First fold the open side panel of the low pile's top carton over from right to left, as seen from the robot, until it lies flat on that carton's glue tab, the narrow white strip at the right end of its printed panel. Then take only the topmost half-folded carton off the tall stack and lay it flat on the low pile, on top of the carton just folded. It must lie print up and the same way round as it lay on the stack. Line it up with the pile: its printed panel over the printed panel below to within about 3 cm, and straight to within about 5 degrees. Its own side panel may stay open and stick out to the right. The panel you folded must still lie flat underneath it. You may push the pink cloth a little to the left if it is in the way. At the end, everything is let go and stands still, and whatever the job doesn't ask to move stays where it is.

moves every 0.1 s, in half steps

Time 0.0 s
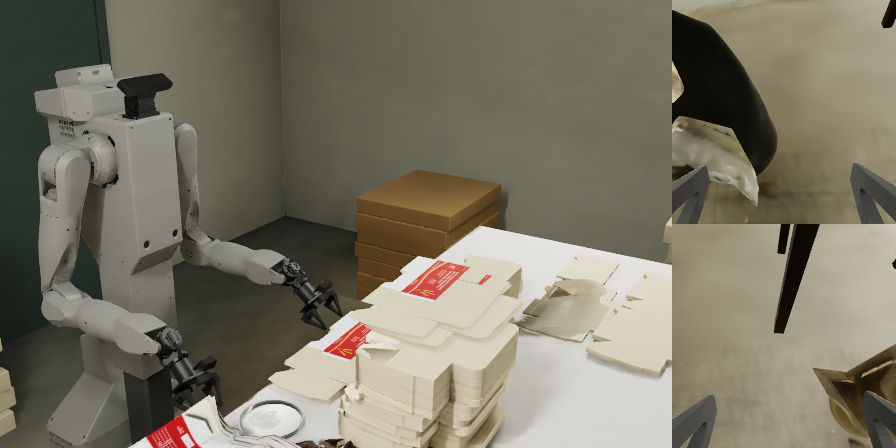C520 R418781646559564451447486417089e298747736 L500776763568561460442513420089e371747844 E500531

R509460499489490502494 L502458482499510503487 B500500497
R512424497479480505494 L504414463497520507487
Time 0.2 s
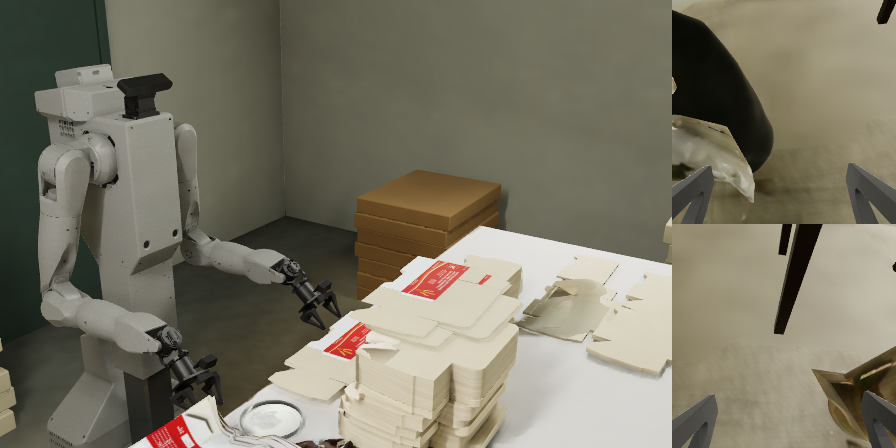C520 R420778648561563452450483415085e297746734 L497774760564564457438511423080e373747845 E500531

R516396492472474505490 L512380451497526507480
R510390479470476506495 L528364456497524502488
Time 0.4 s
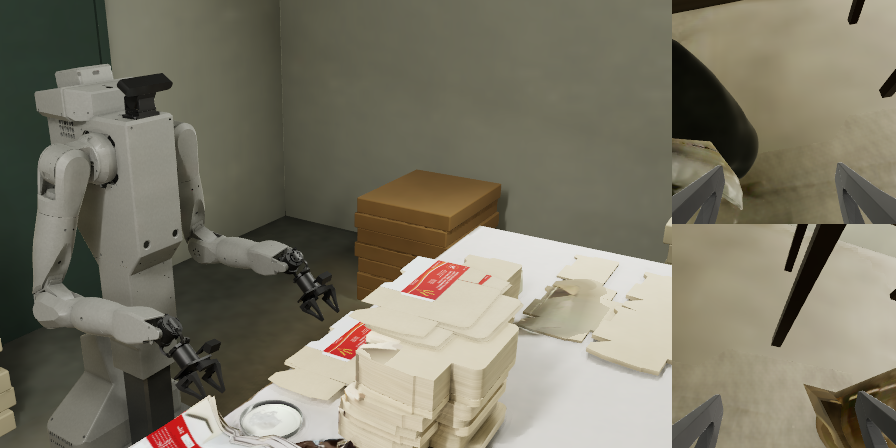C520 R422767647565560452458475413080e293745728 L498763755558565450430508429066e381746846 E500531

R509394482470476506491 L527374455498522504481
R515398490470476506494 L519388450499522506488
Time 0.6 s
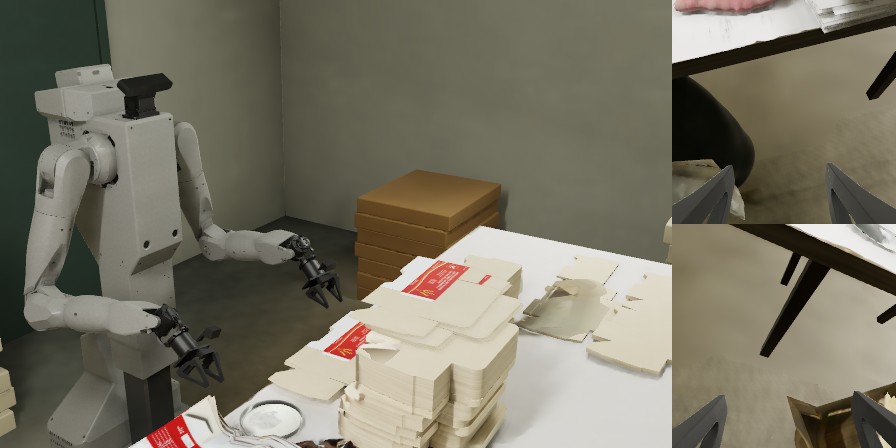C520 R423757646568556452466466412074e290743720 L500752750553564445425505434054e390743848 E500531

R506438491482486505500 L512428465499516503494
R514442485482486505494 L523430460502518503488e670412590
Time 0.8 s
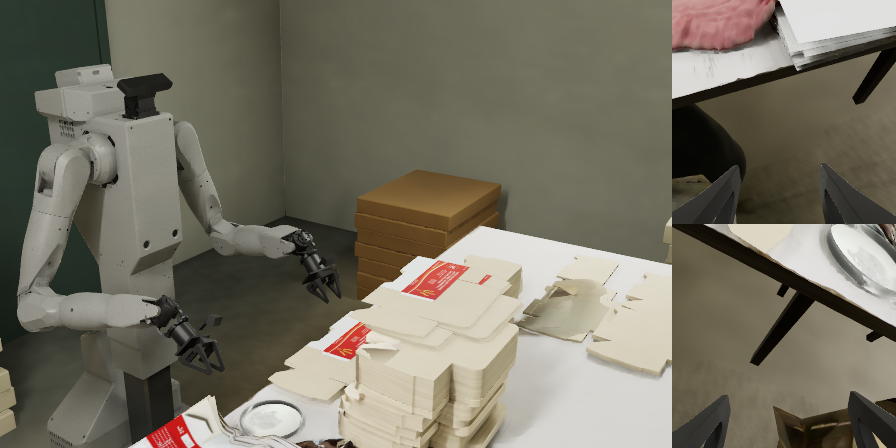C520 R425750646570553452471460413071e289741713 L500748746550564442422503437048e400740853 E500531

R526430482477480506495 L528422442503524508488e689394567
R541436479473474506491 L537418424503526508480e685392534
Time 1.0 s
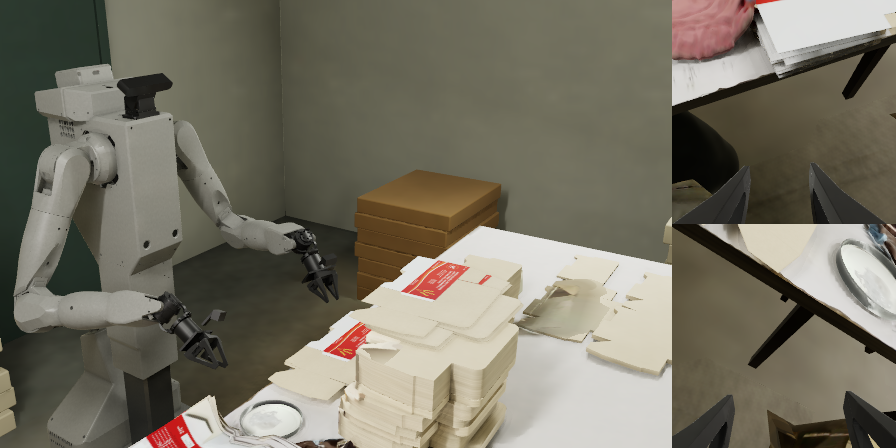C520 R429746647572553456480455413066e289738707 L499745741544566439418501442035e409735857 E500531

R546434457469476504494e518462413 L550414420502526506488e672396504
R551454453469476504491 L552430421502518503481e638414476
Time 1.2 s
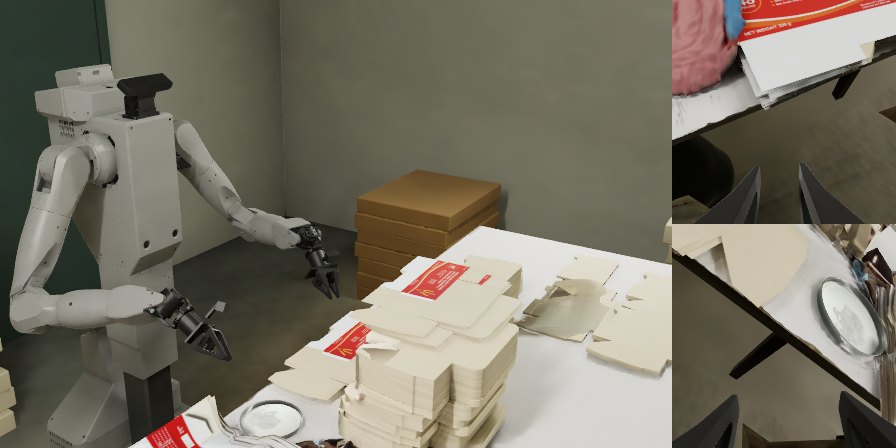C520 R433738643576548456488445418060e291735699 L501740736540566436415500447022e420729858 E500531

R550480463473476506494 L553444418501510502488e611430453
R550492466475476505491 L547460410501506502481e588446438
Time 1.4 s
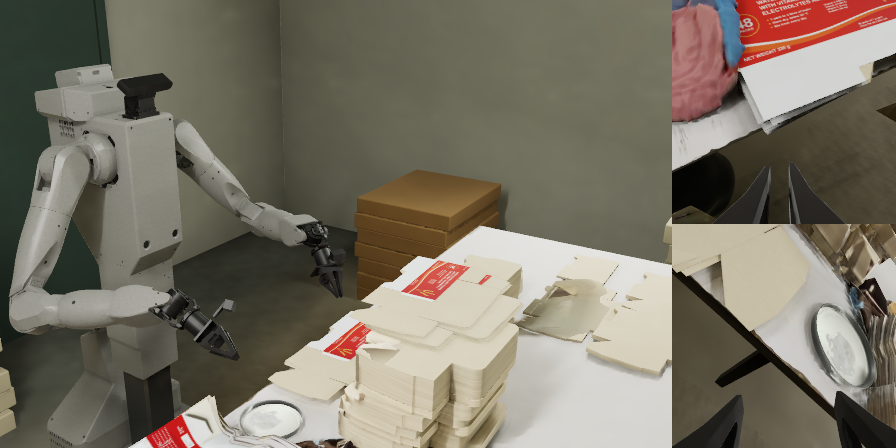C520 R438737641579546459494440421056e293733693 L504738732538567436414500449012e426725857 E500531

R548494460472478505494 L548466407500502500488e571456427
R544494458472478505500 L540472405e558464422
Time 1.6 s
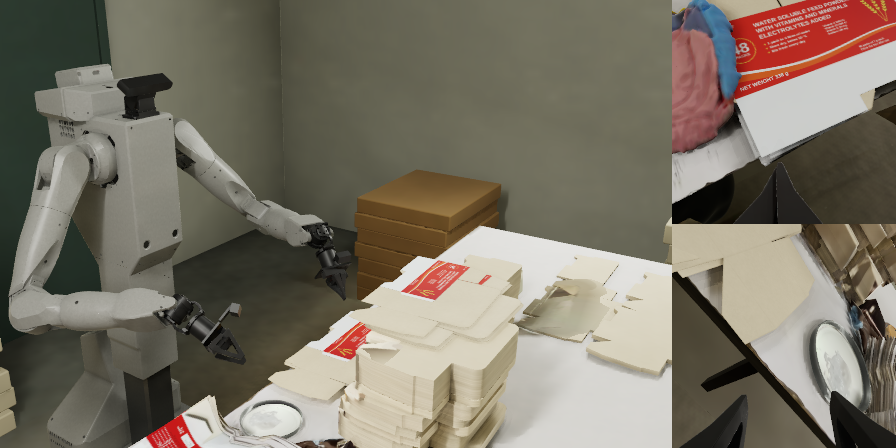C520 R445738639582544463504431427050e296729687 L509737723537568437413500450000e434721850 E500531

R545490460472476505500 L536478410e546468422
R540490463472476505500 L530480424
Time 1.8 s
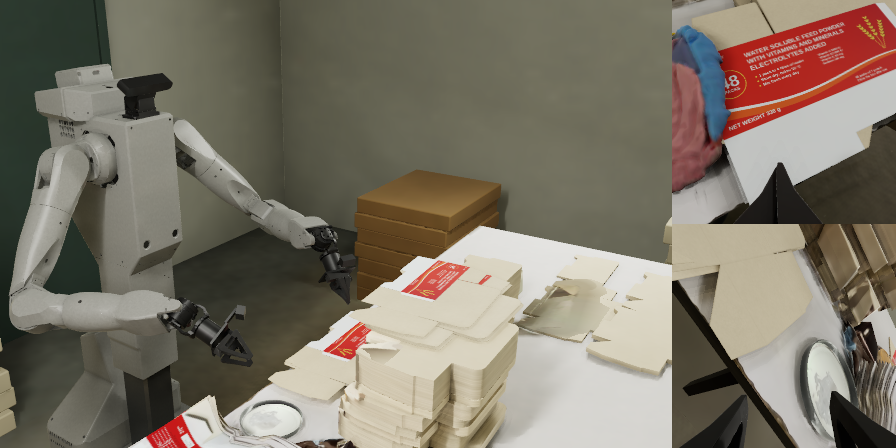C520 R450737636585542466511425435050e299726683 L511736715537568436413500450000e438718843 E500531

R537492462473478506500 L527484436
R532498469475478505500 L519492443
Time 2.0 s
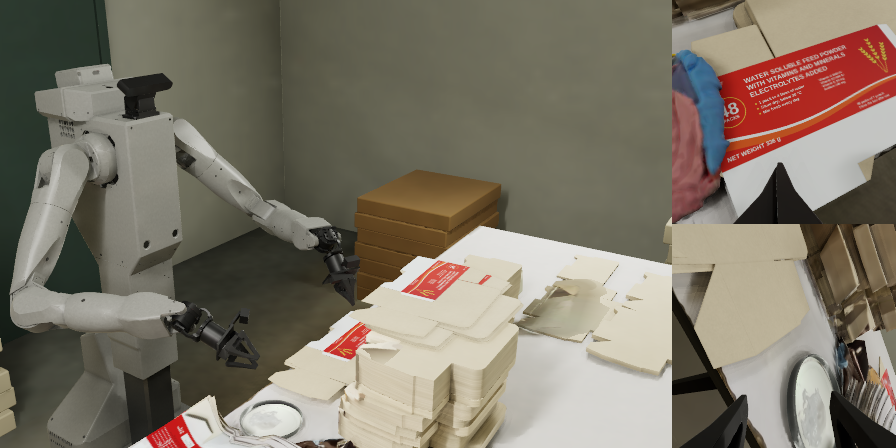C520 R454737634586540470518420443050e302723679 L515735710537567436414500450000e440717837 E500531

R530500470473476504500 L513498445e528472459
R522510473473476504500 L509502450e527470469
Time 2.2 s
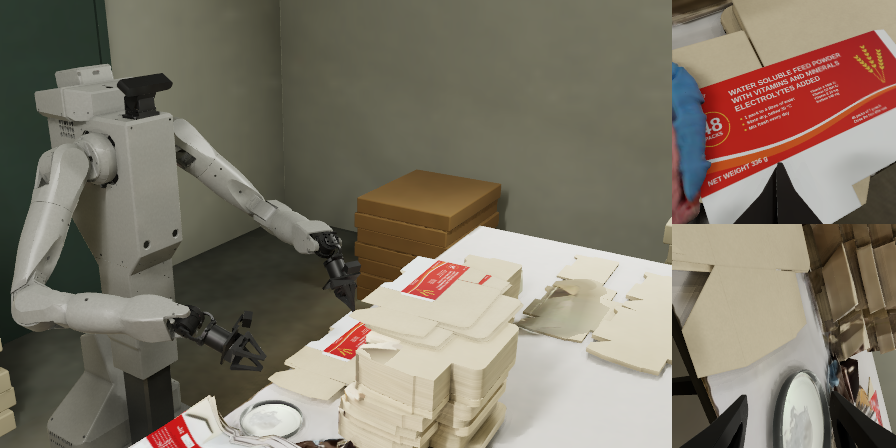C520 R457737633589539475524415452050e304721676 L513737704536568436413499451000e441715833 E500531

R518518473473476506500 L518500459
R511520478473478506500 L525502473
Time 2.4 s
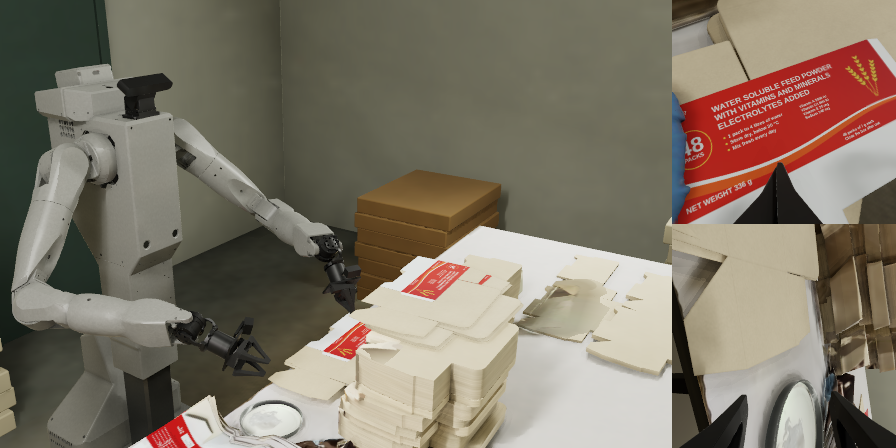C520 R459740632590539479530412462050e306719674 L515737700536567435413499450000e443713830 E500531

R506518481476480504500 L513514479
R500510483484488501500 L500514486e512486497
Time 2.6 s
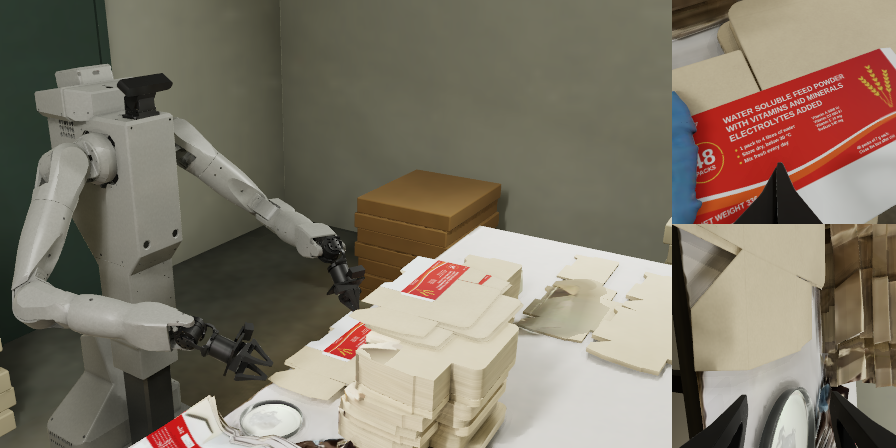C520 R460741631591539482533410471050e307717672 L517739699537567436413500450000e444712829 E500531

R498512487484488501500 L499516491e514484503
R496514491484486501500 L503510493
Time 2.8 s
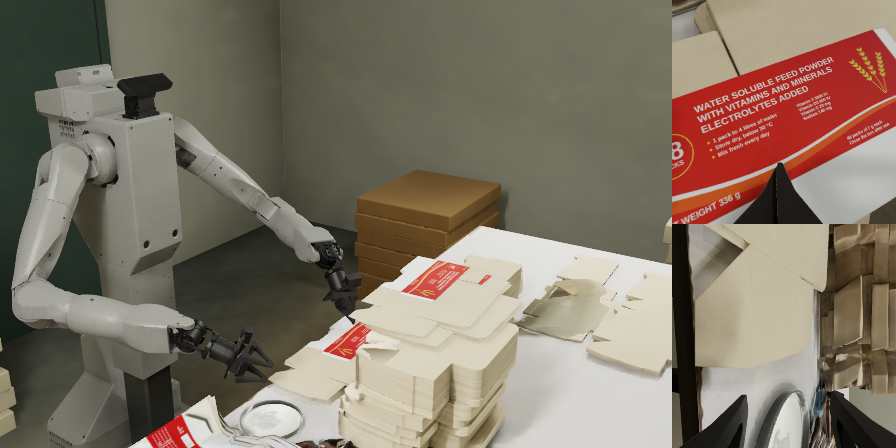C520 R461742631591538485534409477050e307716671 L514743698535568436413499451000e444711829 E500531

R496516491485486503500 L514500495
R494508487489492502500 L507500495
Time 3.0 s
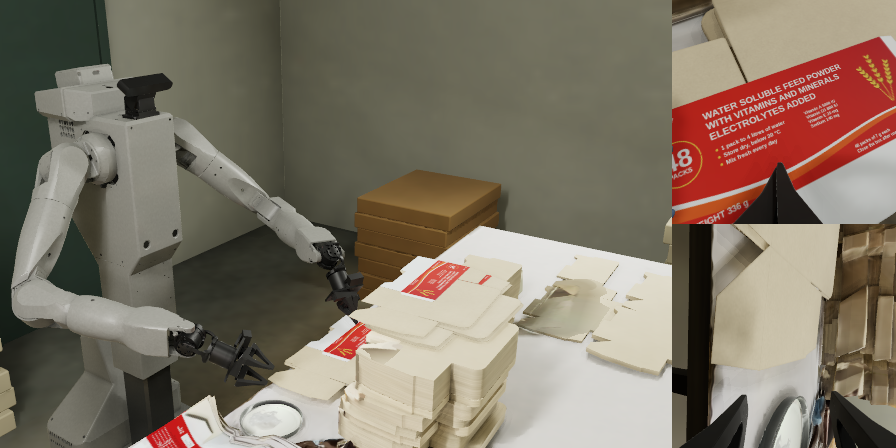C520 R461744631591539487536409482050e307715671 L516742698536567436413500450000e445711828 E500531

R495506489487490502500 L502506496e512486504
R497510492484486501500 L499508496e513484505
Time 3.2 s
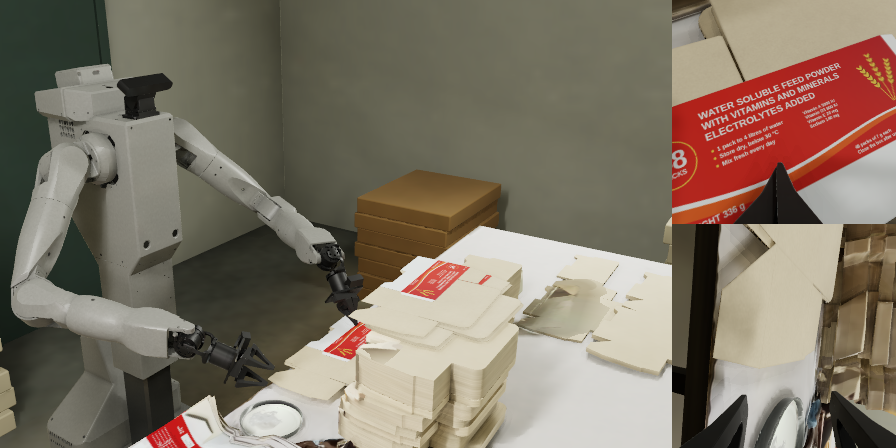C520 R461744631592538489537408488050e307715670 L515744697536567435413499451000e445710829 E500531

R497514492483484504500 L502506496
R495510489489492502500 L513498501
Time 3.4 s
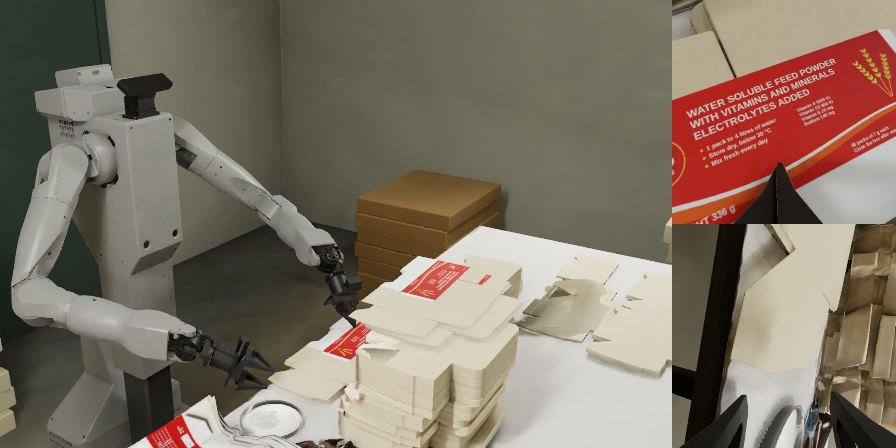C520 R461746631592539492539408494050e308714669 L515745696536567435413499451000e446709829 E500531

R495500489 L507498500
R494500492 L503496501
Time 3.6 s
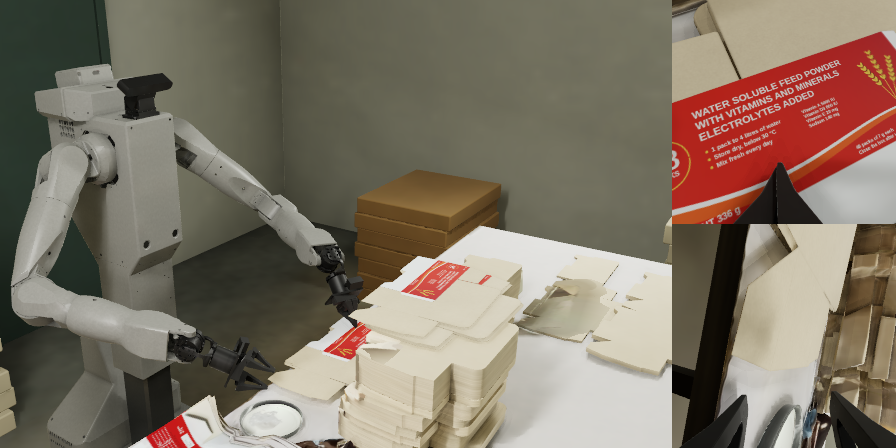C520 R461746631592539492539408495050e308713669 L516745697536567435413499451000e446709829 E500531

R494500495
R494502495
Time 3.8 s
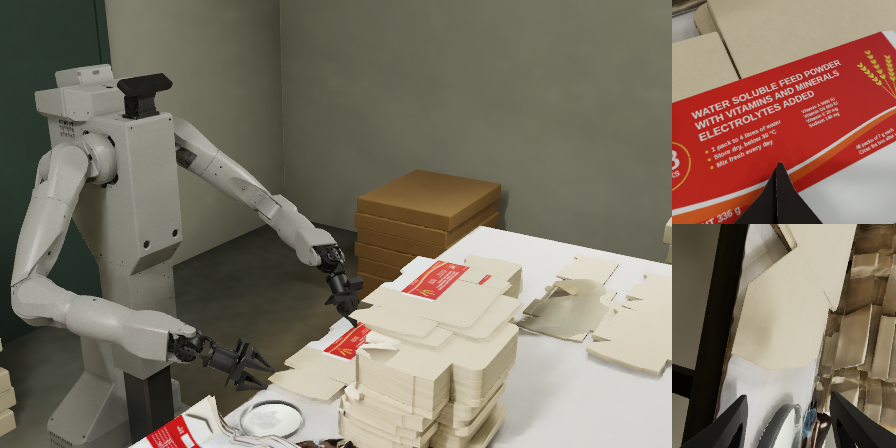C520 R461746630592539492539408496050e308713668 L516745697536567435413499451000e446709829 E500531

R494502495
R498500497
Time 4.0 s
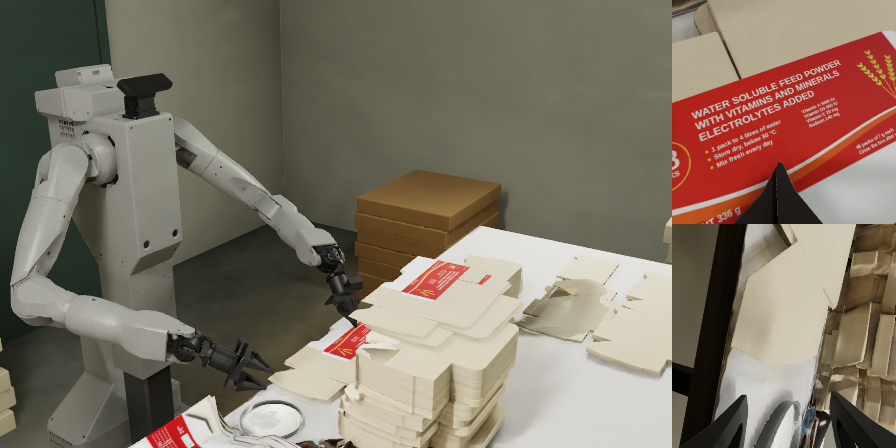C520 R461746630592539492539408496050e308713668 L516745697536567435413499451000e446709829 E500531

hold
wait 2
R499510503500498500500 L502506499
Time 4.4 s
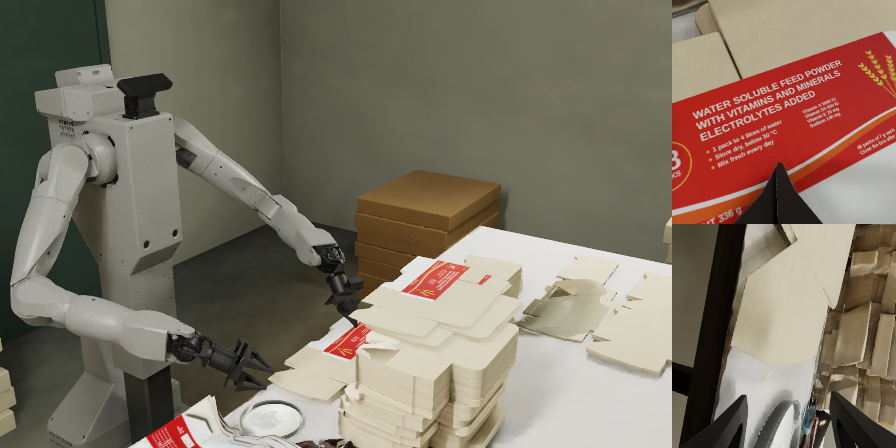C520 R461746630592539492538408496050e308713668 L516745697536567435413499451000e446709829 E500531

R497522507500496500500 L503512501501500497500
R502522506 L502516499
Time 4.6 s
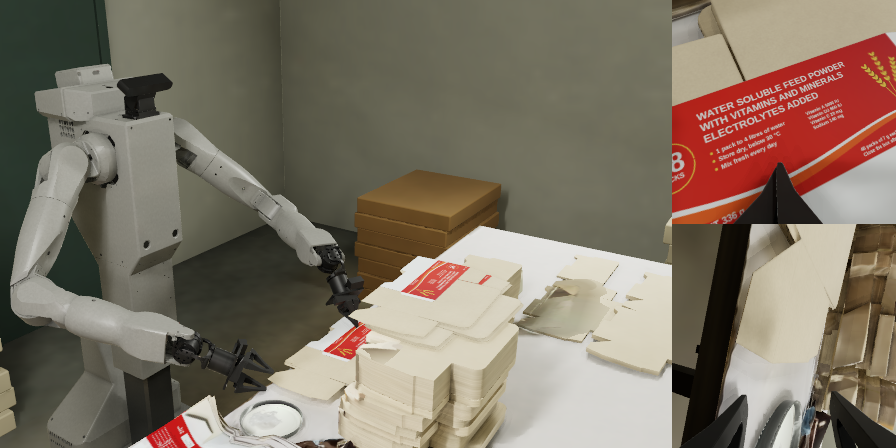C520 R460747629592538492538408497050e308713668 L517745697537566435413500450000e446709829 E500531

R507516507 L500522500
R518506512 L498520501e507492503
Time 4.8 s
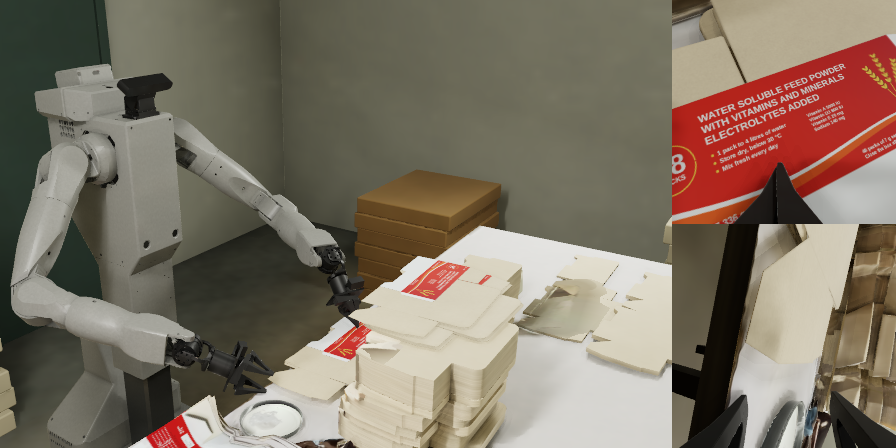C520 R461748629592538492538407497050e308713669 L517745696538566435413501450000e447709828 E500531

R527506518 L501518504e509488506
R533508521 L498514504
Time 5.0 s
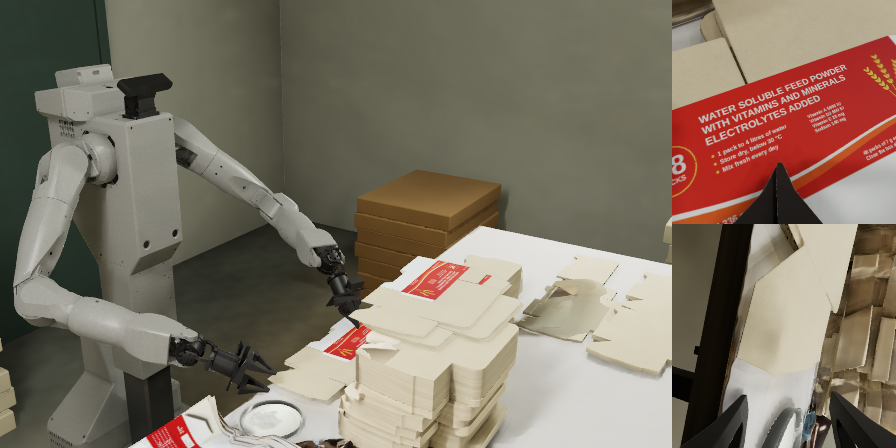C520 R463747630592538493537407497050e310714669 L517745696538565435413501450000e448708829 E500531

R536510524 L498514504
R539504525 L496514505
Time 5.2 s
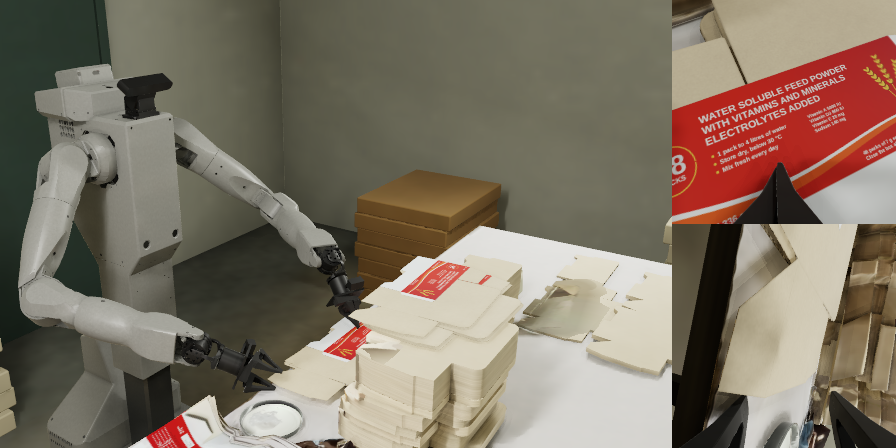C520 R467747632592538493538407497049e313714670 L517745696538565435413501450000e448708829 E500531

R539498522 L496516505
R529468514 L496514505
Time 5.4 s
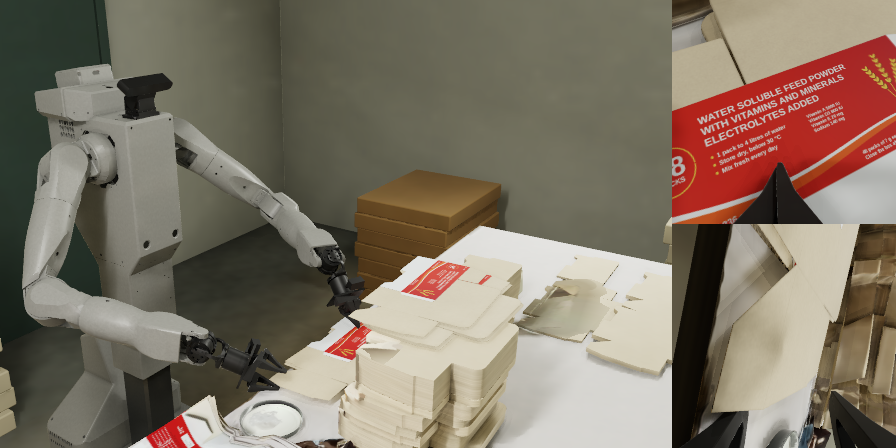C520 R469748632592539491539408497049e316715670 L518745696539565435413501450000e448707829 E500531

R521444517 L495514503e509488506
R519424524 L494514502e512486507
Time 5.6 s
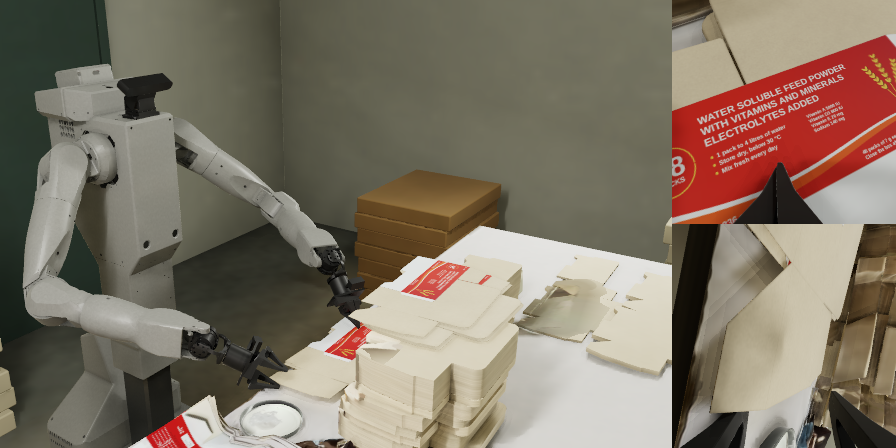C520 R469744632591541491541409497049e316714670 L518745696539565435413501450000e449706829 E500531

R524412535 L494510502
R518444526 L498512508
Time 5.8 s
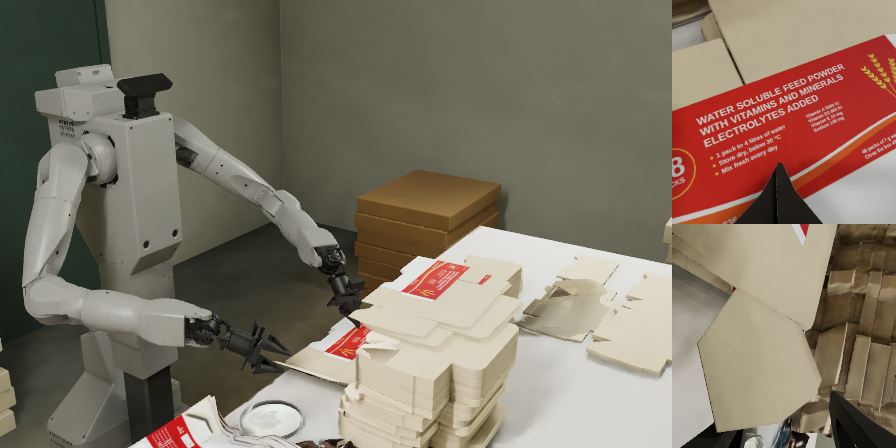C520 R472735636592539493539408497049e317713669 L518745696538565434413501450000e449706829 E500531

R519462528499502503500 L496514505
R525462536502504506500 L495512503
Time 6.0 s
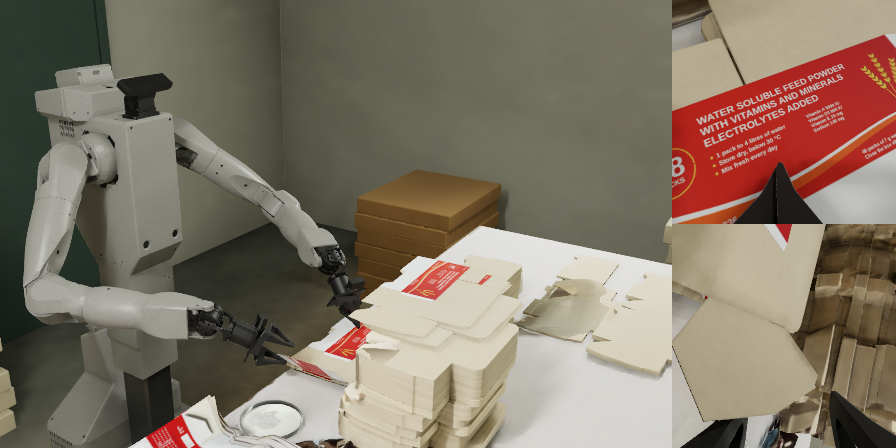C520 R473732637591540491540409497049e318712668 L518745696538565434413501450000e449706829 E500531

R521470531502502506500 L494510502
R533470548503502505500 L496510501
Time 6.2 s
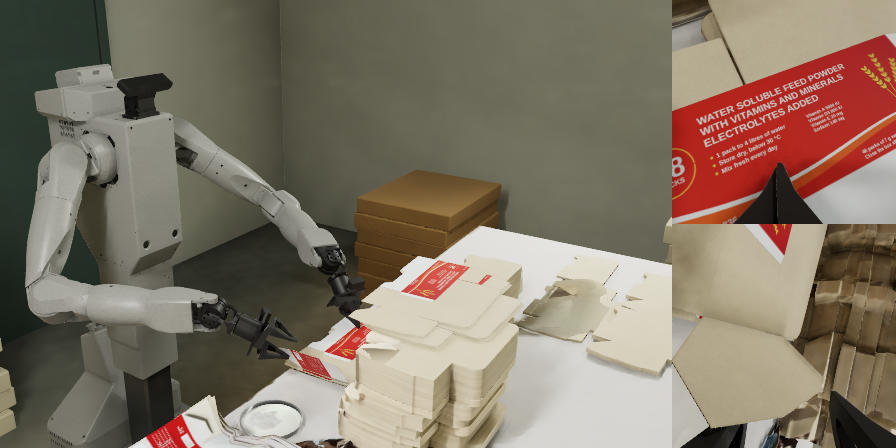C520 R475730641590543491542410496049e320712669 L518745696538565435413501450000e449705829 E500531

R538474549503506508500 L494510502e511488505
R545484559502508511500 L494510502e512486507
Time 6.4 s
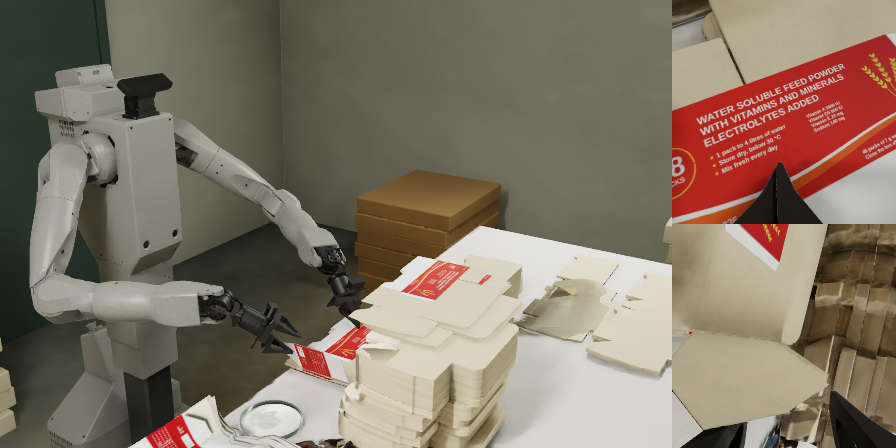C520 R478728645588546488546411494049e323712670 L518745696538565435413501450000e450705830 E500531

R551492571502506511500 L496508501
R549508568502506511500 L498510504
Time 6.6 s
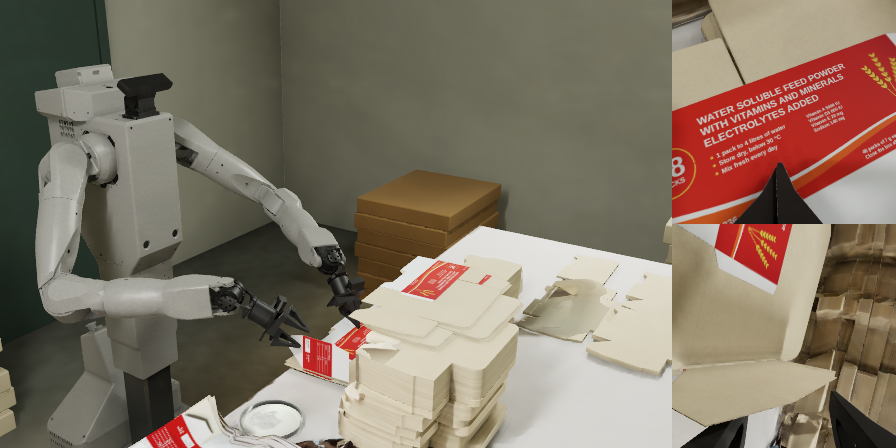C520 R483728651586549486549413492049e328713672 L518745696538565435413501450000e451704830 E500531

R547520562502506511500 L497508502
R541534552502506511500 L497508502
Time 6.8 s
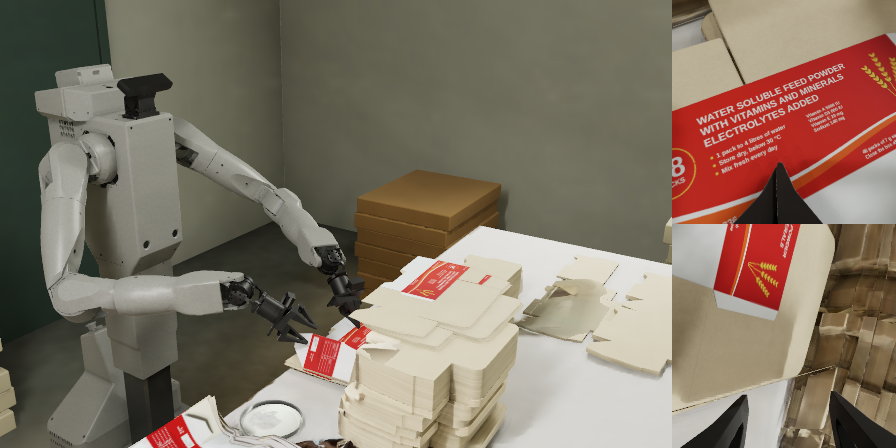C520 R487730657584552485551415491049e333714674 L518745696538565435413501450000e451704830 E500531

R537544543503508512500 L497510502
R527550532504506509500 L497510502
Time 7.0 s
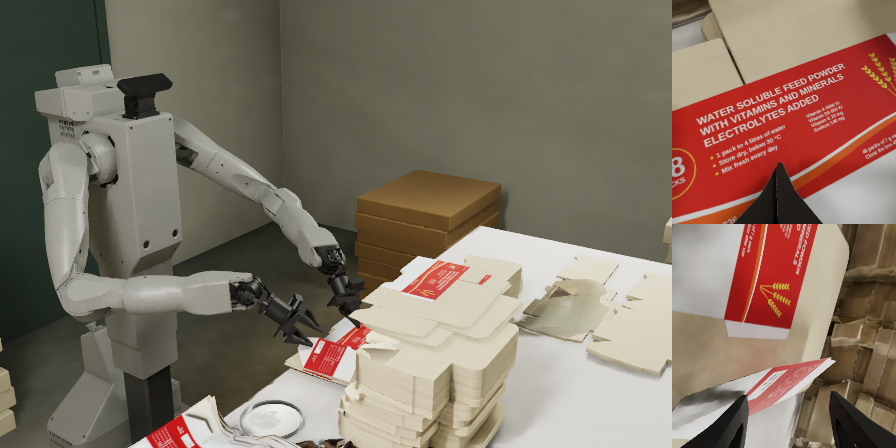C520 R490735661581556484554417489049e337715677 L518745696538565435413501450000e451704830 E500531

R521554524502504506500 L496510501e508488504
R515550514 L495510503e509486506
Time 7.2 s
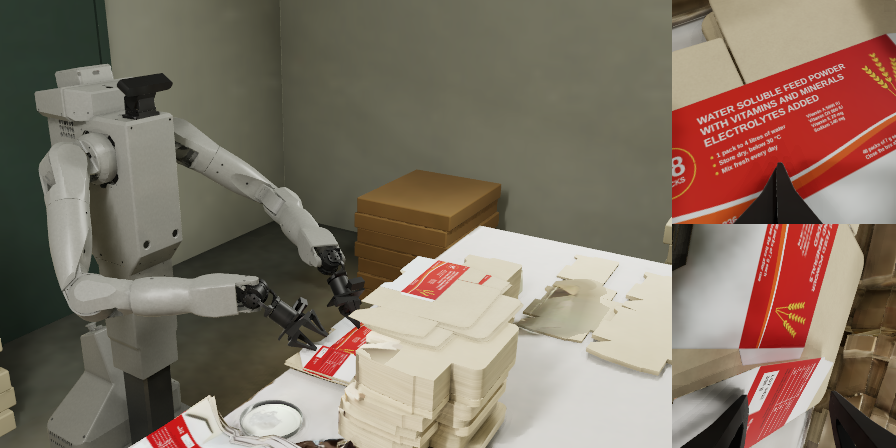C520 R492739663581557484556418488049e340715679 L518745696539565435413501450000e451703830 E500531

R507546507 L497508502
R501528502 L498508504
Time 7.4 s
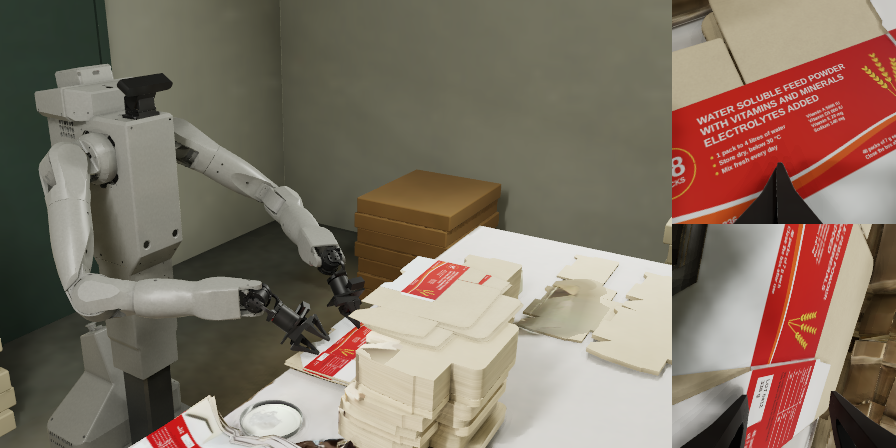C520 R494742664581556483555417488049e341716681 L518745696539565435413501450000e452702830 E500531

R498514501 L495510503
R498482504498508494500 L495510503
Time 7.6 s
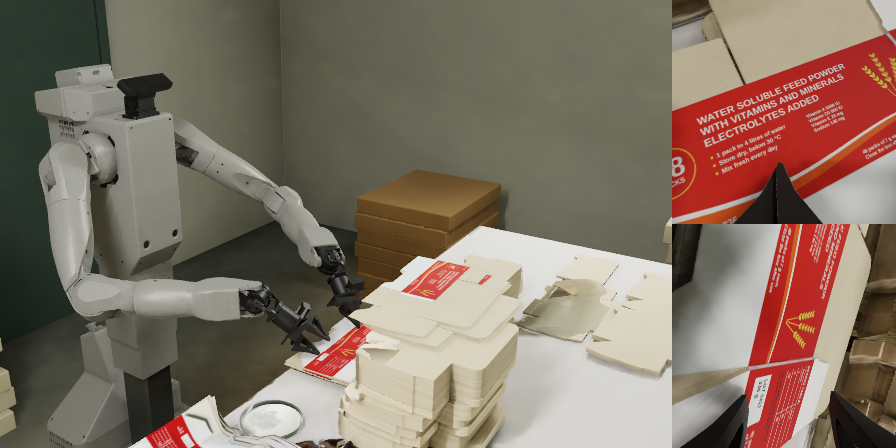C520 R494742664581556482554417488049e341717681 L518745696539565435413501450000e452702830 E500531

R499458506495514486500 L496510505
R500452510496514483500 L495508503
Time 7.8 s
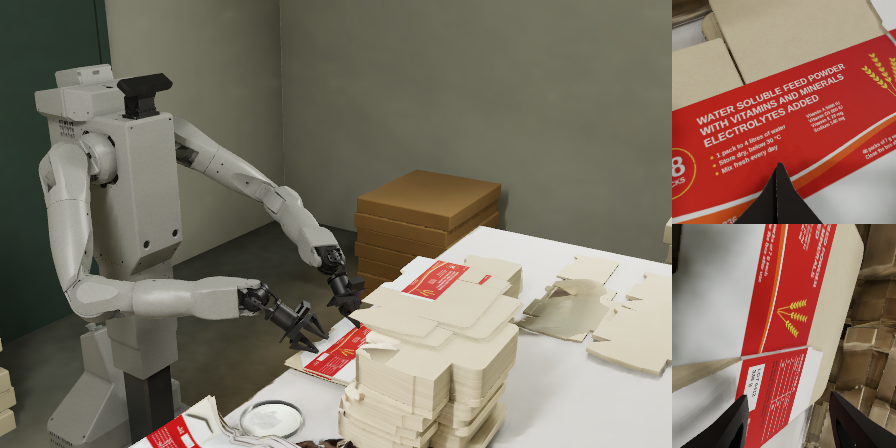C520 R493740664582552476550415487049e340718682 L518745696539565435413501450000e452702830 E500531

R502464511499506488500 L495510503
R502450511497512485500 L495484503
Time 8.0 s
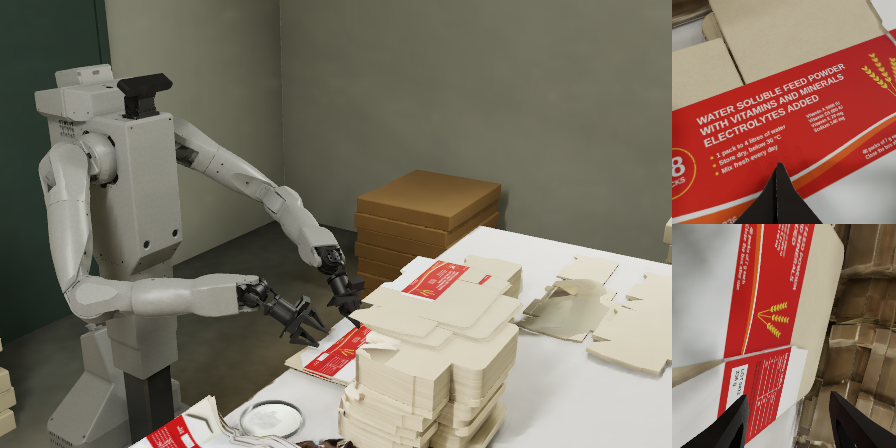C520 R493736664583548473546412486049e339718682 L518745696539565435413501450000e452702830 E500531

R503422512493518476500 L495460503
R504440517495512482500 L497464502
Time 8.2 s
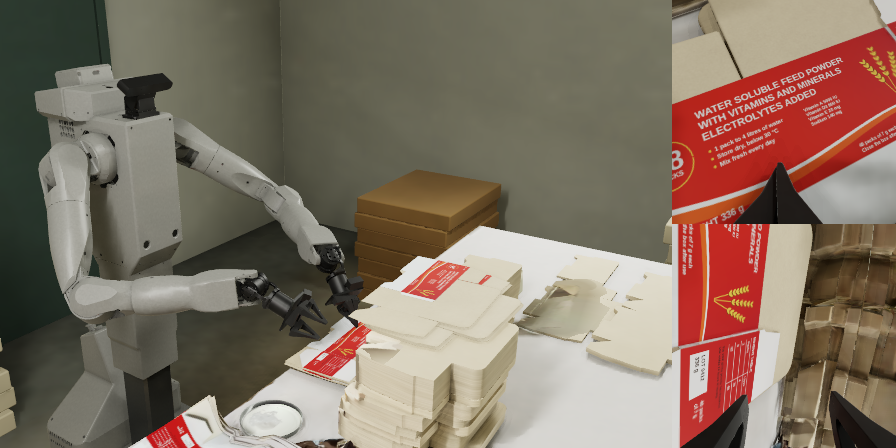C520 R493728664585540467538408486049e339719683 L516745697537568437413501450000e452702831 E500531

R504480519501502494500 L505466497e513482505
R502500506 L508466490493500497500
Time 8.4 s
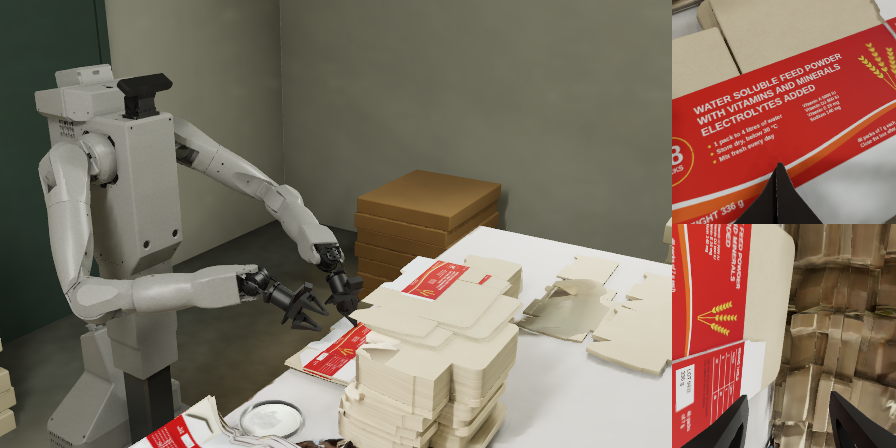C520 R494725667586538467536408486049e339720684 L516745698537568437413501450000e452701832 E500531

L506470491494500499500
L508468490493500497500
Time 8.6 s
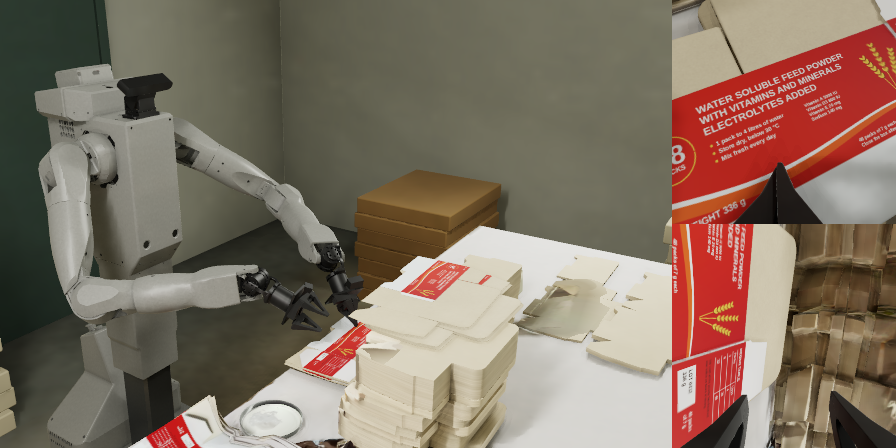C520 R494726667586539467536408486049e339720684 L516745698536569437413500450000e453701832 E500531

L507468488493500497500
L503476491
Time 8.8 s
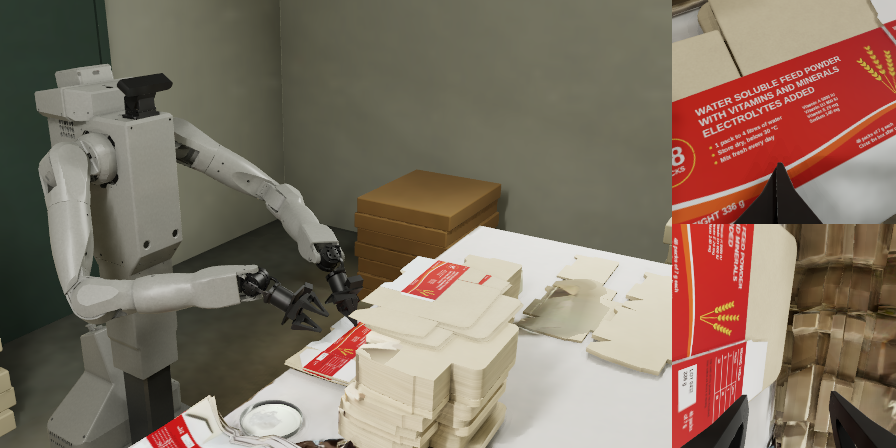C520 R494726667586539467536408486049e339720684 L516744697536568436413500451000e453701832 E500531

L503482493
L504488495
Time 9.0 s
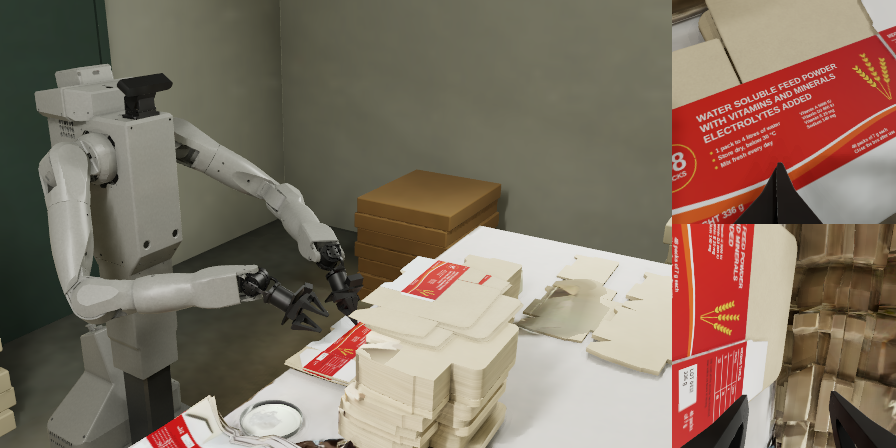C520 R494726666586539467536408486049e339720684 L516742697537567436413500451000e453700832 E500531

L503494498
hold
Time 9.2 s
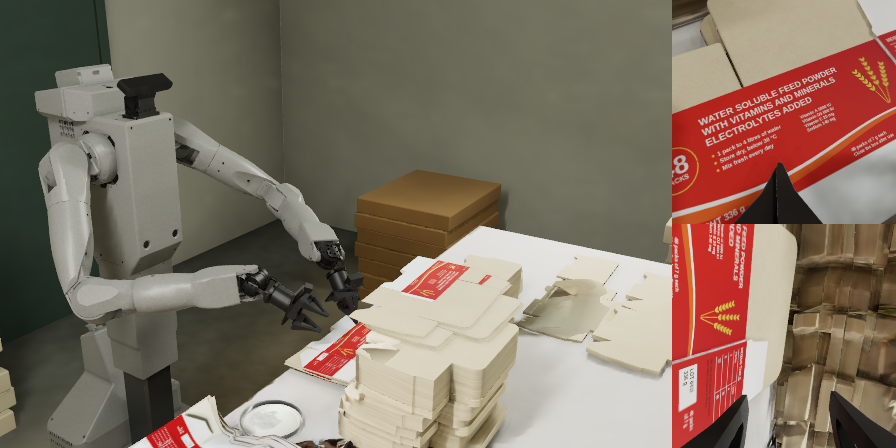C520 R494726666586539467536408486049e339720684 L516742697537567435413500451000e453700832 E500531

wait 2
R523464494496502491500 L524476527
R544430487490506482500 L548450552
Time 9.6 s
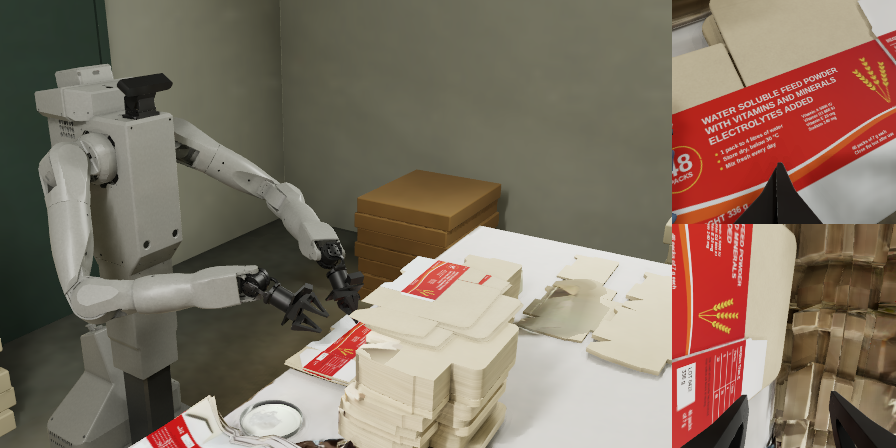C520 R495725665586537465534407486049e340719684 L517740698536567435413500451000e454699833 E500531

R558408482490508478500 L571432572
R566392486489508476500 L581422575
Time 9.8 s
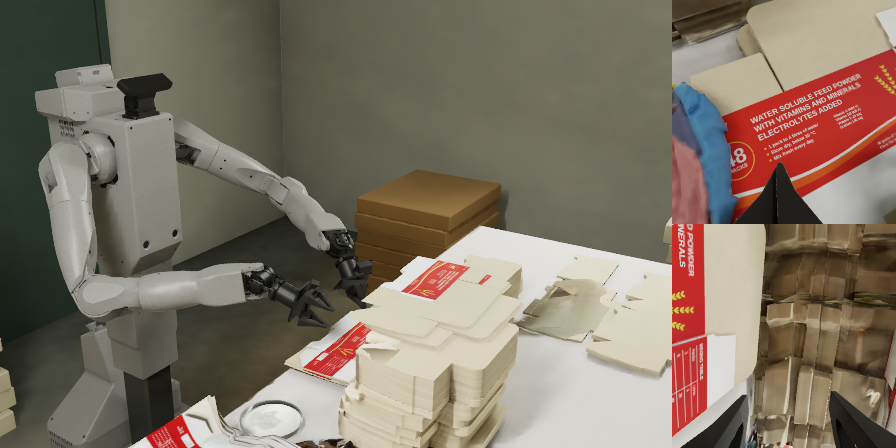C520 R500717662587530461527405488049e345717685 L525733705537567435413500451000e457695838 E500531

R566392491489508476500 L571428572
R564400490489508476500 L561434567
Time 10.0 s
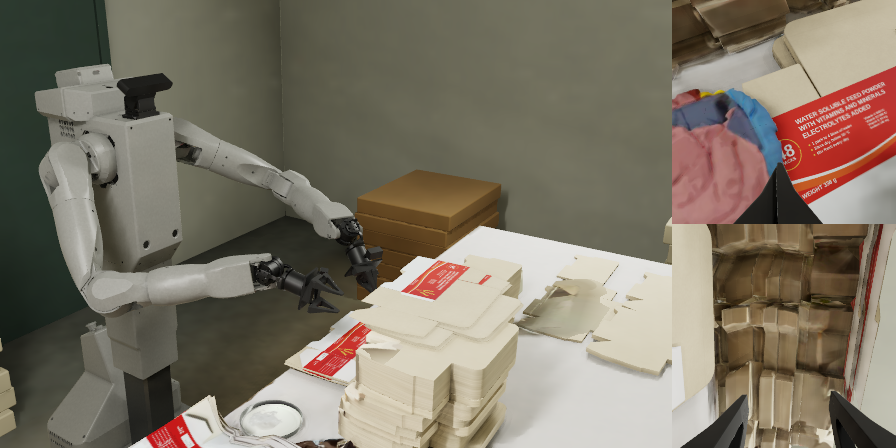C520 R506706661588521457519402492049e351715686 L532727712537566435413500450000e459691843 E500531

R561408487490508478500 L561436567
R560408485490508478500 L562434569
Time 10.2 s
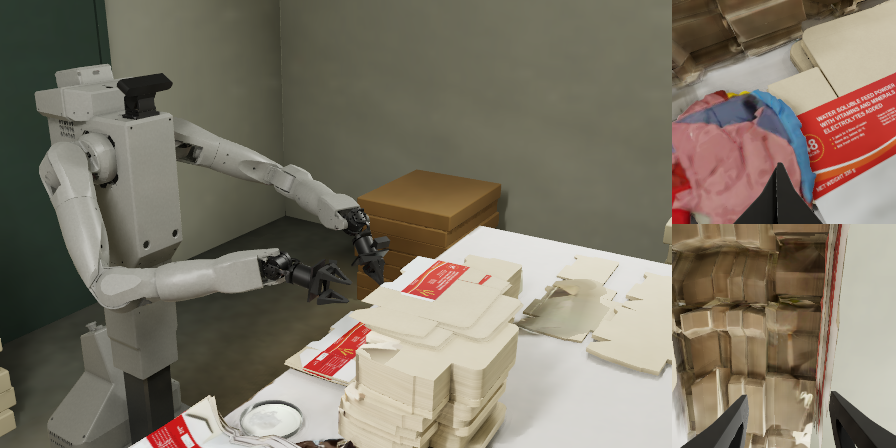C520 R511698659588513454512401495049e357712688 L536721718536567435413500451000e460687847 E500531

R560406488491508480500 L565432570e520442540
R561400490490508478500 L570432573e520440540
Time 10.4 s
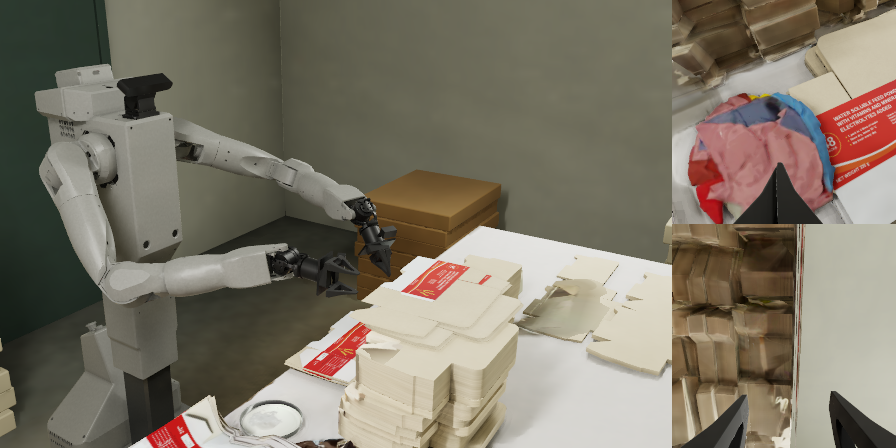C520 R517690657587505451505400498049e363709690 L542715724536567435413500451000e462682850 E500531

R539434497494504485500 L548452549
R517472503498500494500 L522476521
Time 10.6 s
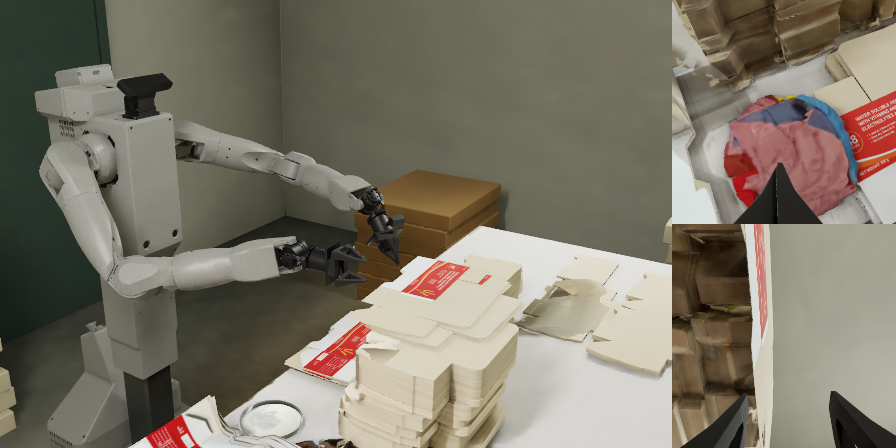C520 R521683657587500450499400499049e368706692 L548709730539566435414501449000e463678853 E500531

R503498505 L502498503
R500508500 L490514492
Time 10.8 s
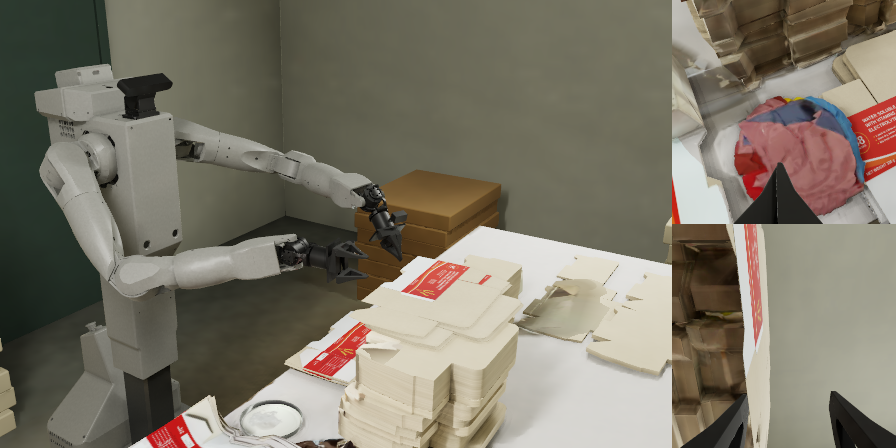C520 R521682658587499450499400499049e368706692 L549708731539566436414501449000e463677854 E500531

R499506498 L491512494
L495508496
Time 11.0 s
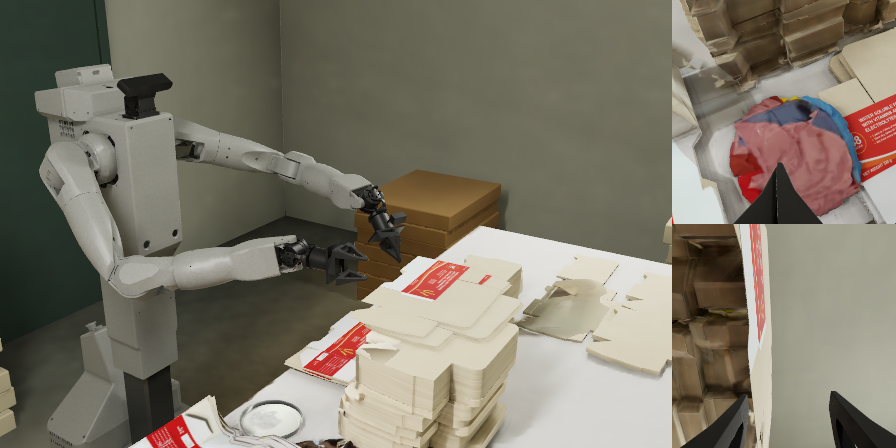C520 R521683657587500450499400499049e368706692 L548709730538566435414501449000e463678853 E500531

L497506499
L498504501
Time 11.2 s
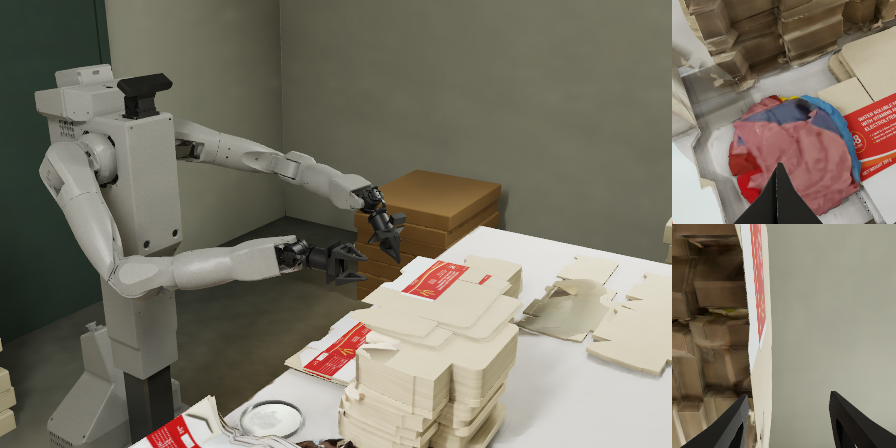C520 R521683657587500450499400499049e368707692 L548709730538566435414501449000e463678853 E500531

hold
hold
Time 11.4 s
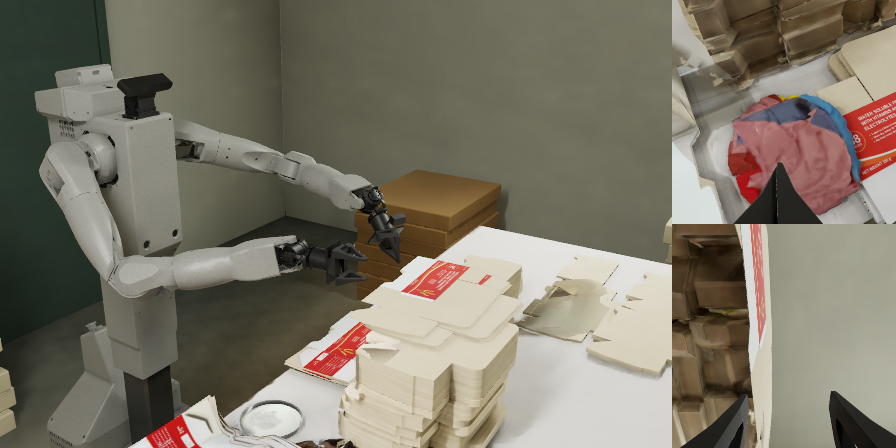C520 R521683657587500450499400499049e368707692 L548709730538566435414501450000e463678853 E500531

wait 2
R513518491500500500495
R525540480500502500495
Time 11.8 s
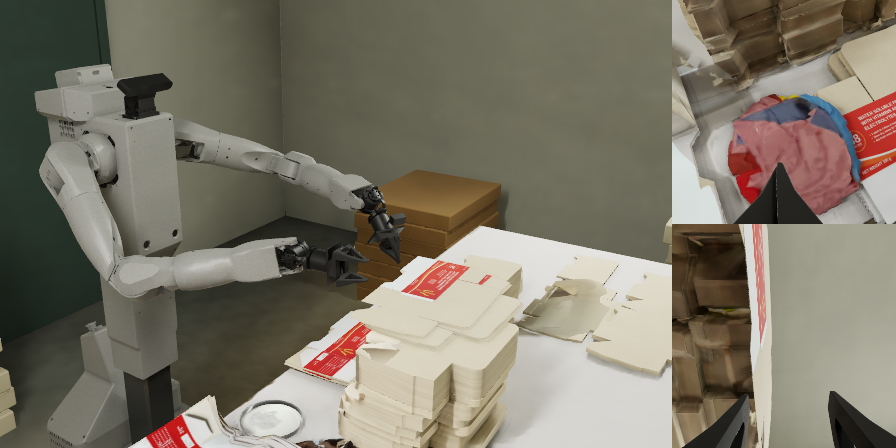C520 R522685655586499449499400500046e369706693 L548710730538566436414501450000e463678853 E500531

R539544469501502502492
R548532475501500502495
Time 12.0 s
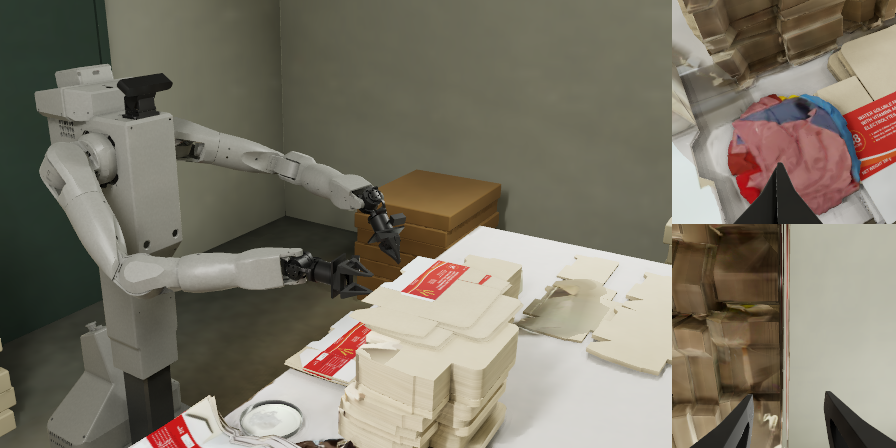C520 R524691653586500449500400500043e370706694 L548710730538566436414501450000e463678853 E500531

R554508476500498500492
R554486476499500498494
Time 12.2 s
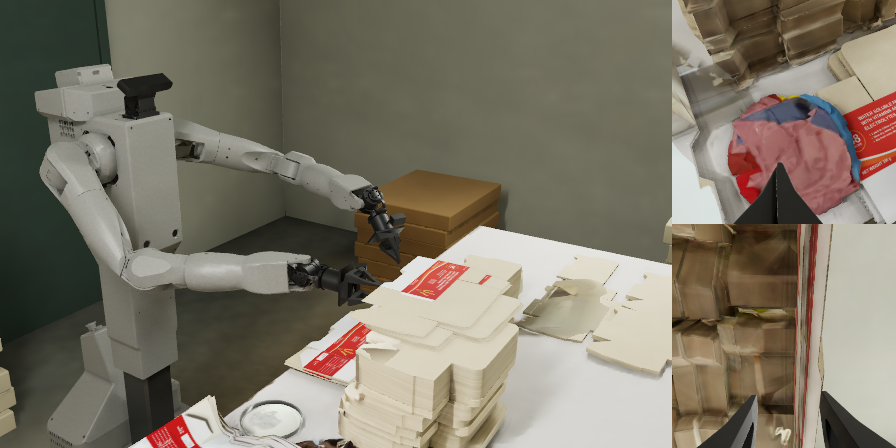C520 R530695649586502449502400500037e376701697 L548710730538566436414501450000e463678853 E500531

R538480484
R521482498501500497466
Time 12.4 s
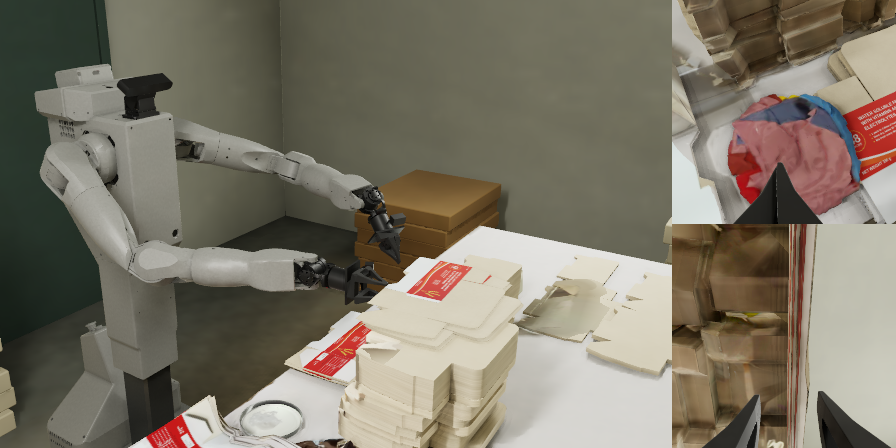C520 R533692648586501449501400500028e380698698 L548710730538566436414501450000e463678853 E500531

R508486504501498497466
R501500502500498500479
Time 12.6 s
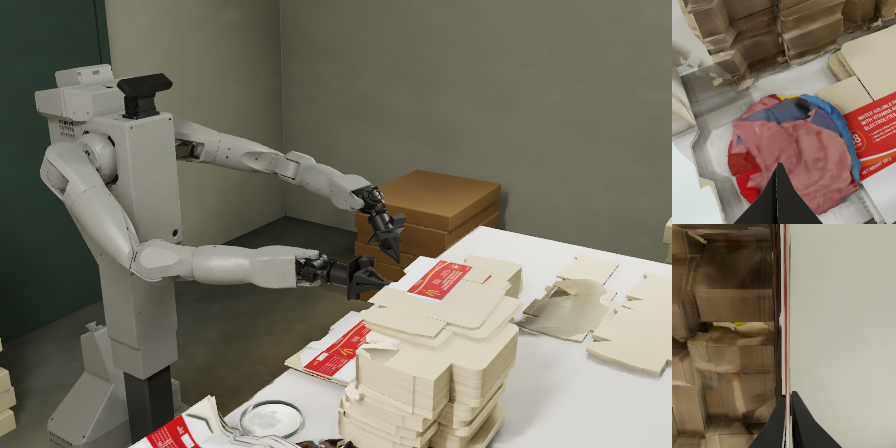C520 R534690649586500450500400500004e381697699 L548710730538566436414501450000e463678853 E500531

hold
hold
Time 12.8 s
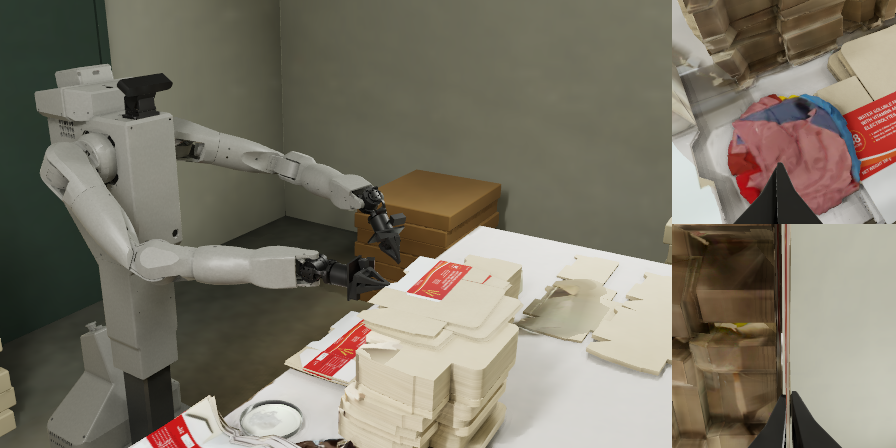C520 R534690649587500450500400500004e381697699 L548710730538566436414501450000e463678853 E500531

hold
R491486504
R482470510
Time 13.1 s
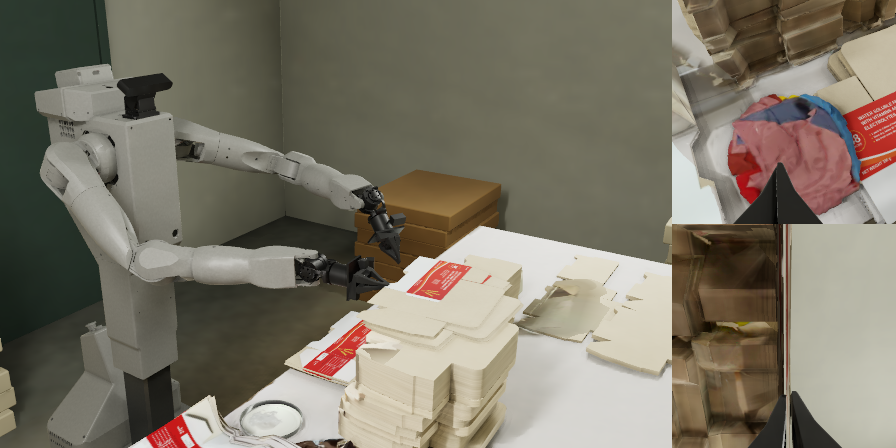C520 R533690650587501450501400499004e380698698 L548710730538566436414501450000e463678853 E500531

R476462511
R477456513
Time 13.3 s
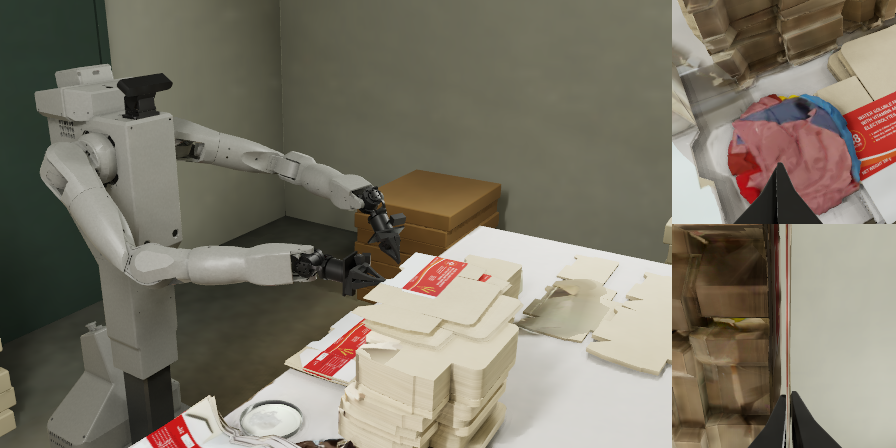C520 R531688651587502450501400499004e377699696 L548710730538566436414501450000e463678853 E500531

R487472509
R495486503
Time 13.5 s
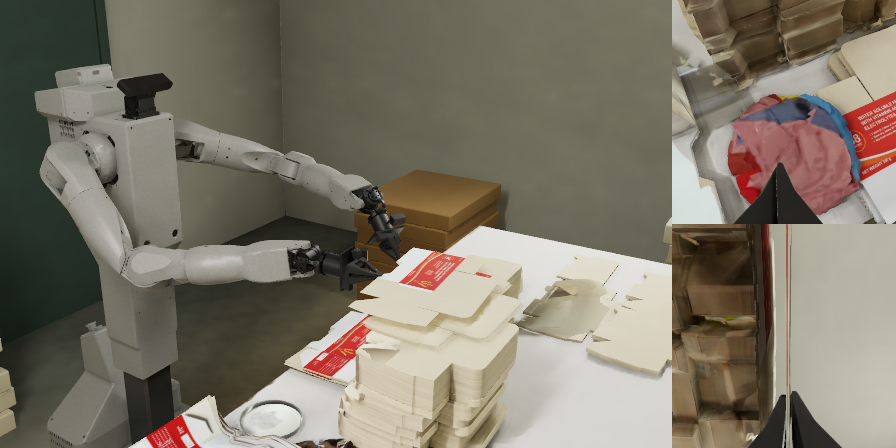C520 R530685652587501450501400499004e376700695 L548710730538566436414501450000e463678853 E500531

R501492502
R501494502
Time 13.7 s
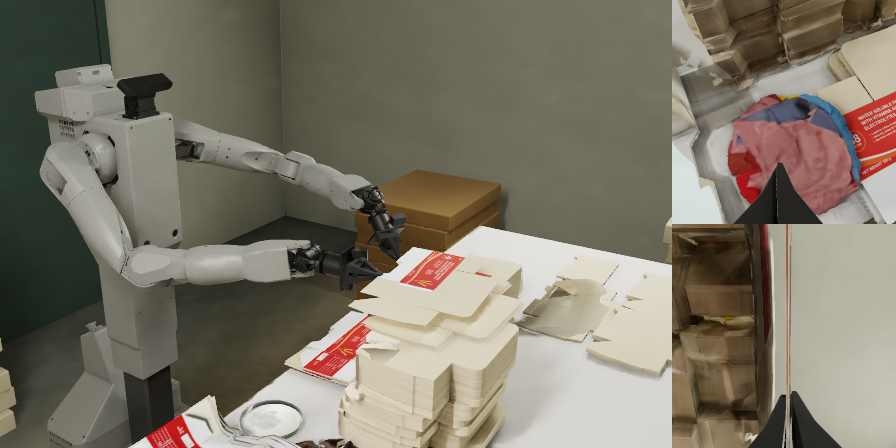C520 R530685651587501450501400499004e376700695 L548710730538566436414501450000e463678853 E500531

R501494502
R500496500
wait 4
R477498516
R453498530502502499497
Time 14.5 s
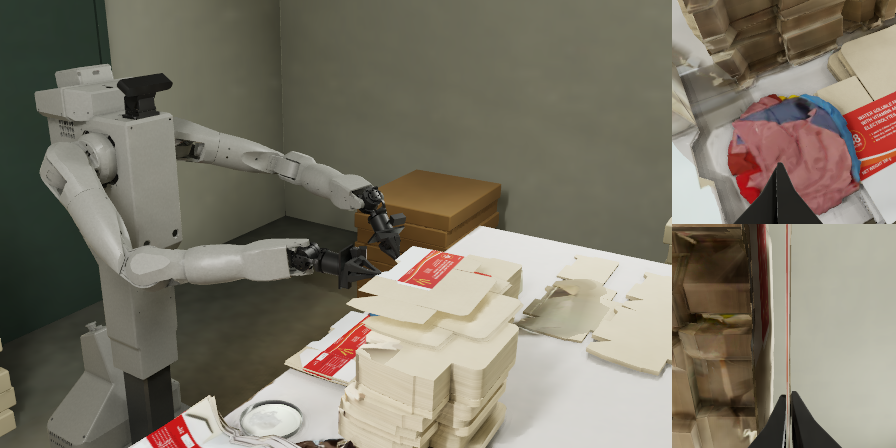C520 R528683653586500449500400500004e374701694 L548710730538566436414501450000e463678853 E500531

R437498538
R433516533
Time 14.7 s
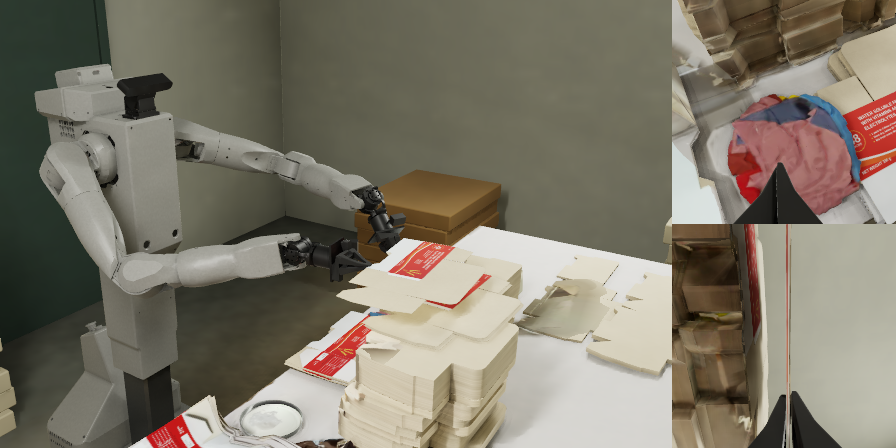C520 R522681658586499449499400499004e369706692 L548710730538566436414501450000e463678853 E500531

R435516532501502502497 Le505480504
R435510532 Le508478504
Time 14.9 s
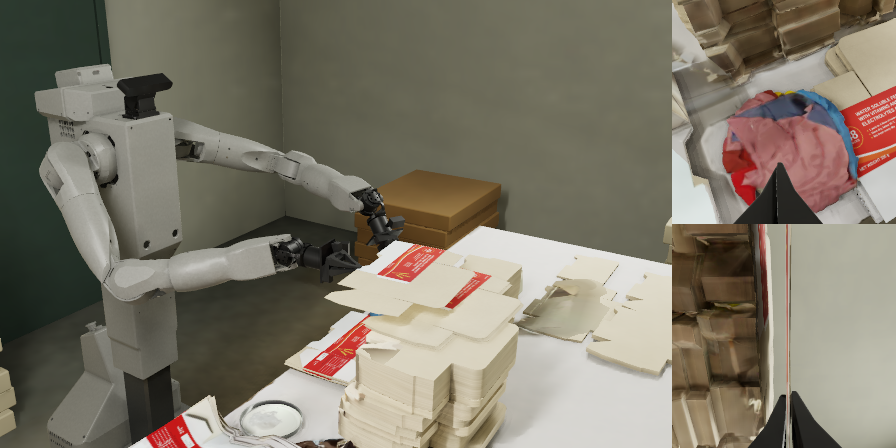C520 R515684660585500448500400499004e363709691 L546713730536568436413500451000e463677853 E500531

R437506538 L504490499
R438504540502500499497 L511478498
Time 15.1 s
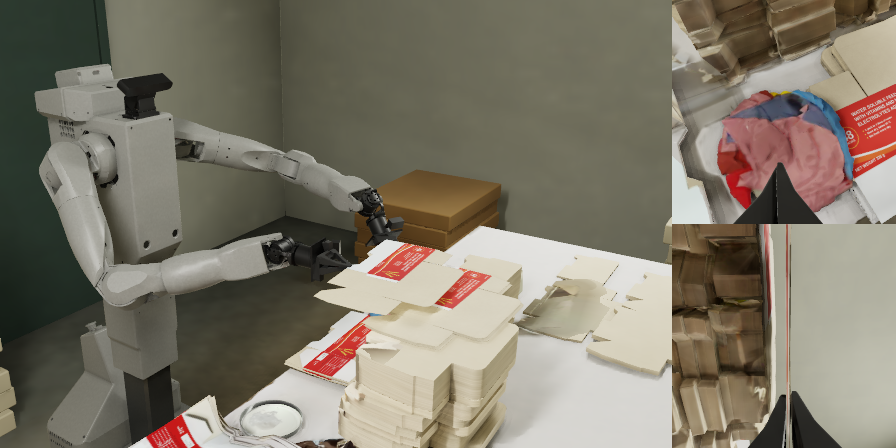C520 R509684665586500448500400499004e358713689 L546711729536567435413500451000e464676853 E500531

R437502536 L503494498
R436504534 L498508501
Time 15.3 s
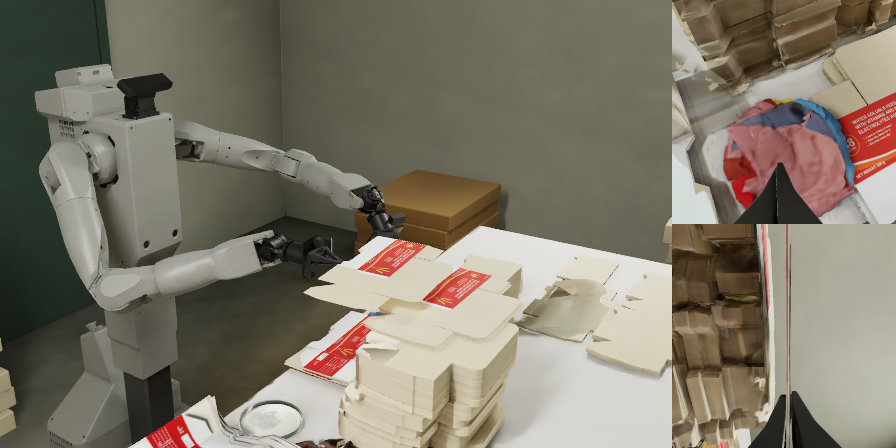C520 R503683668585500448498400498004e353715688 L547709728537566435413500451000e464676853 E500531

R436506534500502500497e450538512 L497510502e506482505
R436506534e454542522 L498504501e506478505
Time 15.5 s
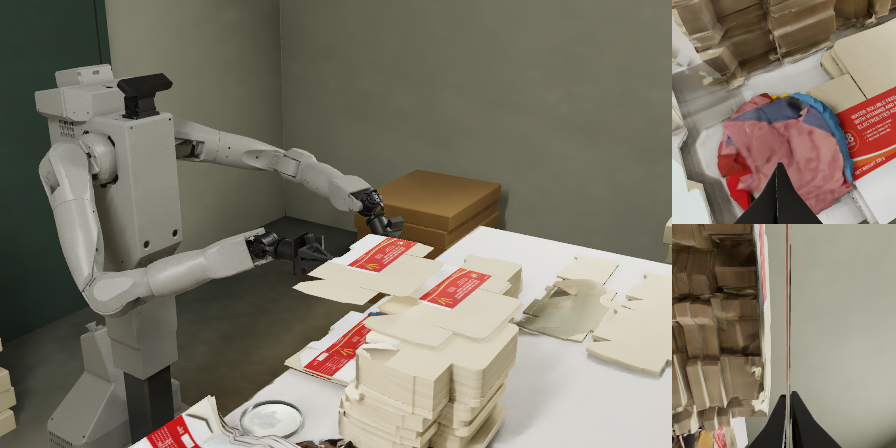C520 R497682670584498446498400500004e349718688 L546713729536567435413500451000e464675853 E500531

R436514541504502499497 L504492502
R440516551 L507480500
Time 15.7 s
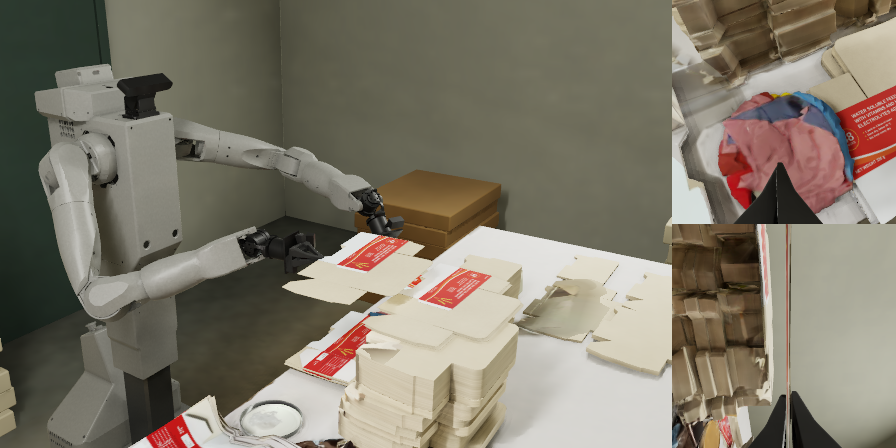C520 R493683673584499446498400499004e346721690 L546711729536567435413500451000e465674854 E500531

R439508542
R435508532501502502497e453540530 L497512502
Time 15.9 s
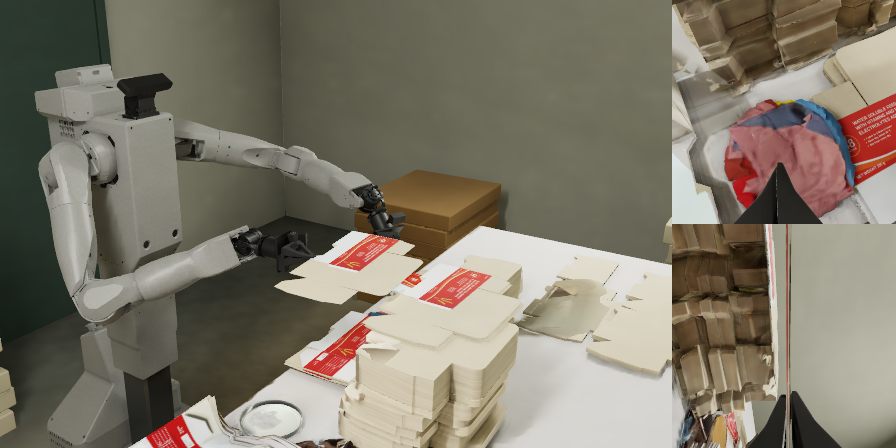C520 R485684679584500446498400498004e340724691 L547708729538566435413501450000e465673854 E500531

R439518524e452550550 L496514501
R444538536504502499497 L496506498e504484502
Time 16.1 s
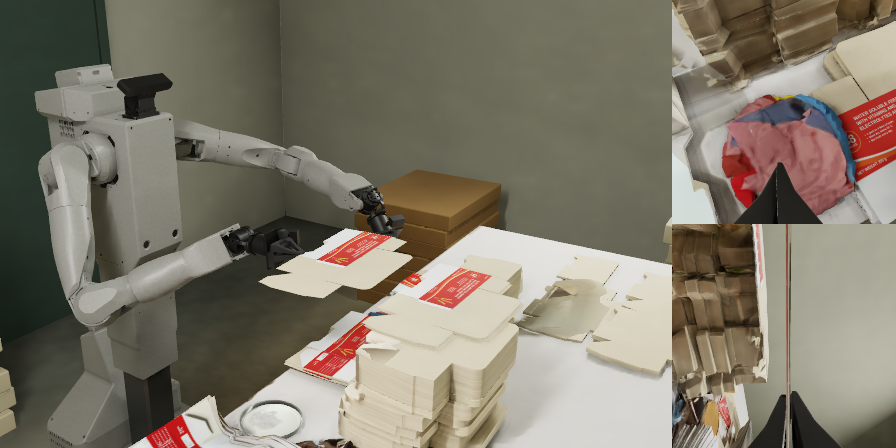C520 R479683679582497444496400499004e336728694 L546711729537567435413500451000e465673854 E500531

R468578546507496503497 Le506480501
R480582524e460546566 L503492501
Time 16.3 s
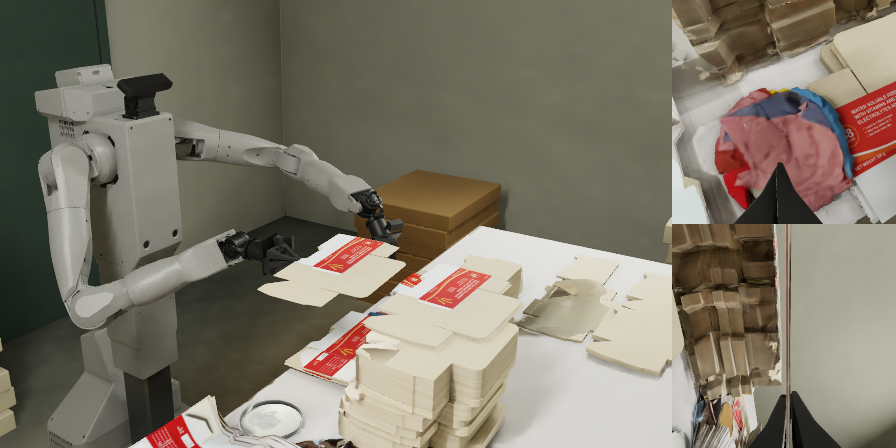C520 R476691684584499445497400498004e331732699 L546712729536567436413500451000e465672854 E500531

R490576500e471542571 L507484500
R498578501
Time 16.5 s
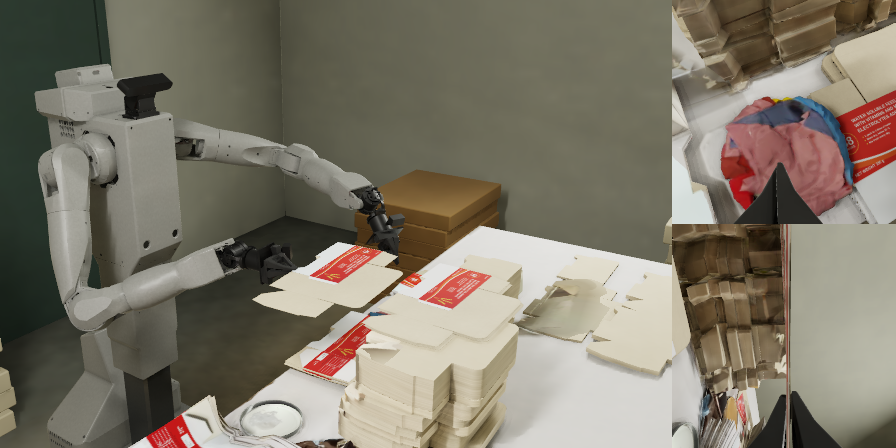C520 R475696682583498444496400498004e328736705 L547709728537566435413500451000e465671854 E500531

R505586511 L498508501
R502582503502500503497e486524553 L497510502
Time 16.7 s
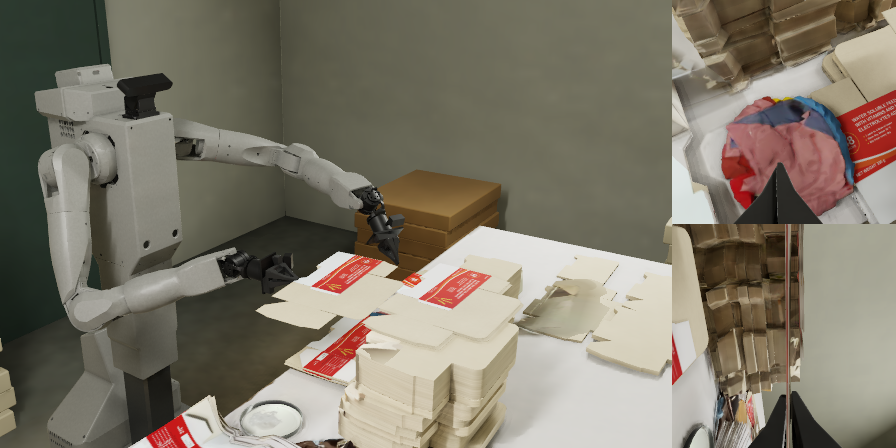C520 R476705683583499445497400497004e327738710 L547710728537566435413500451000e466671854 E500531

R502578499e488522557 L498504501
R504574502504502499497 Le504484502
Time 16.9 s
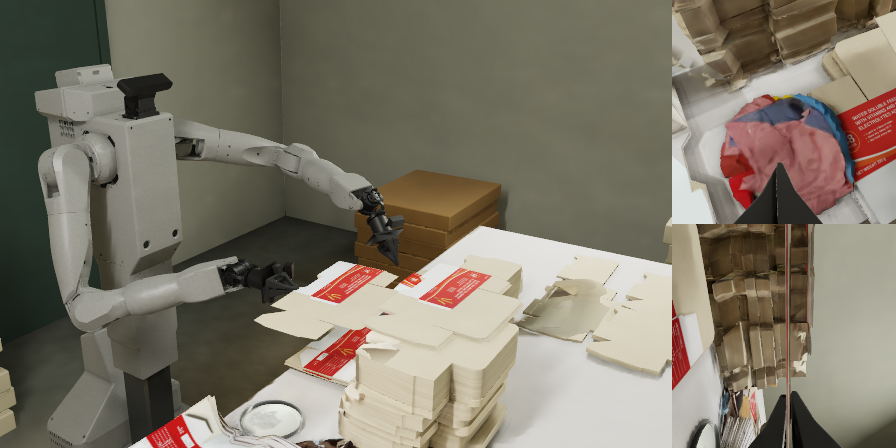C520 R476710682582498443496400498004e326740714 L546711729537567435413500451000e466671854 E500531

R505584511 L488510479e504492488
R505582504 L480514456
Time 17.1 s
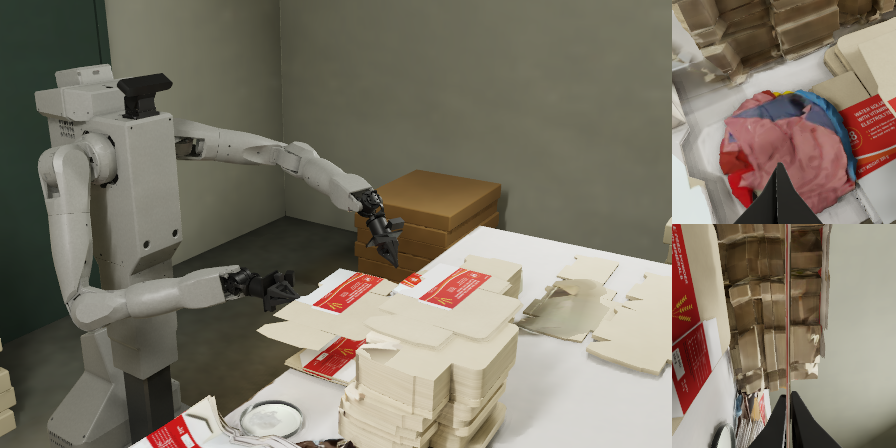C520 R476718683583498444496400497004e325741718 L547712729538567436414501449000e466670854 E500531

R508580497 L470520438
R510578493 L455534427
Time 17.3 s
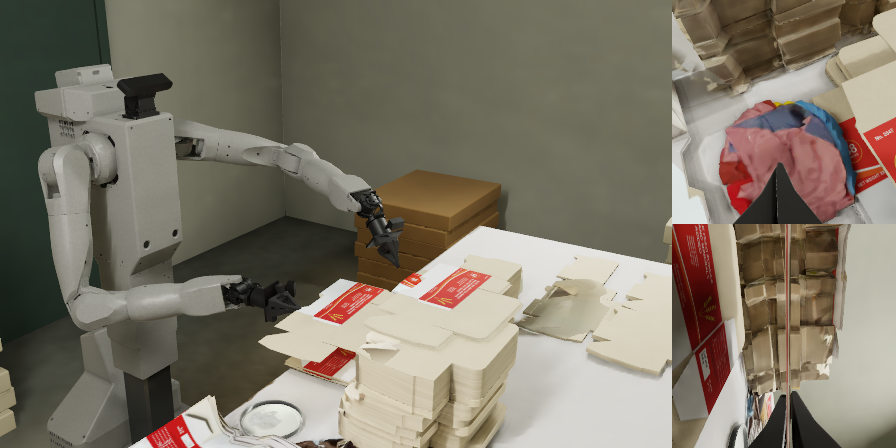C520 R477724683583499444496400497004e324742719 L547711726540566436414502448000e466670852 E500531

R514574493 L450542427
R516570492 L456544436
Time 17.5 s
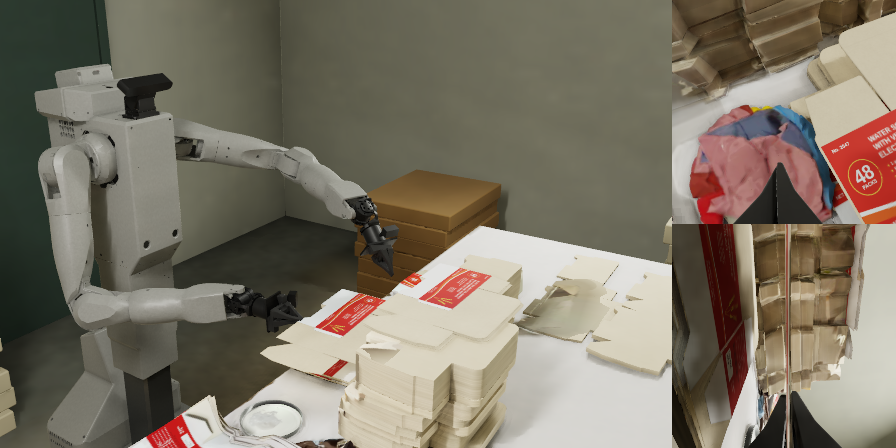C520 R478734681583499444497400497004e325742721 L541715717538566436414501450000e466673846 E500531

R519562489 L462540441
R523554487 L464538440501500502500
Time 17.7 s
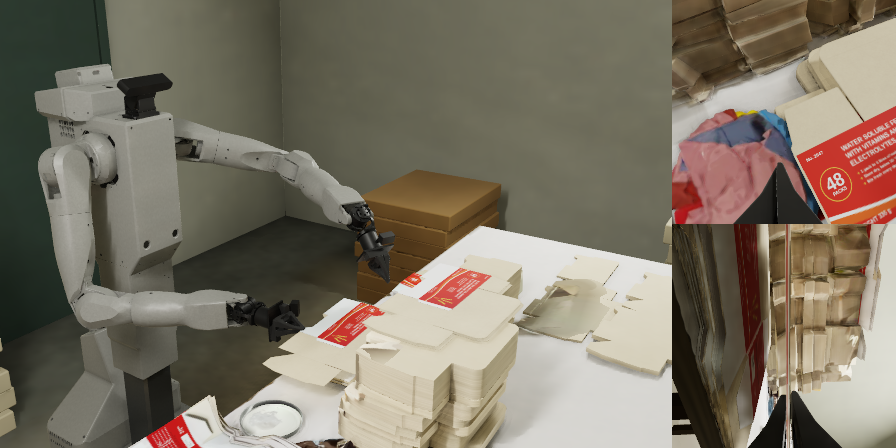C520 R480740680583500444498400497004e327742723 L539718712539566436414501449000e466675842 E500531

R524540489 L463538438
R522528490 L458538434
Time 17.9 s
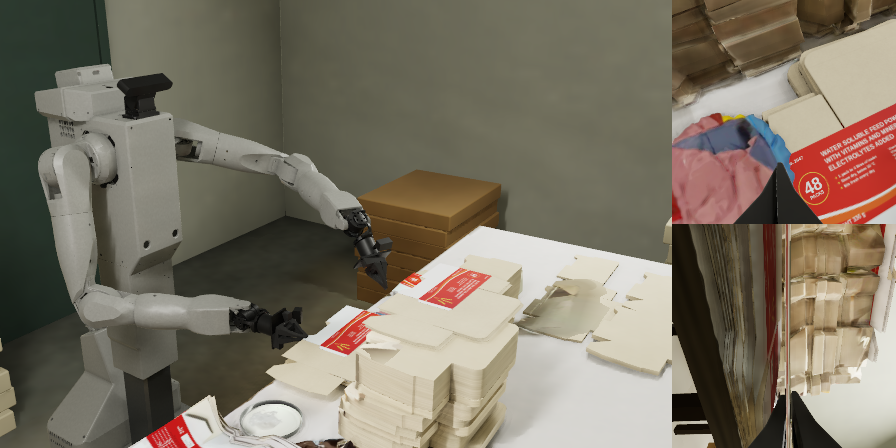C520 R482744679583500444498400496004e329742724 L536721706539566436414501449000e465677838 E500531

R517518493 L456538436
R513516494 L458538439501500502500
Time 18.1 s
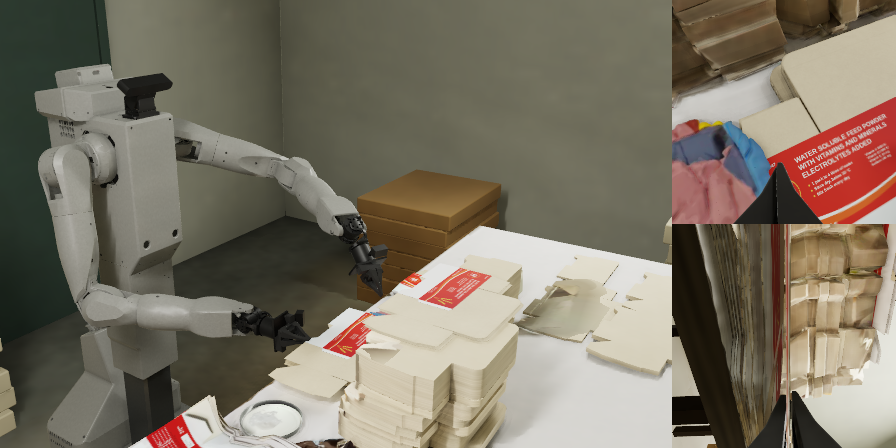C520 R483746678583500444497400497004e331741724 L533723701539566436414501449000e464679833 E500531

R508510497 L461538439
R504504499 L459538436
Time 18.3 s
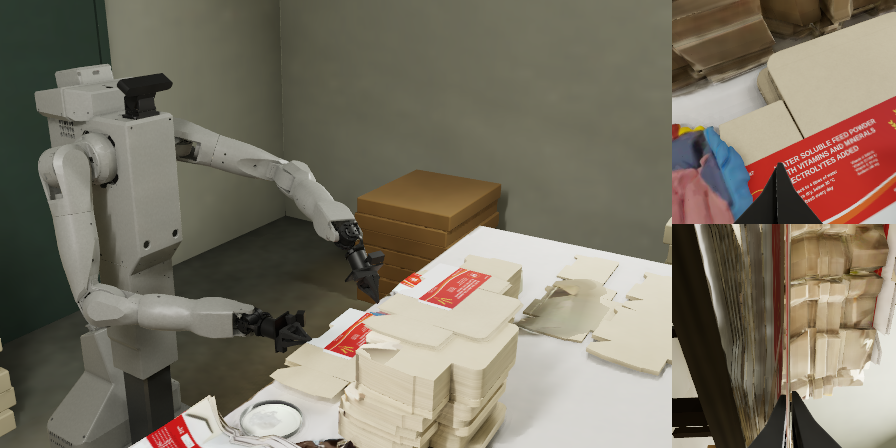C520 R484746678583499444497400497004e331741724 L530726695540566437414502448000e463680828 E500531

L458542439
L459546440499500503500
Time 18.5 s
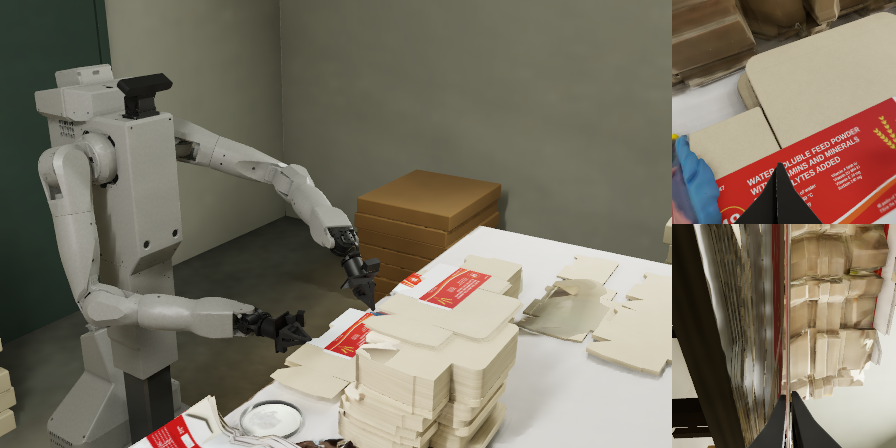C520 R484746678583499444497400497004e331741724 L527729690539566436414501448000e462682823 E500531

L464552447
L463558450
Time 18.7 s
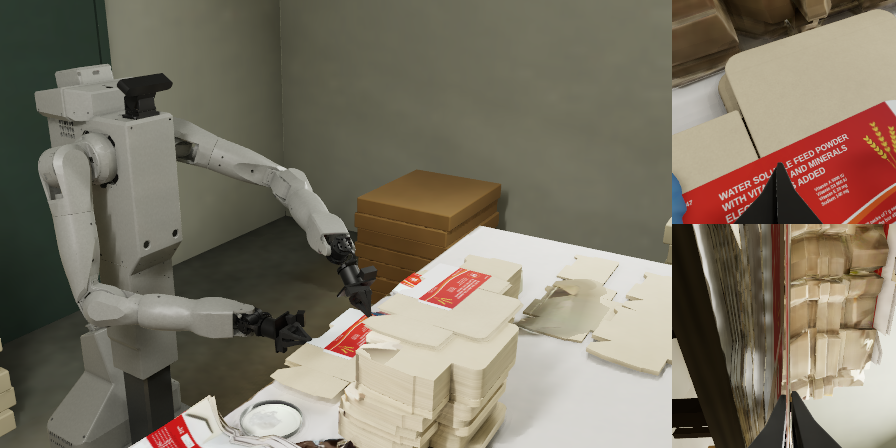C520 R484746678583499444497400496004e331741724 L525733685539566436415500448000e461684819 E500531

L466564458
L468568464
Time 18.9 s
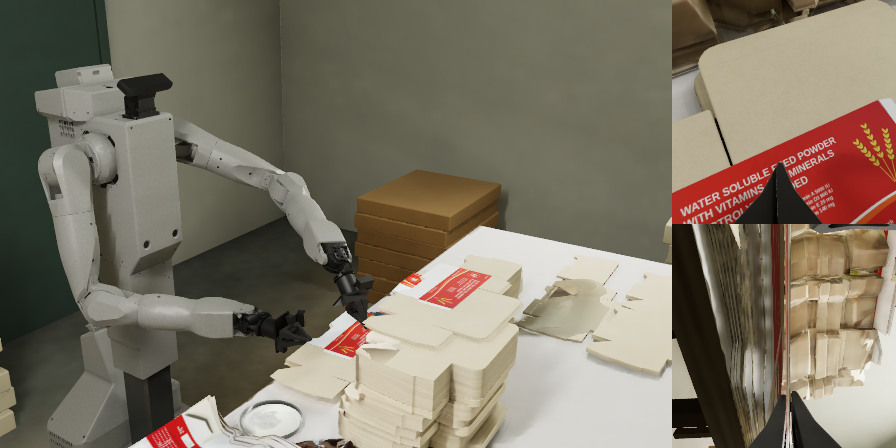C520 R484746678583499444497400496004e331741724 L522739681539566436415500448000e459687815 E500531

R501500502500500500514 L478562479
R501500502500500500510 L487552492
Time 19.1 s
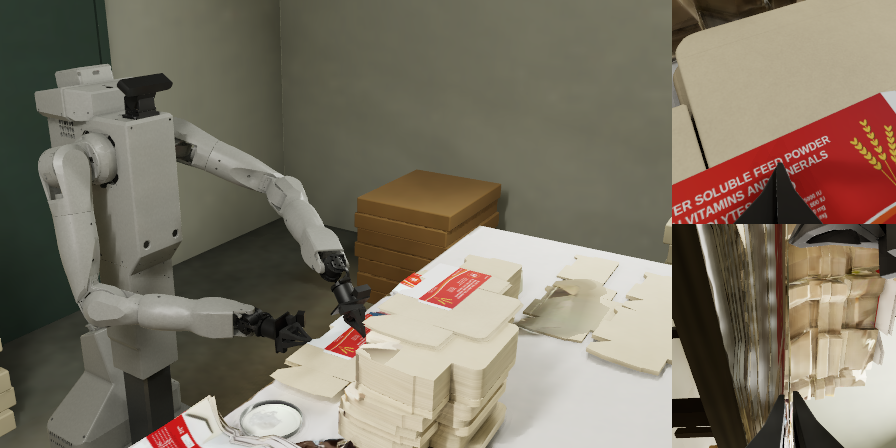C520 R484746678583500444497400496009e331741724 L521743679540566436415501447000e457688812 E500531

R475500517500500500513 L491530497
R450502534498500501506 L489526502e491516497
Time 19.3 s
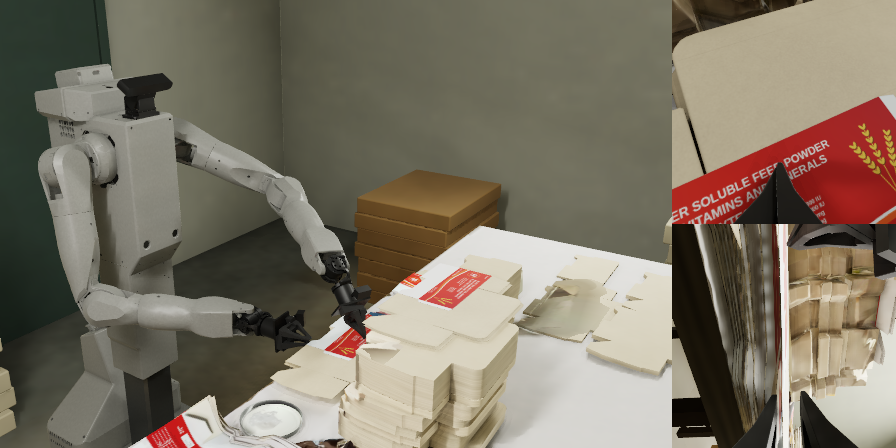C520 R483745679583500444497400495015e330742725 L522743678540565435415500448000e457689812 E500531

R437506543 L489526505e492516498
R431488545498500501510 L487504506
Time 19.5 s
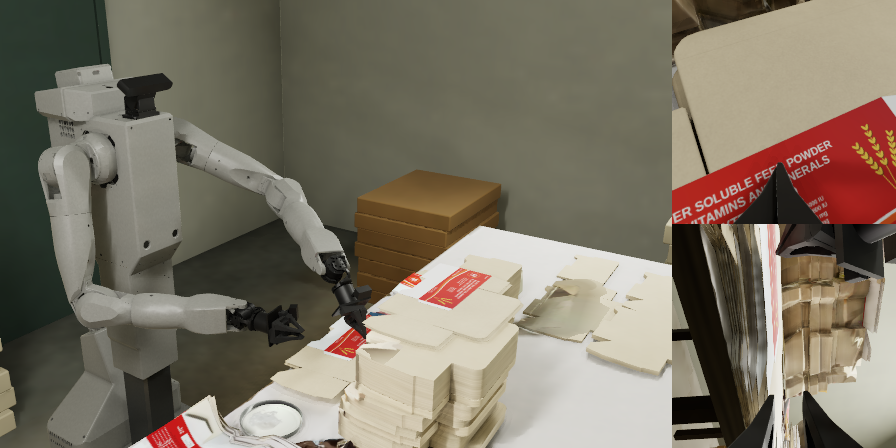C520 R477745685583499445496400496019e323743726 L522743678540565436415501447000e456690812 E500531

R428454540501502502510 L488476503
R426424541499502498516 L487450538
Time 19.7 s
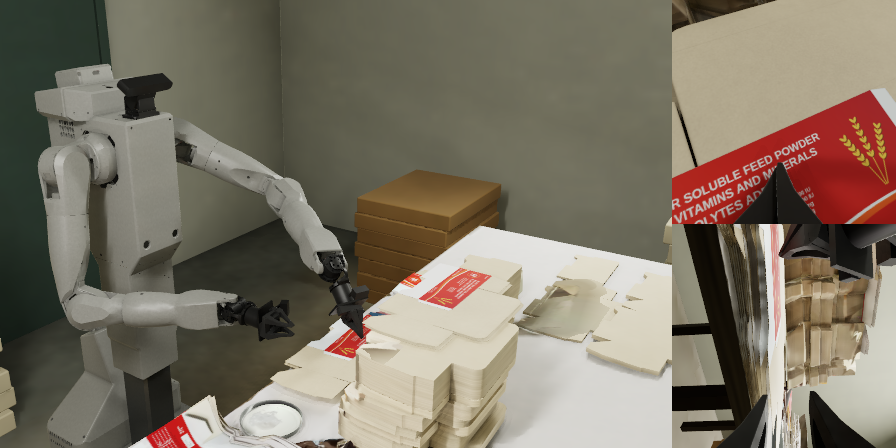C520 R470740689583501444497400495027e316745726 L518742678538567436414500449000e457689814 E500531

R429416541498500497511 L494428569
R428426540498500501516 L511416601
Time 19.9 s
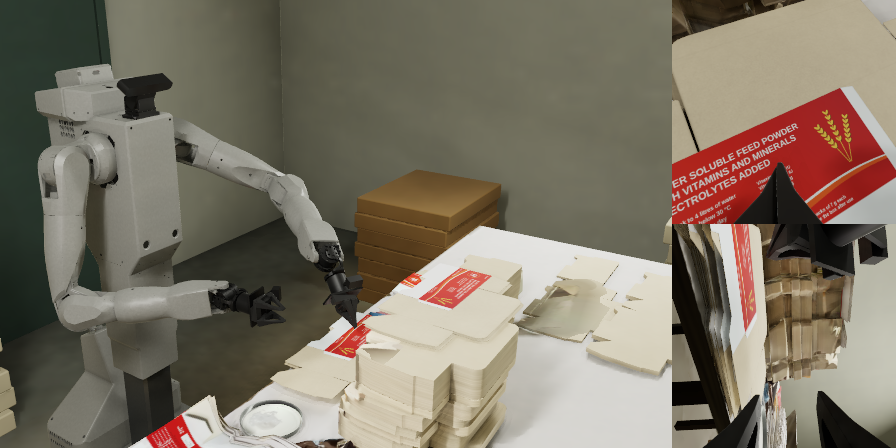C520 R465733691583499444496400496034e312745725 L515736680536567435413499451000e459688818 E500531

R426430541498500501511e438506519 L523422615
R452462526500502500507e461506524 L512458574
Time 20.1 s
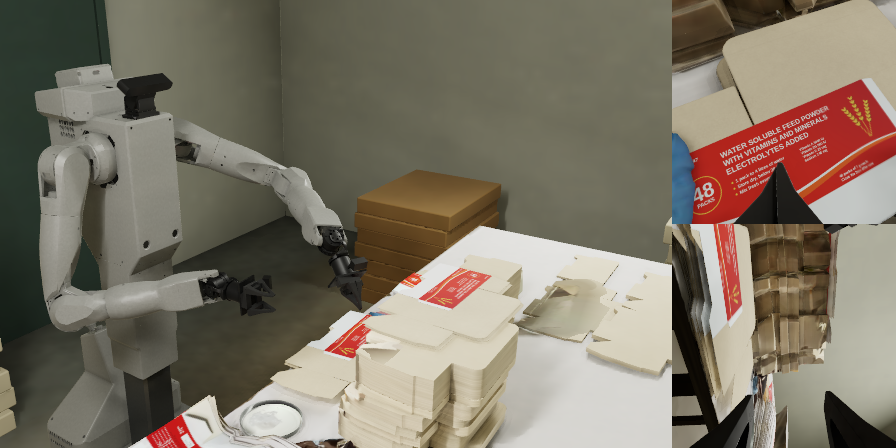C520 R457724695583498444496400498043e305745725 L520727695539567436414500448000e462685831 E500531

R479492512 L499488527
R500510507 L489504495
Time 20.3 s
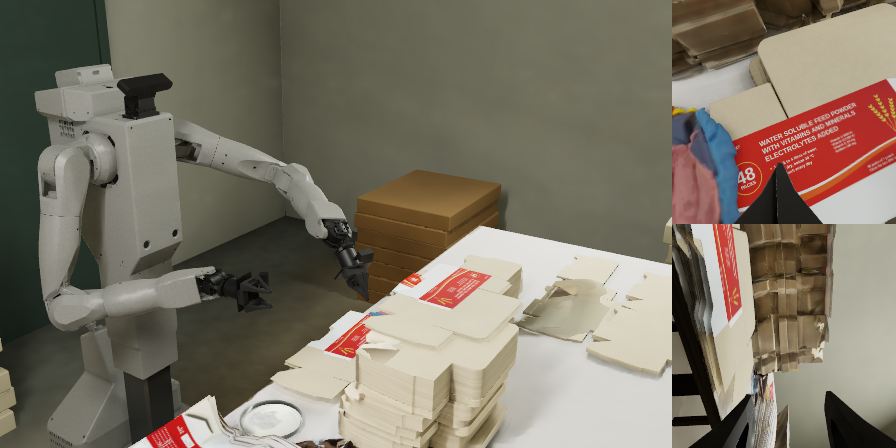C520 R456724698583499445496400496044e304746727 L523725699541566437416501446000e462684835 E500531

L477508484
R498500494 L482506491
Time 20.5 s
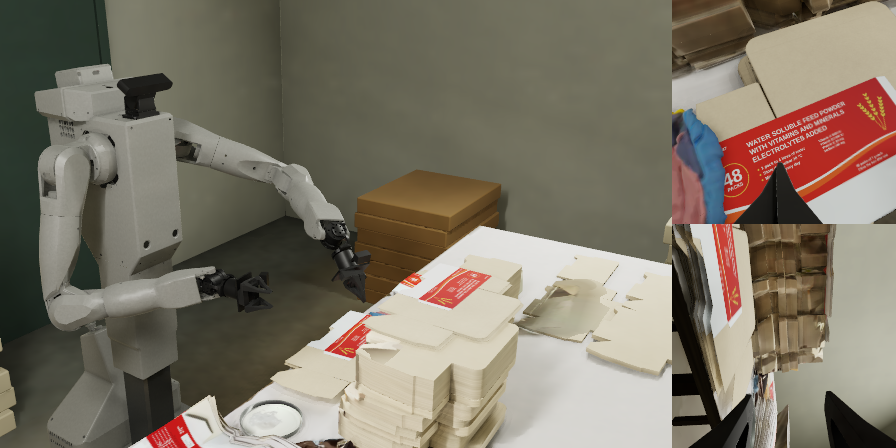C520 R456724698583499444496400496044e304746727 L521725697540566437415501448000e462684834 E500531

L493502497
hold
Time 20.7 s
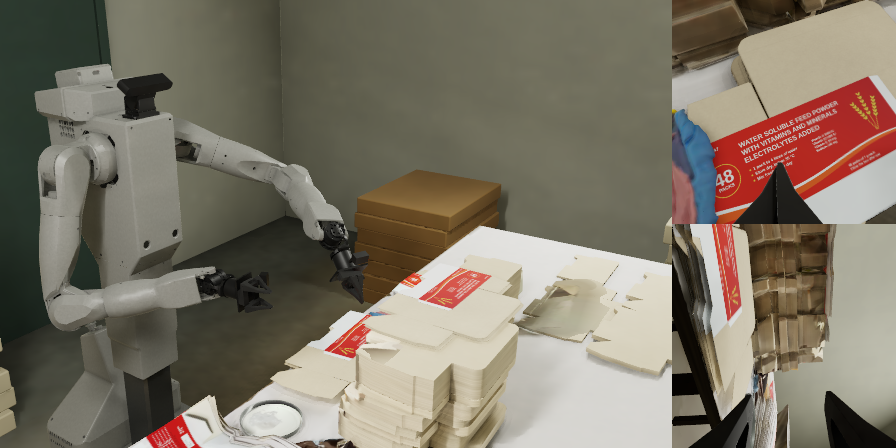C520 R456724698583499444496400496044e304746727 L520726697539567436415500448000e462684834 E500531

hold
hold
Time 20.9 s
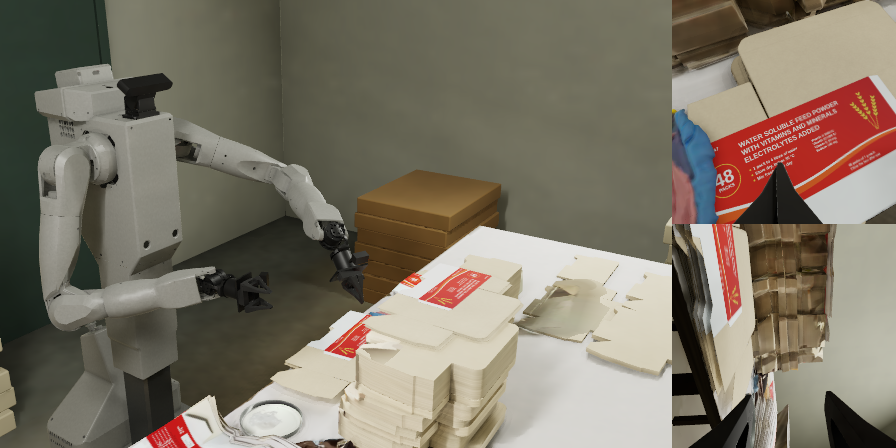C520 R456724697583499444496400496044e304746727 L520726697539567436415500448000e462684834 E500531

hold
hold
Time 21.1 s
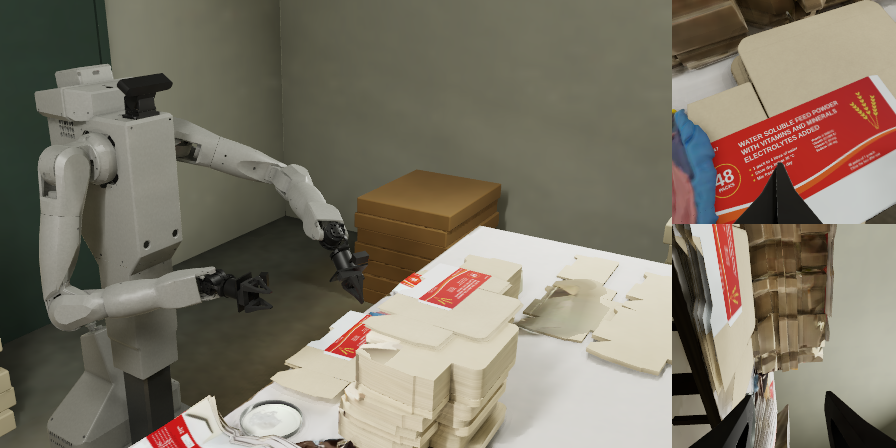C520 R456724697583499444496400496044e304746727 L520726697539567436415500448000e462684834 E500531

hold
hold
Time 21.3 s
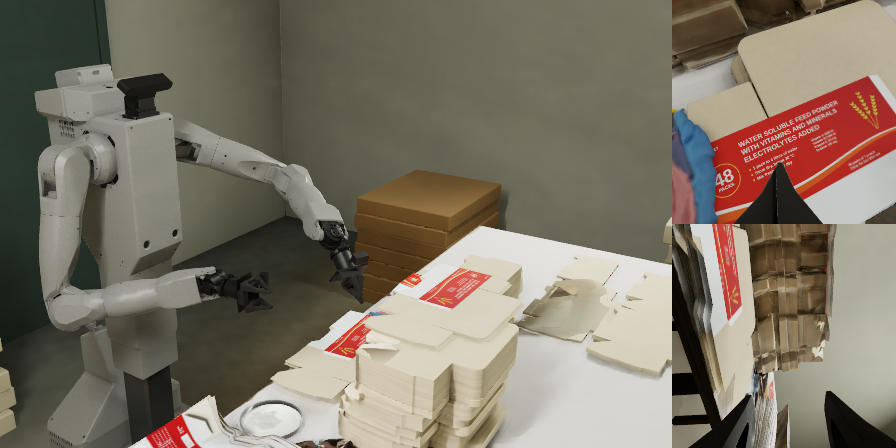C520 R456724697583499444496400496044e304746727 L520726697539567436415500448000e462684834 E500531

hold
hold
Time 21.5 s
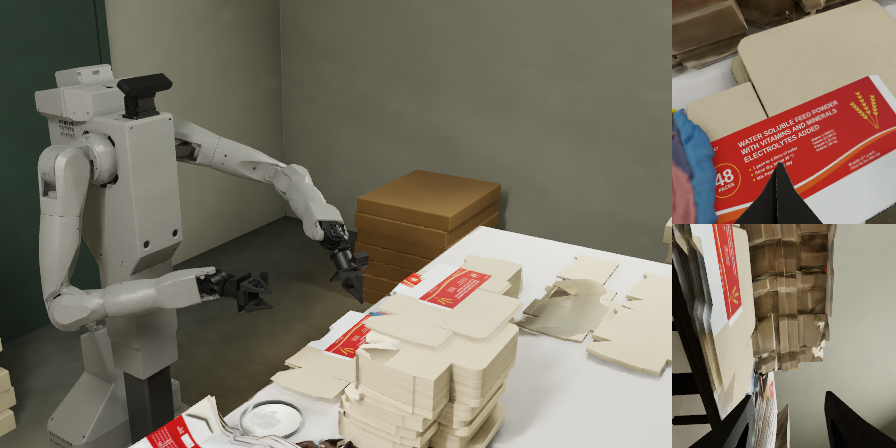C520 R456724697583499444496400496044e304746727 L520726697539567436415500448000e462684834 E500531

hold
hold
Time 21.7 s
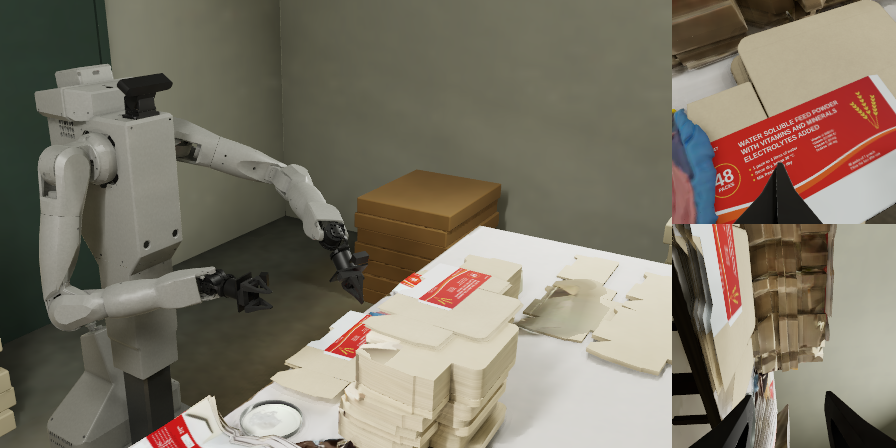C520 R456724697583499444496400496044e304746727 L520726697539567436415500448000e462684834 E500531

hold
hold
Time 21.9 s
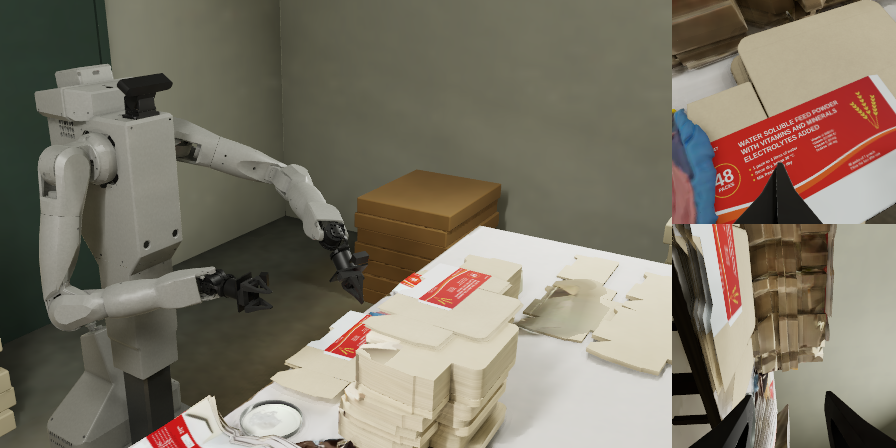C520 R456724697583499444496400496044e304746727 L520726697539567436415500448000e462684834 E500531

done
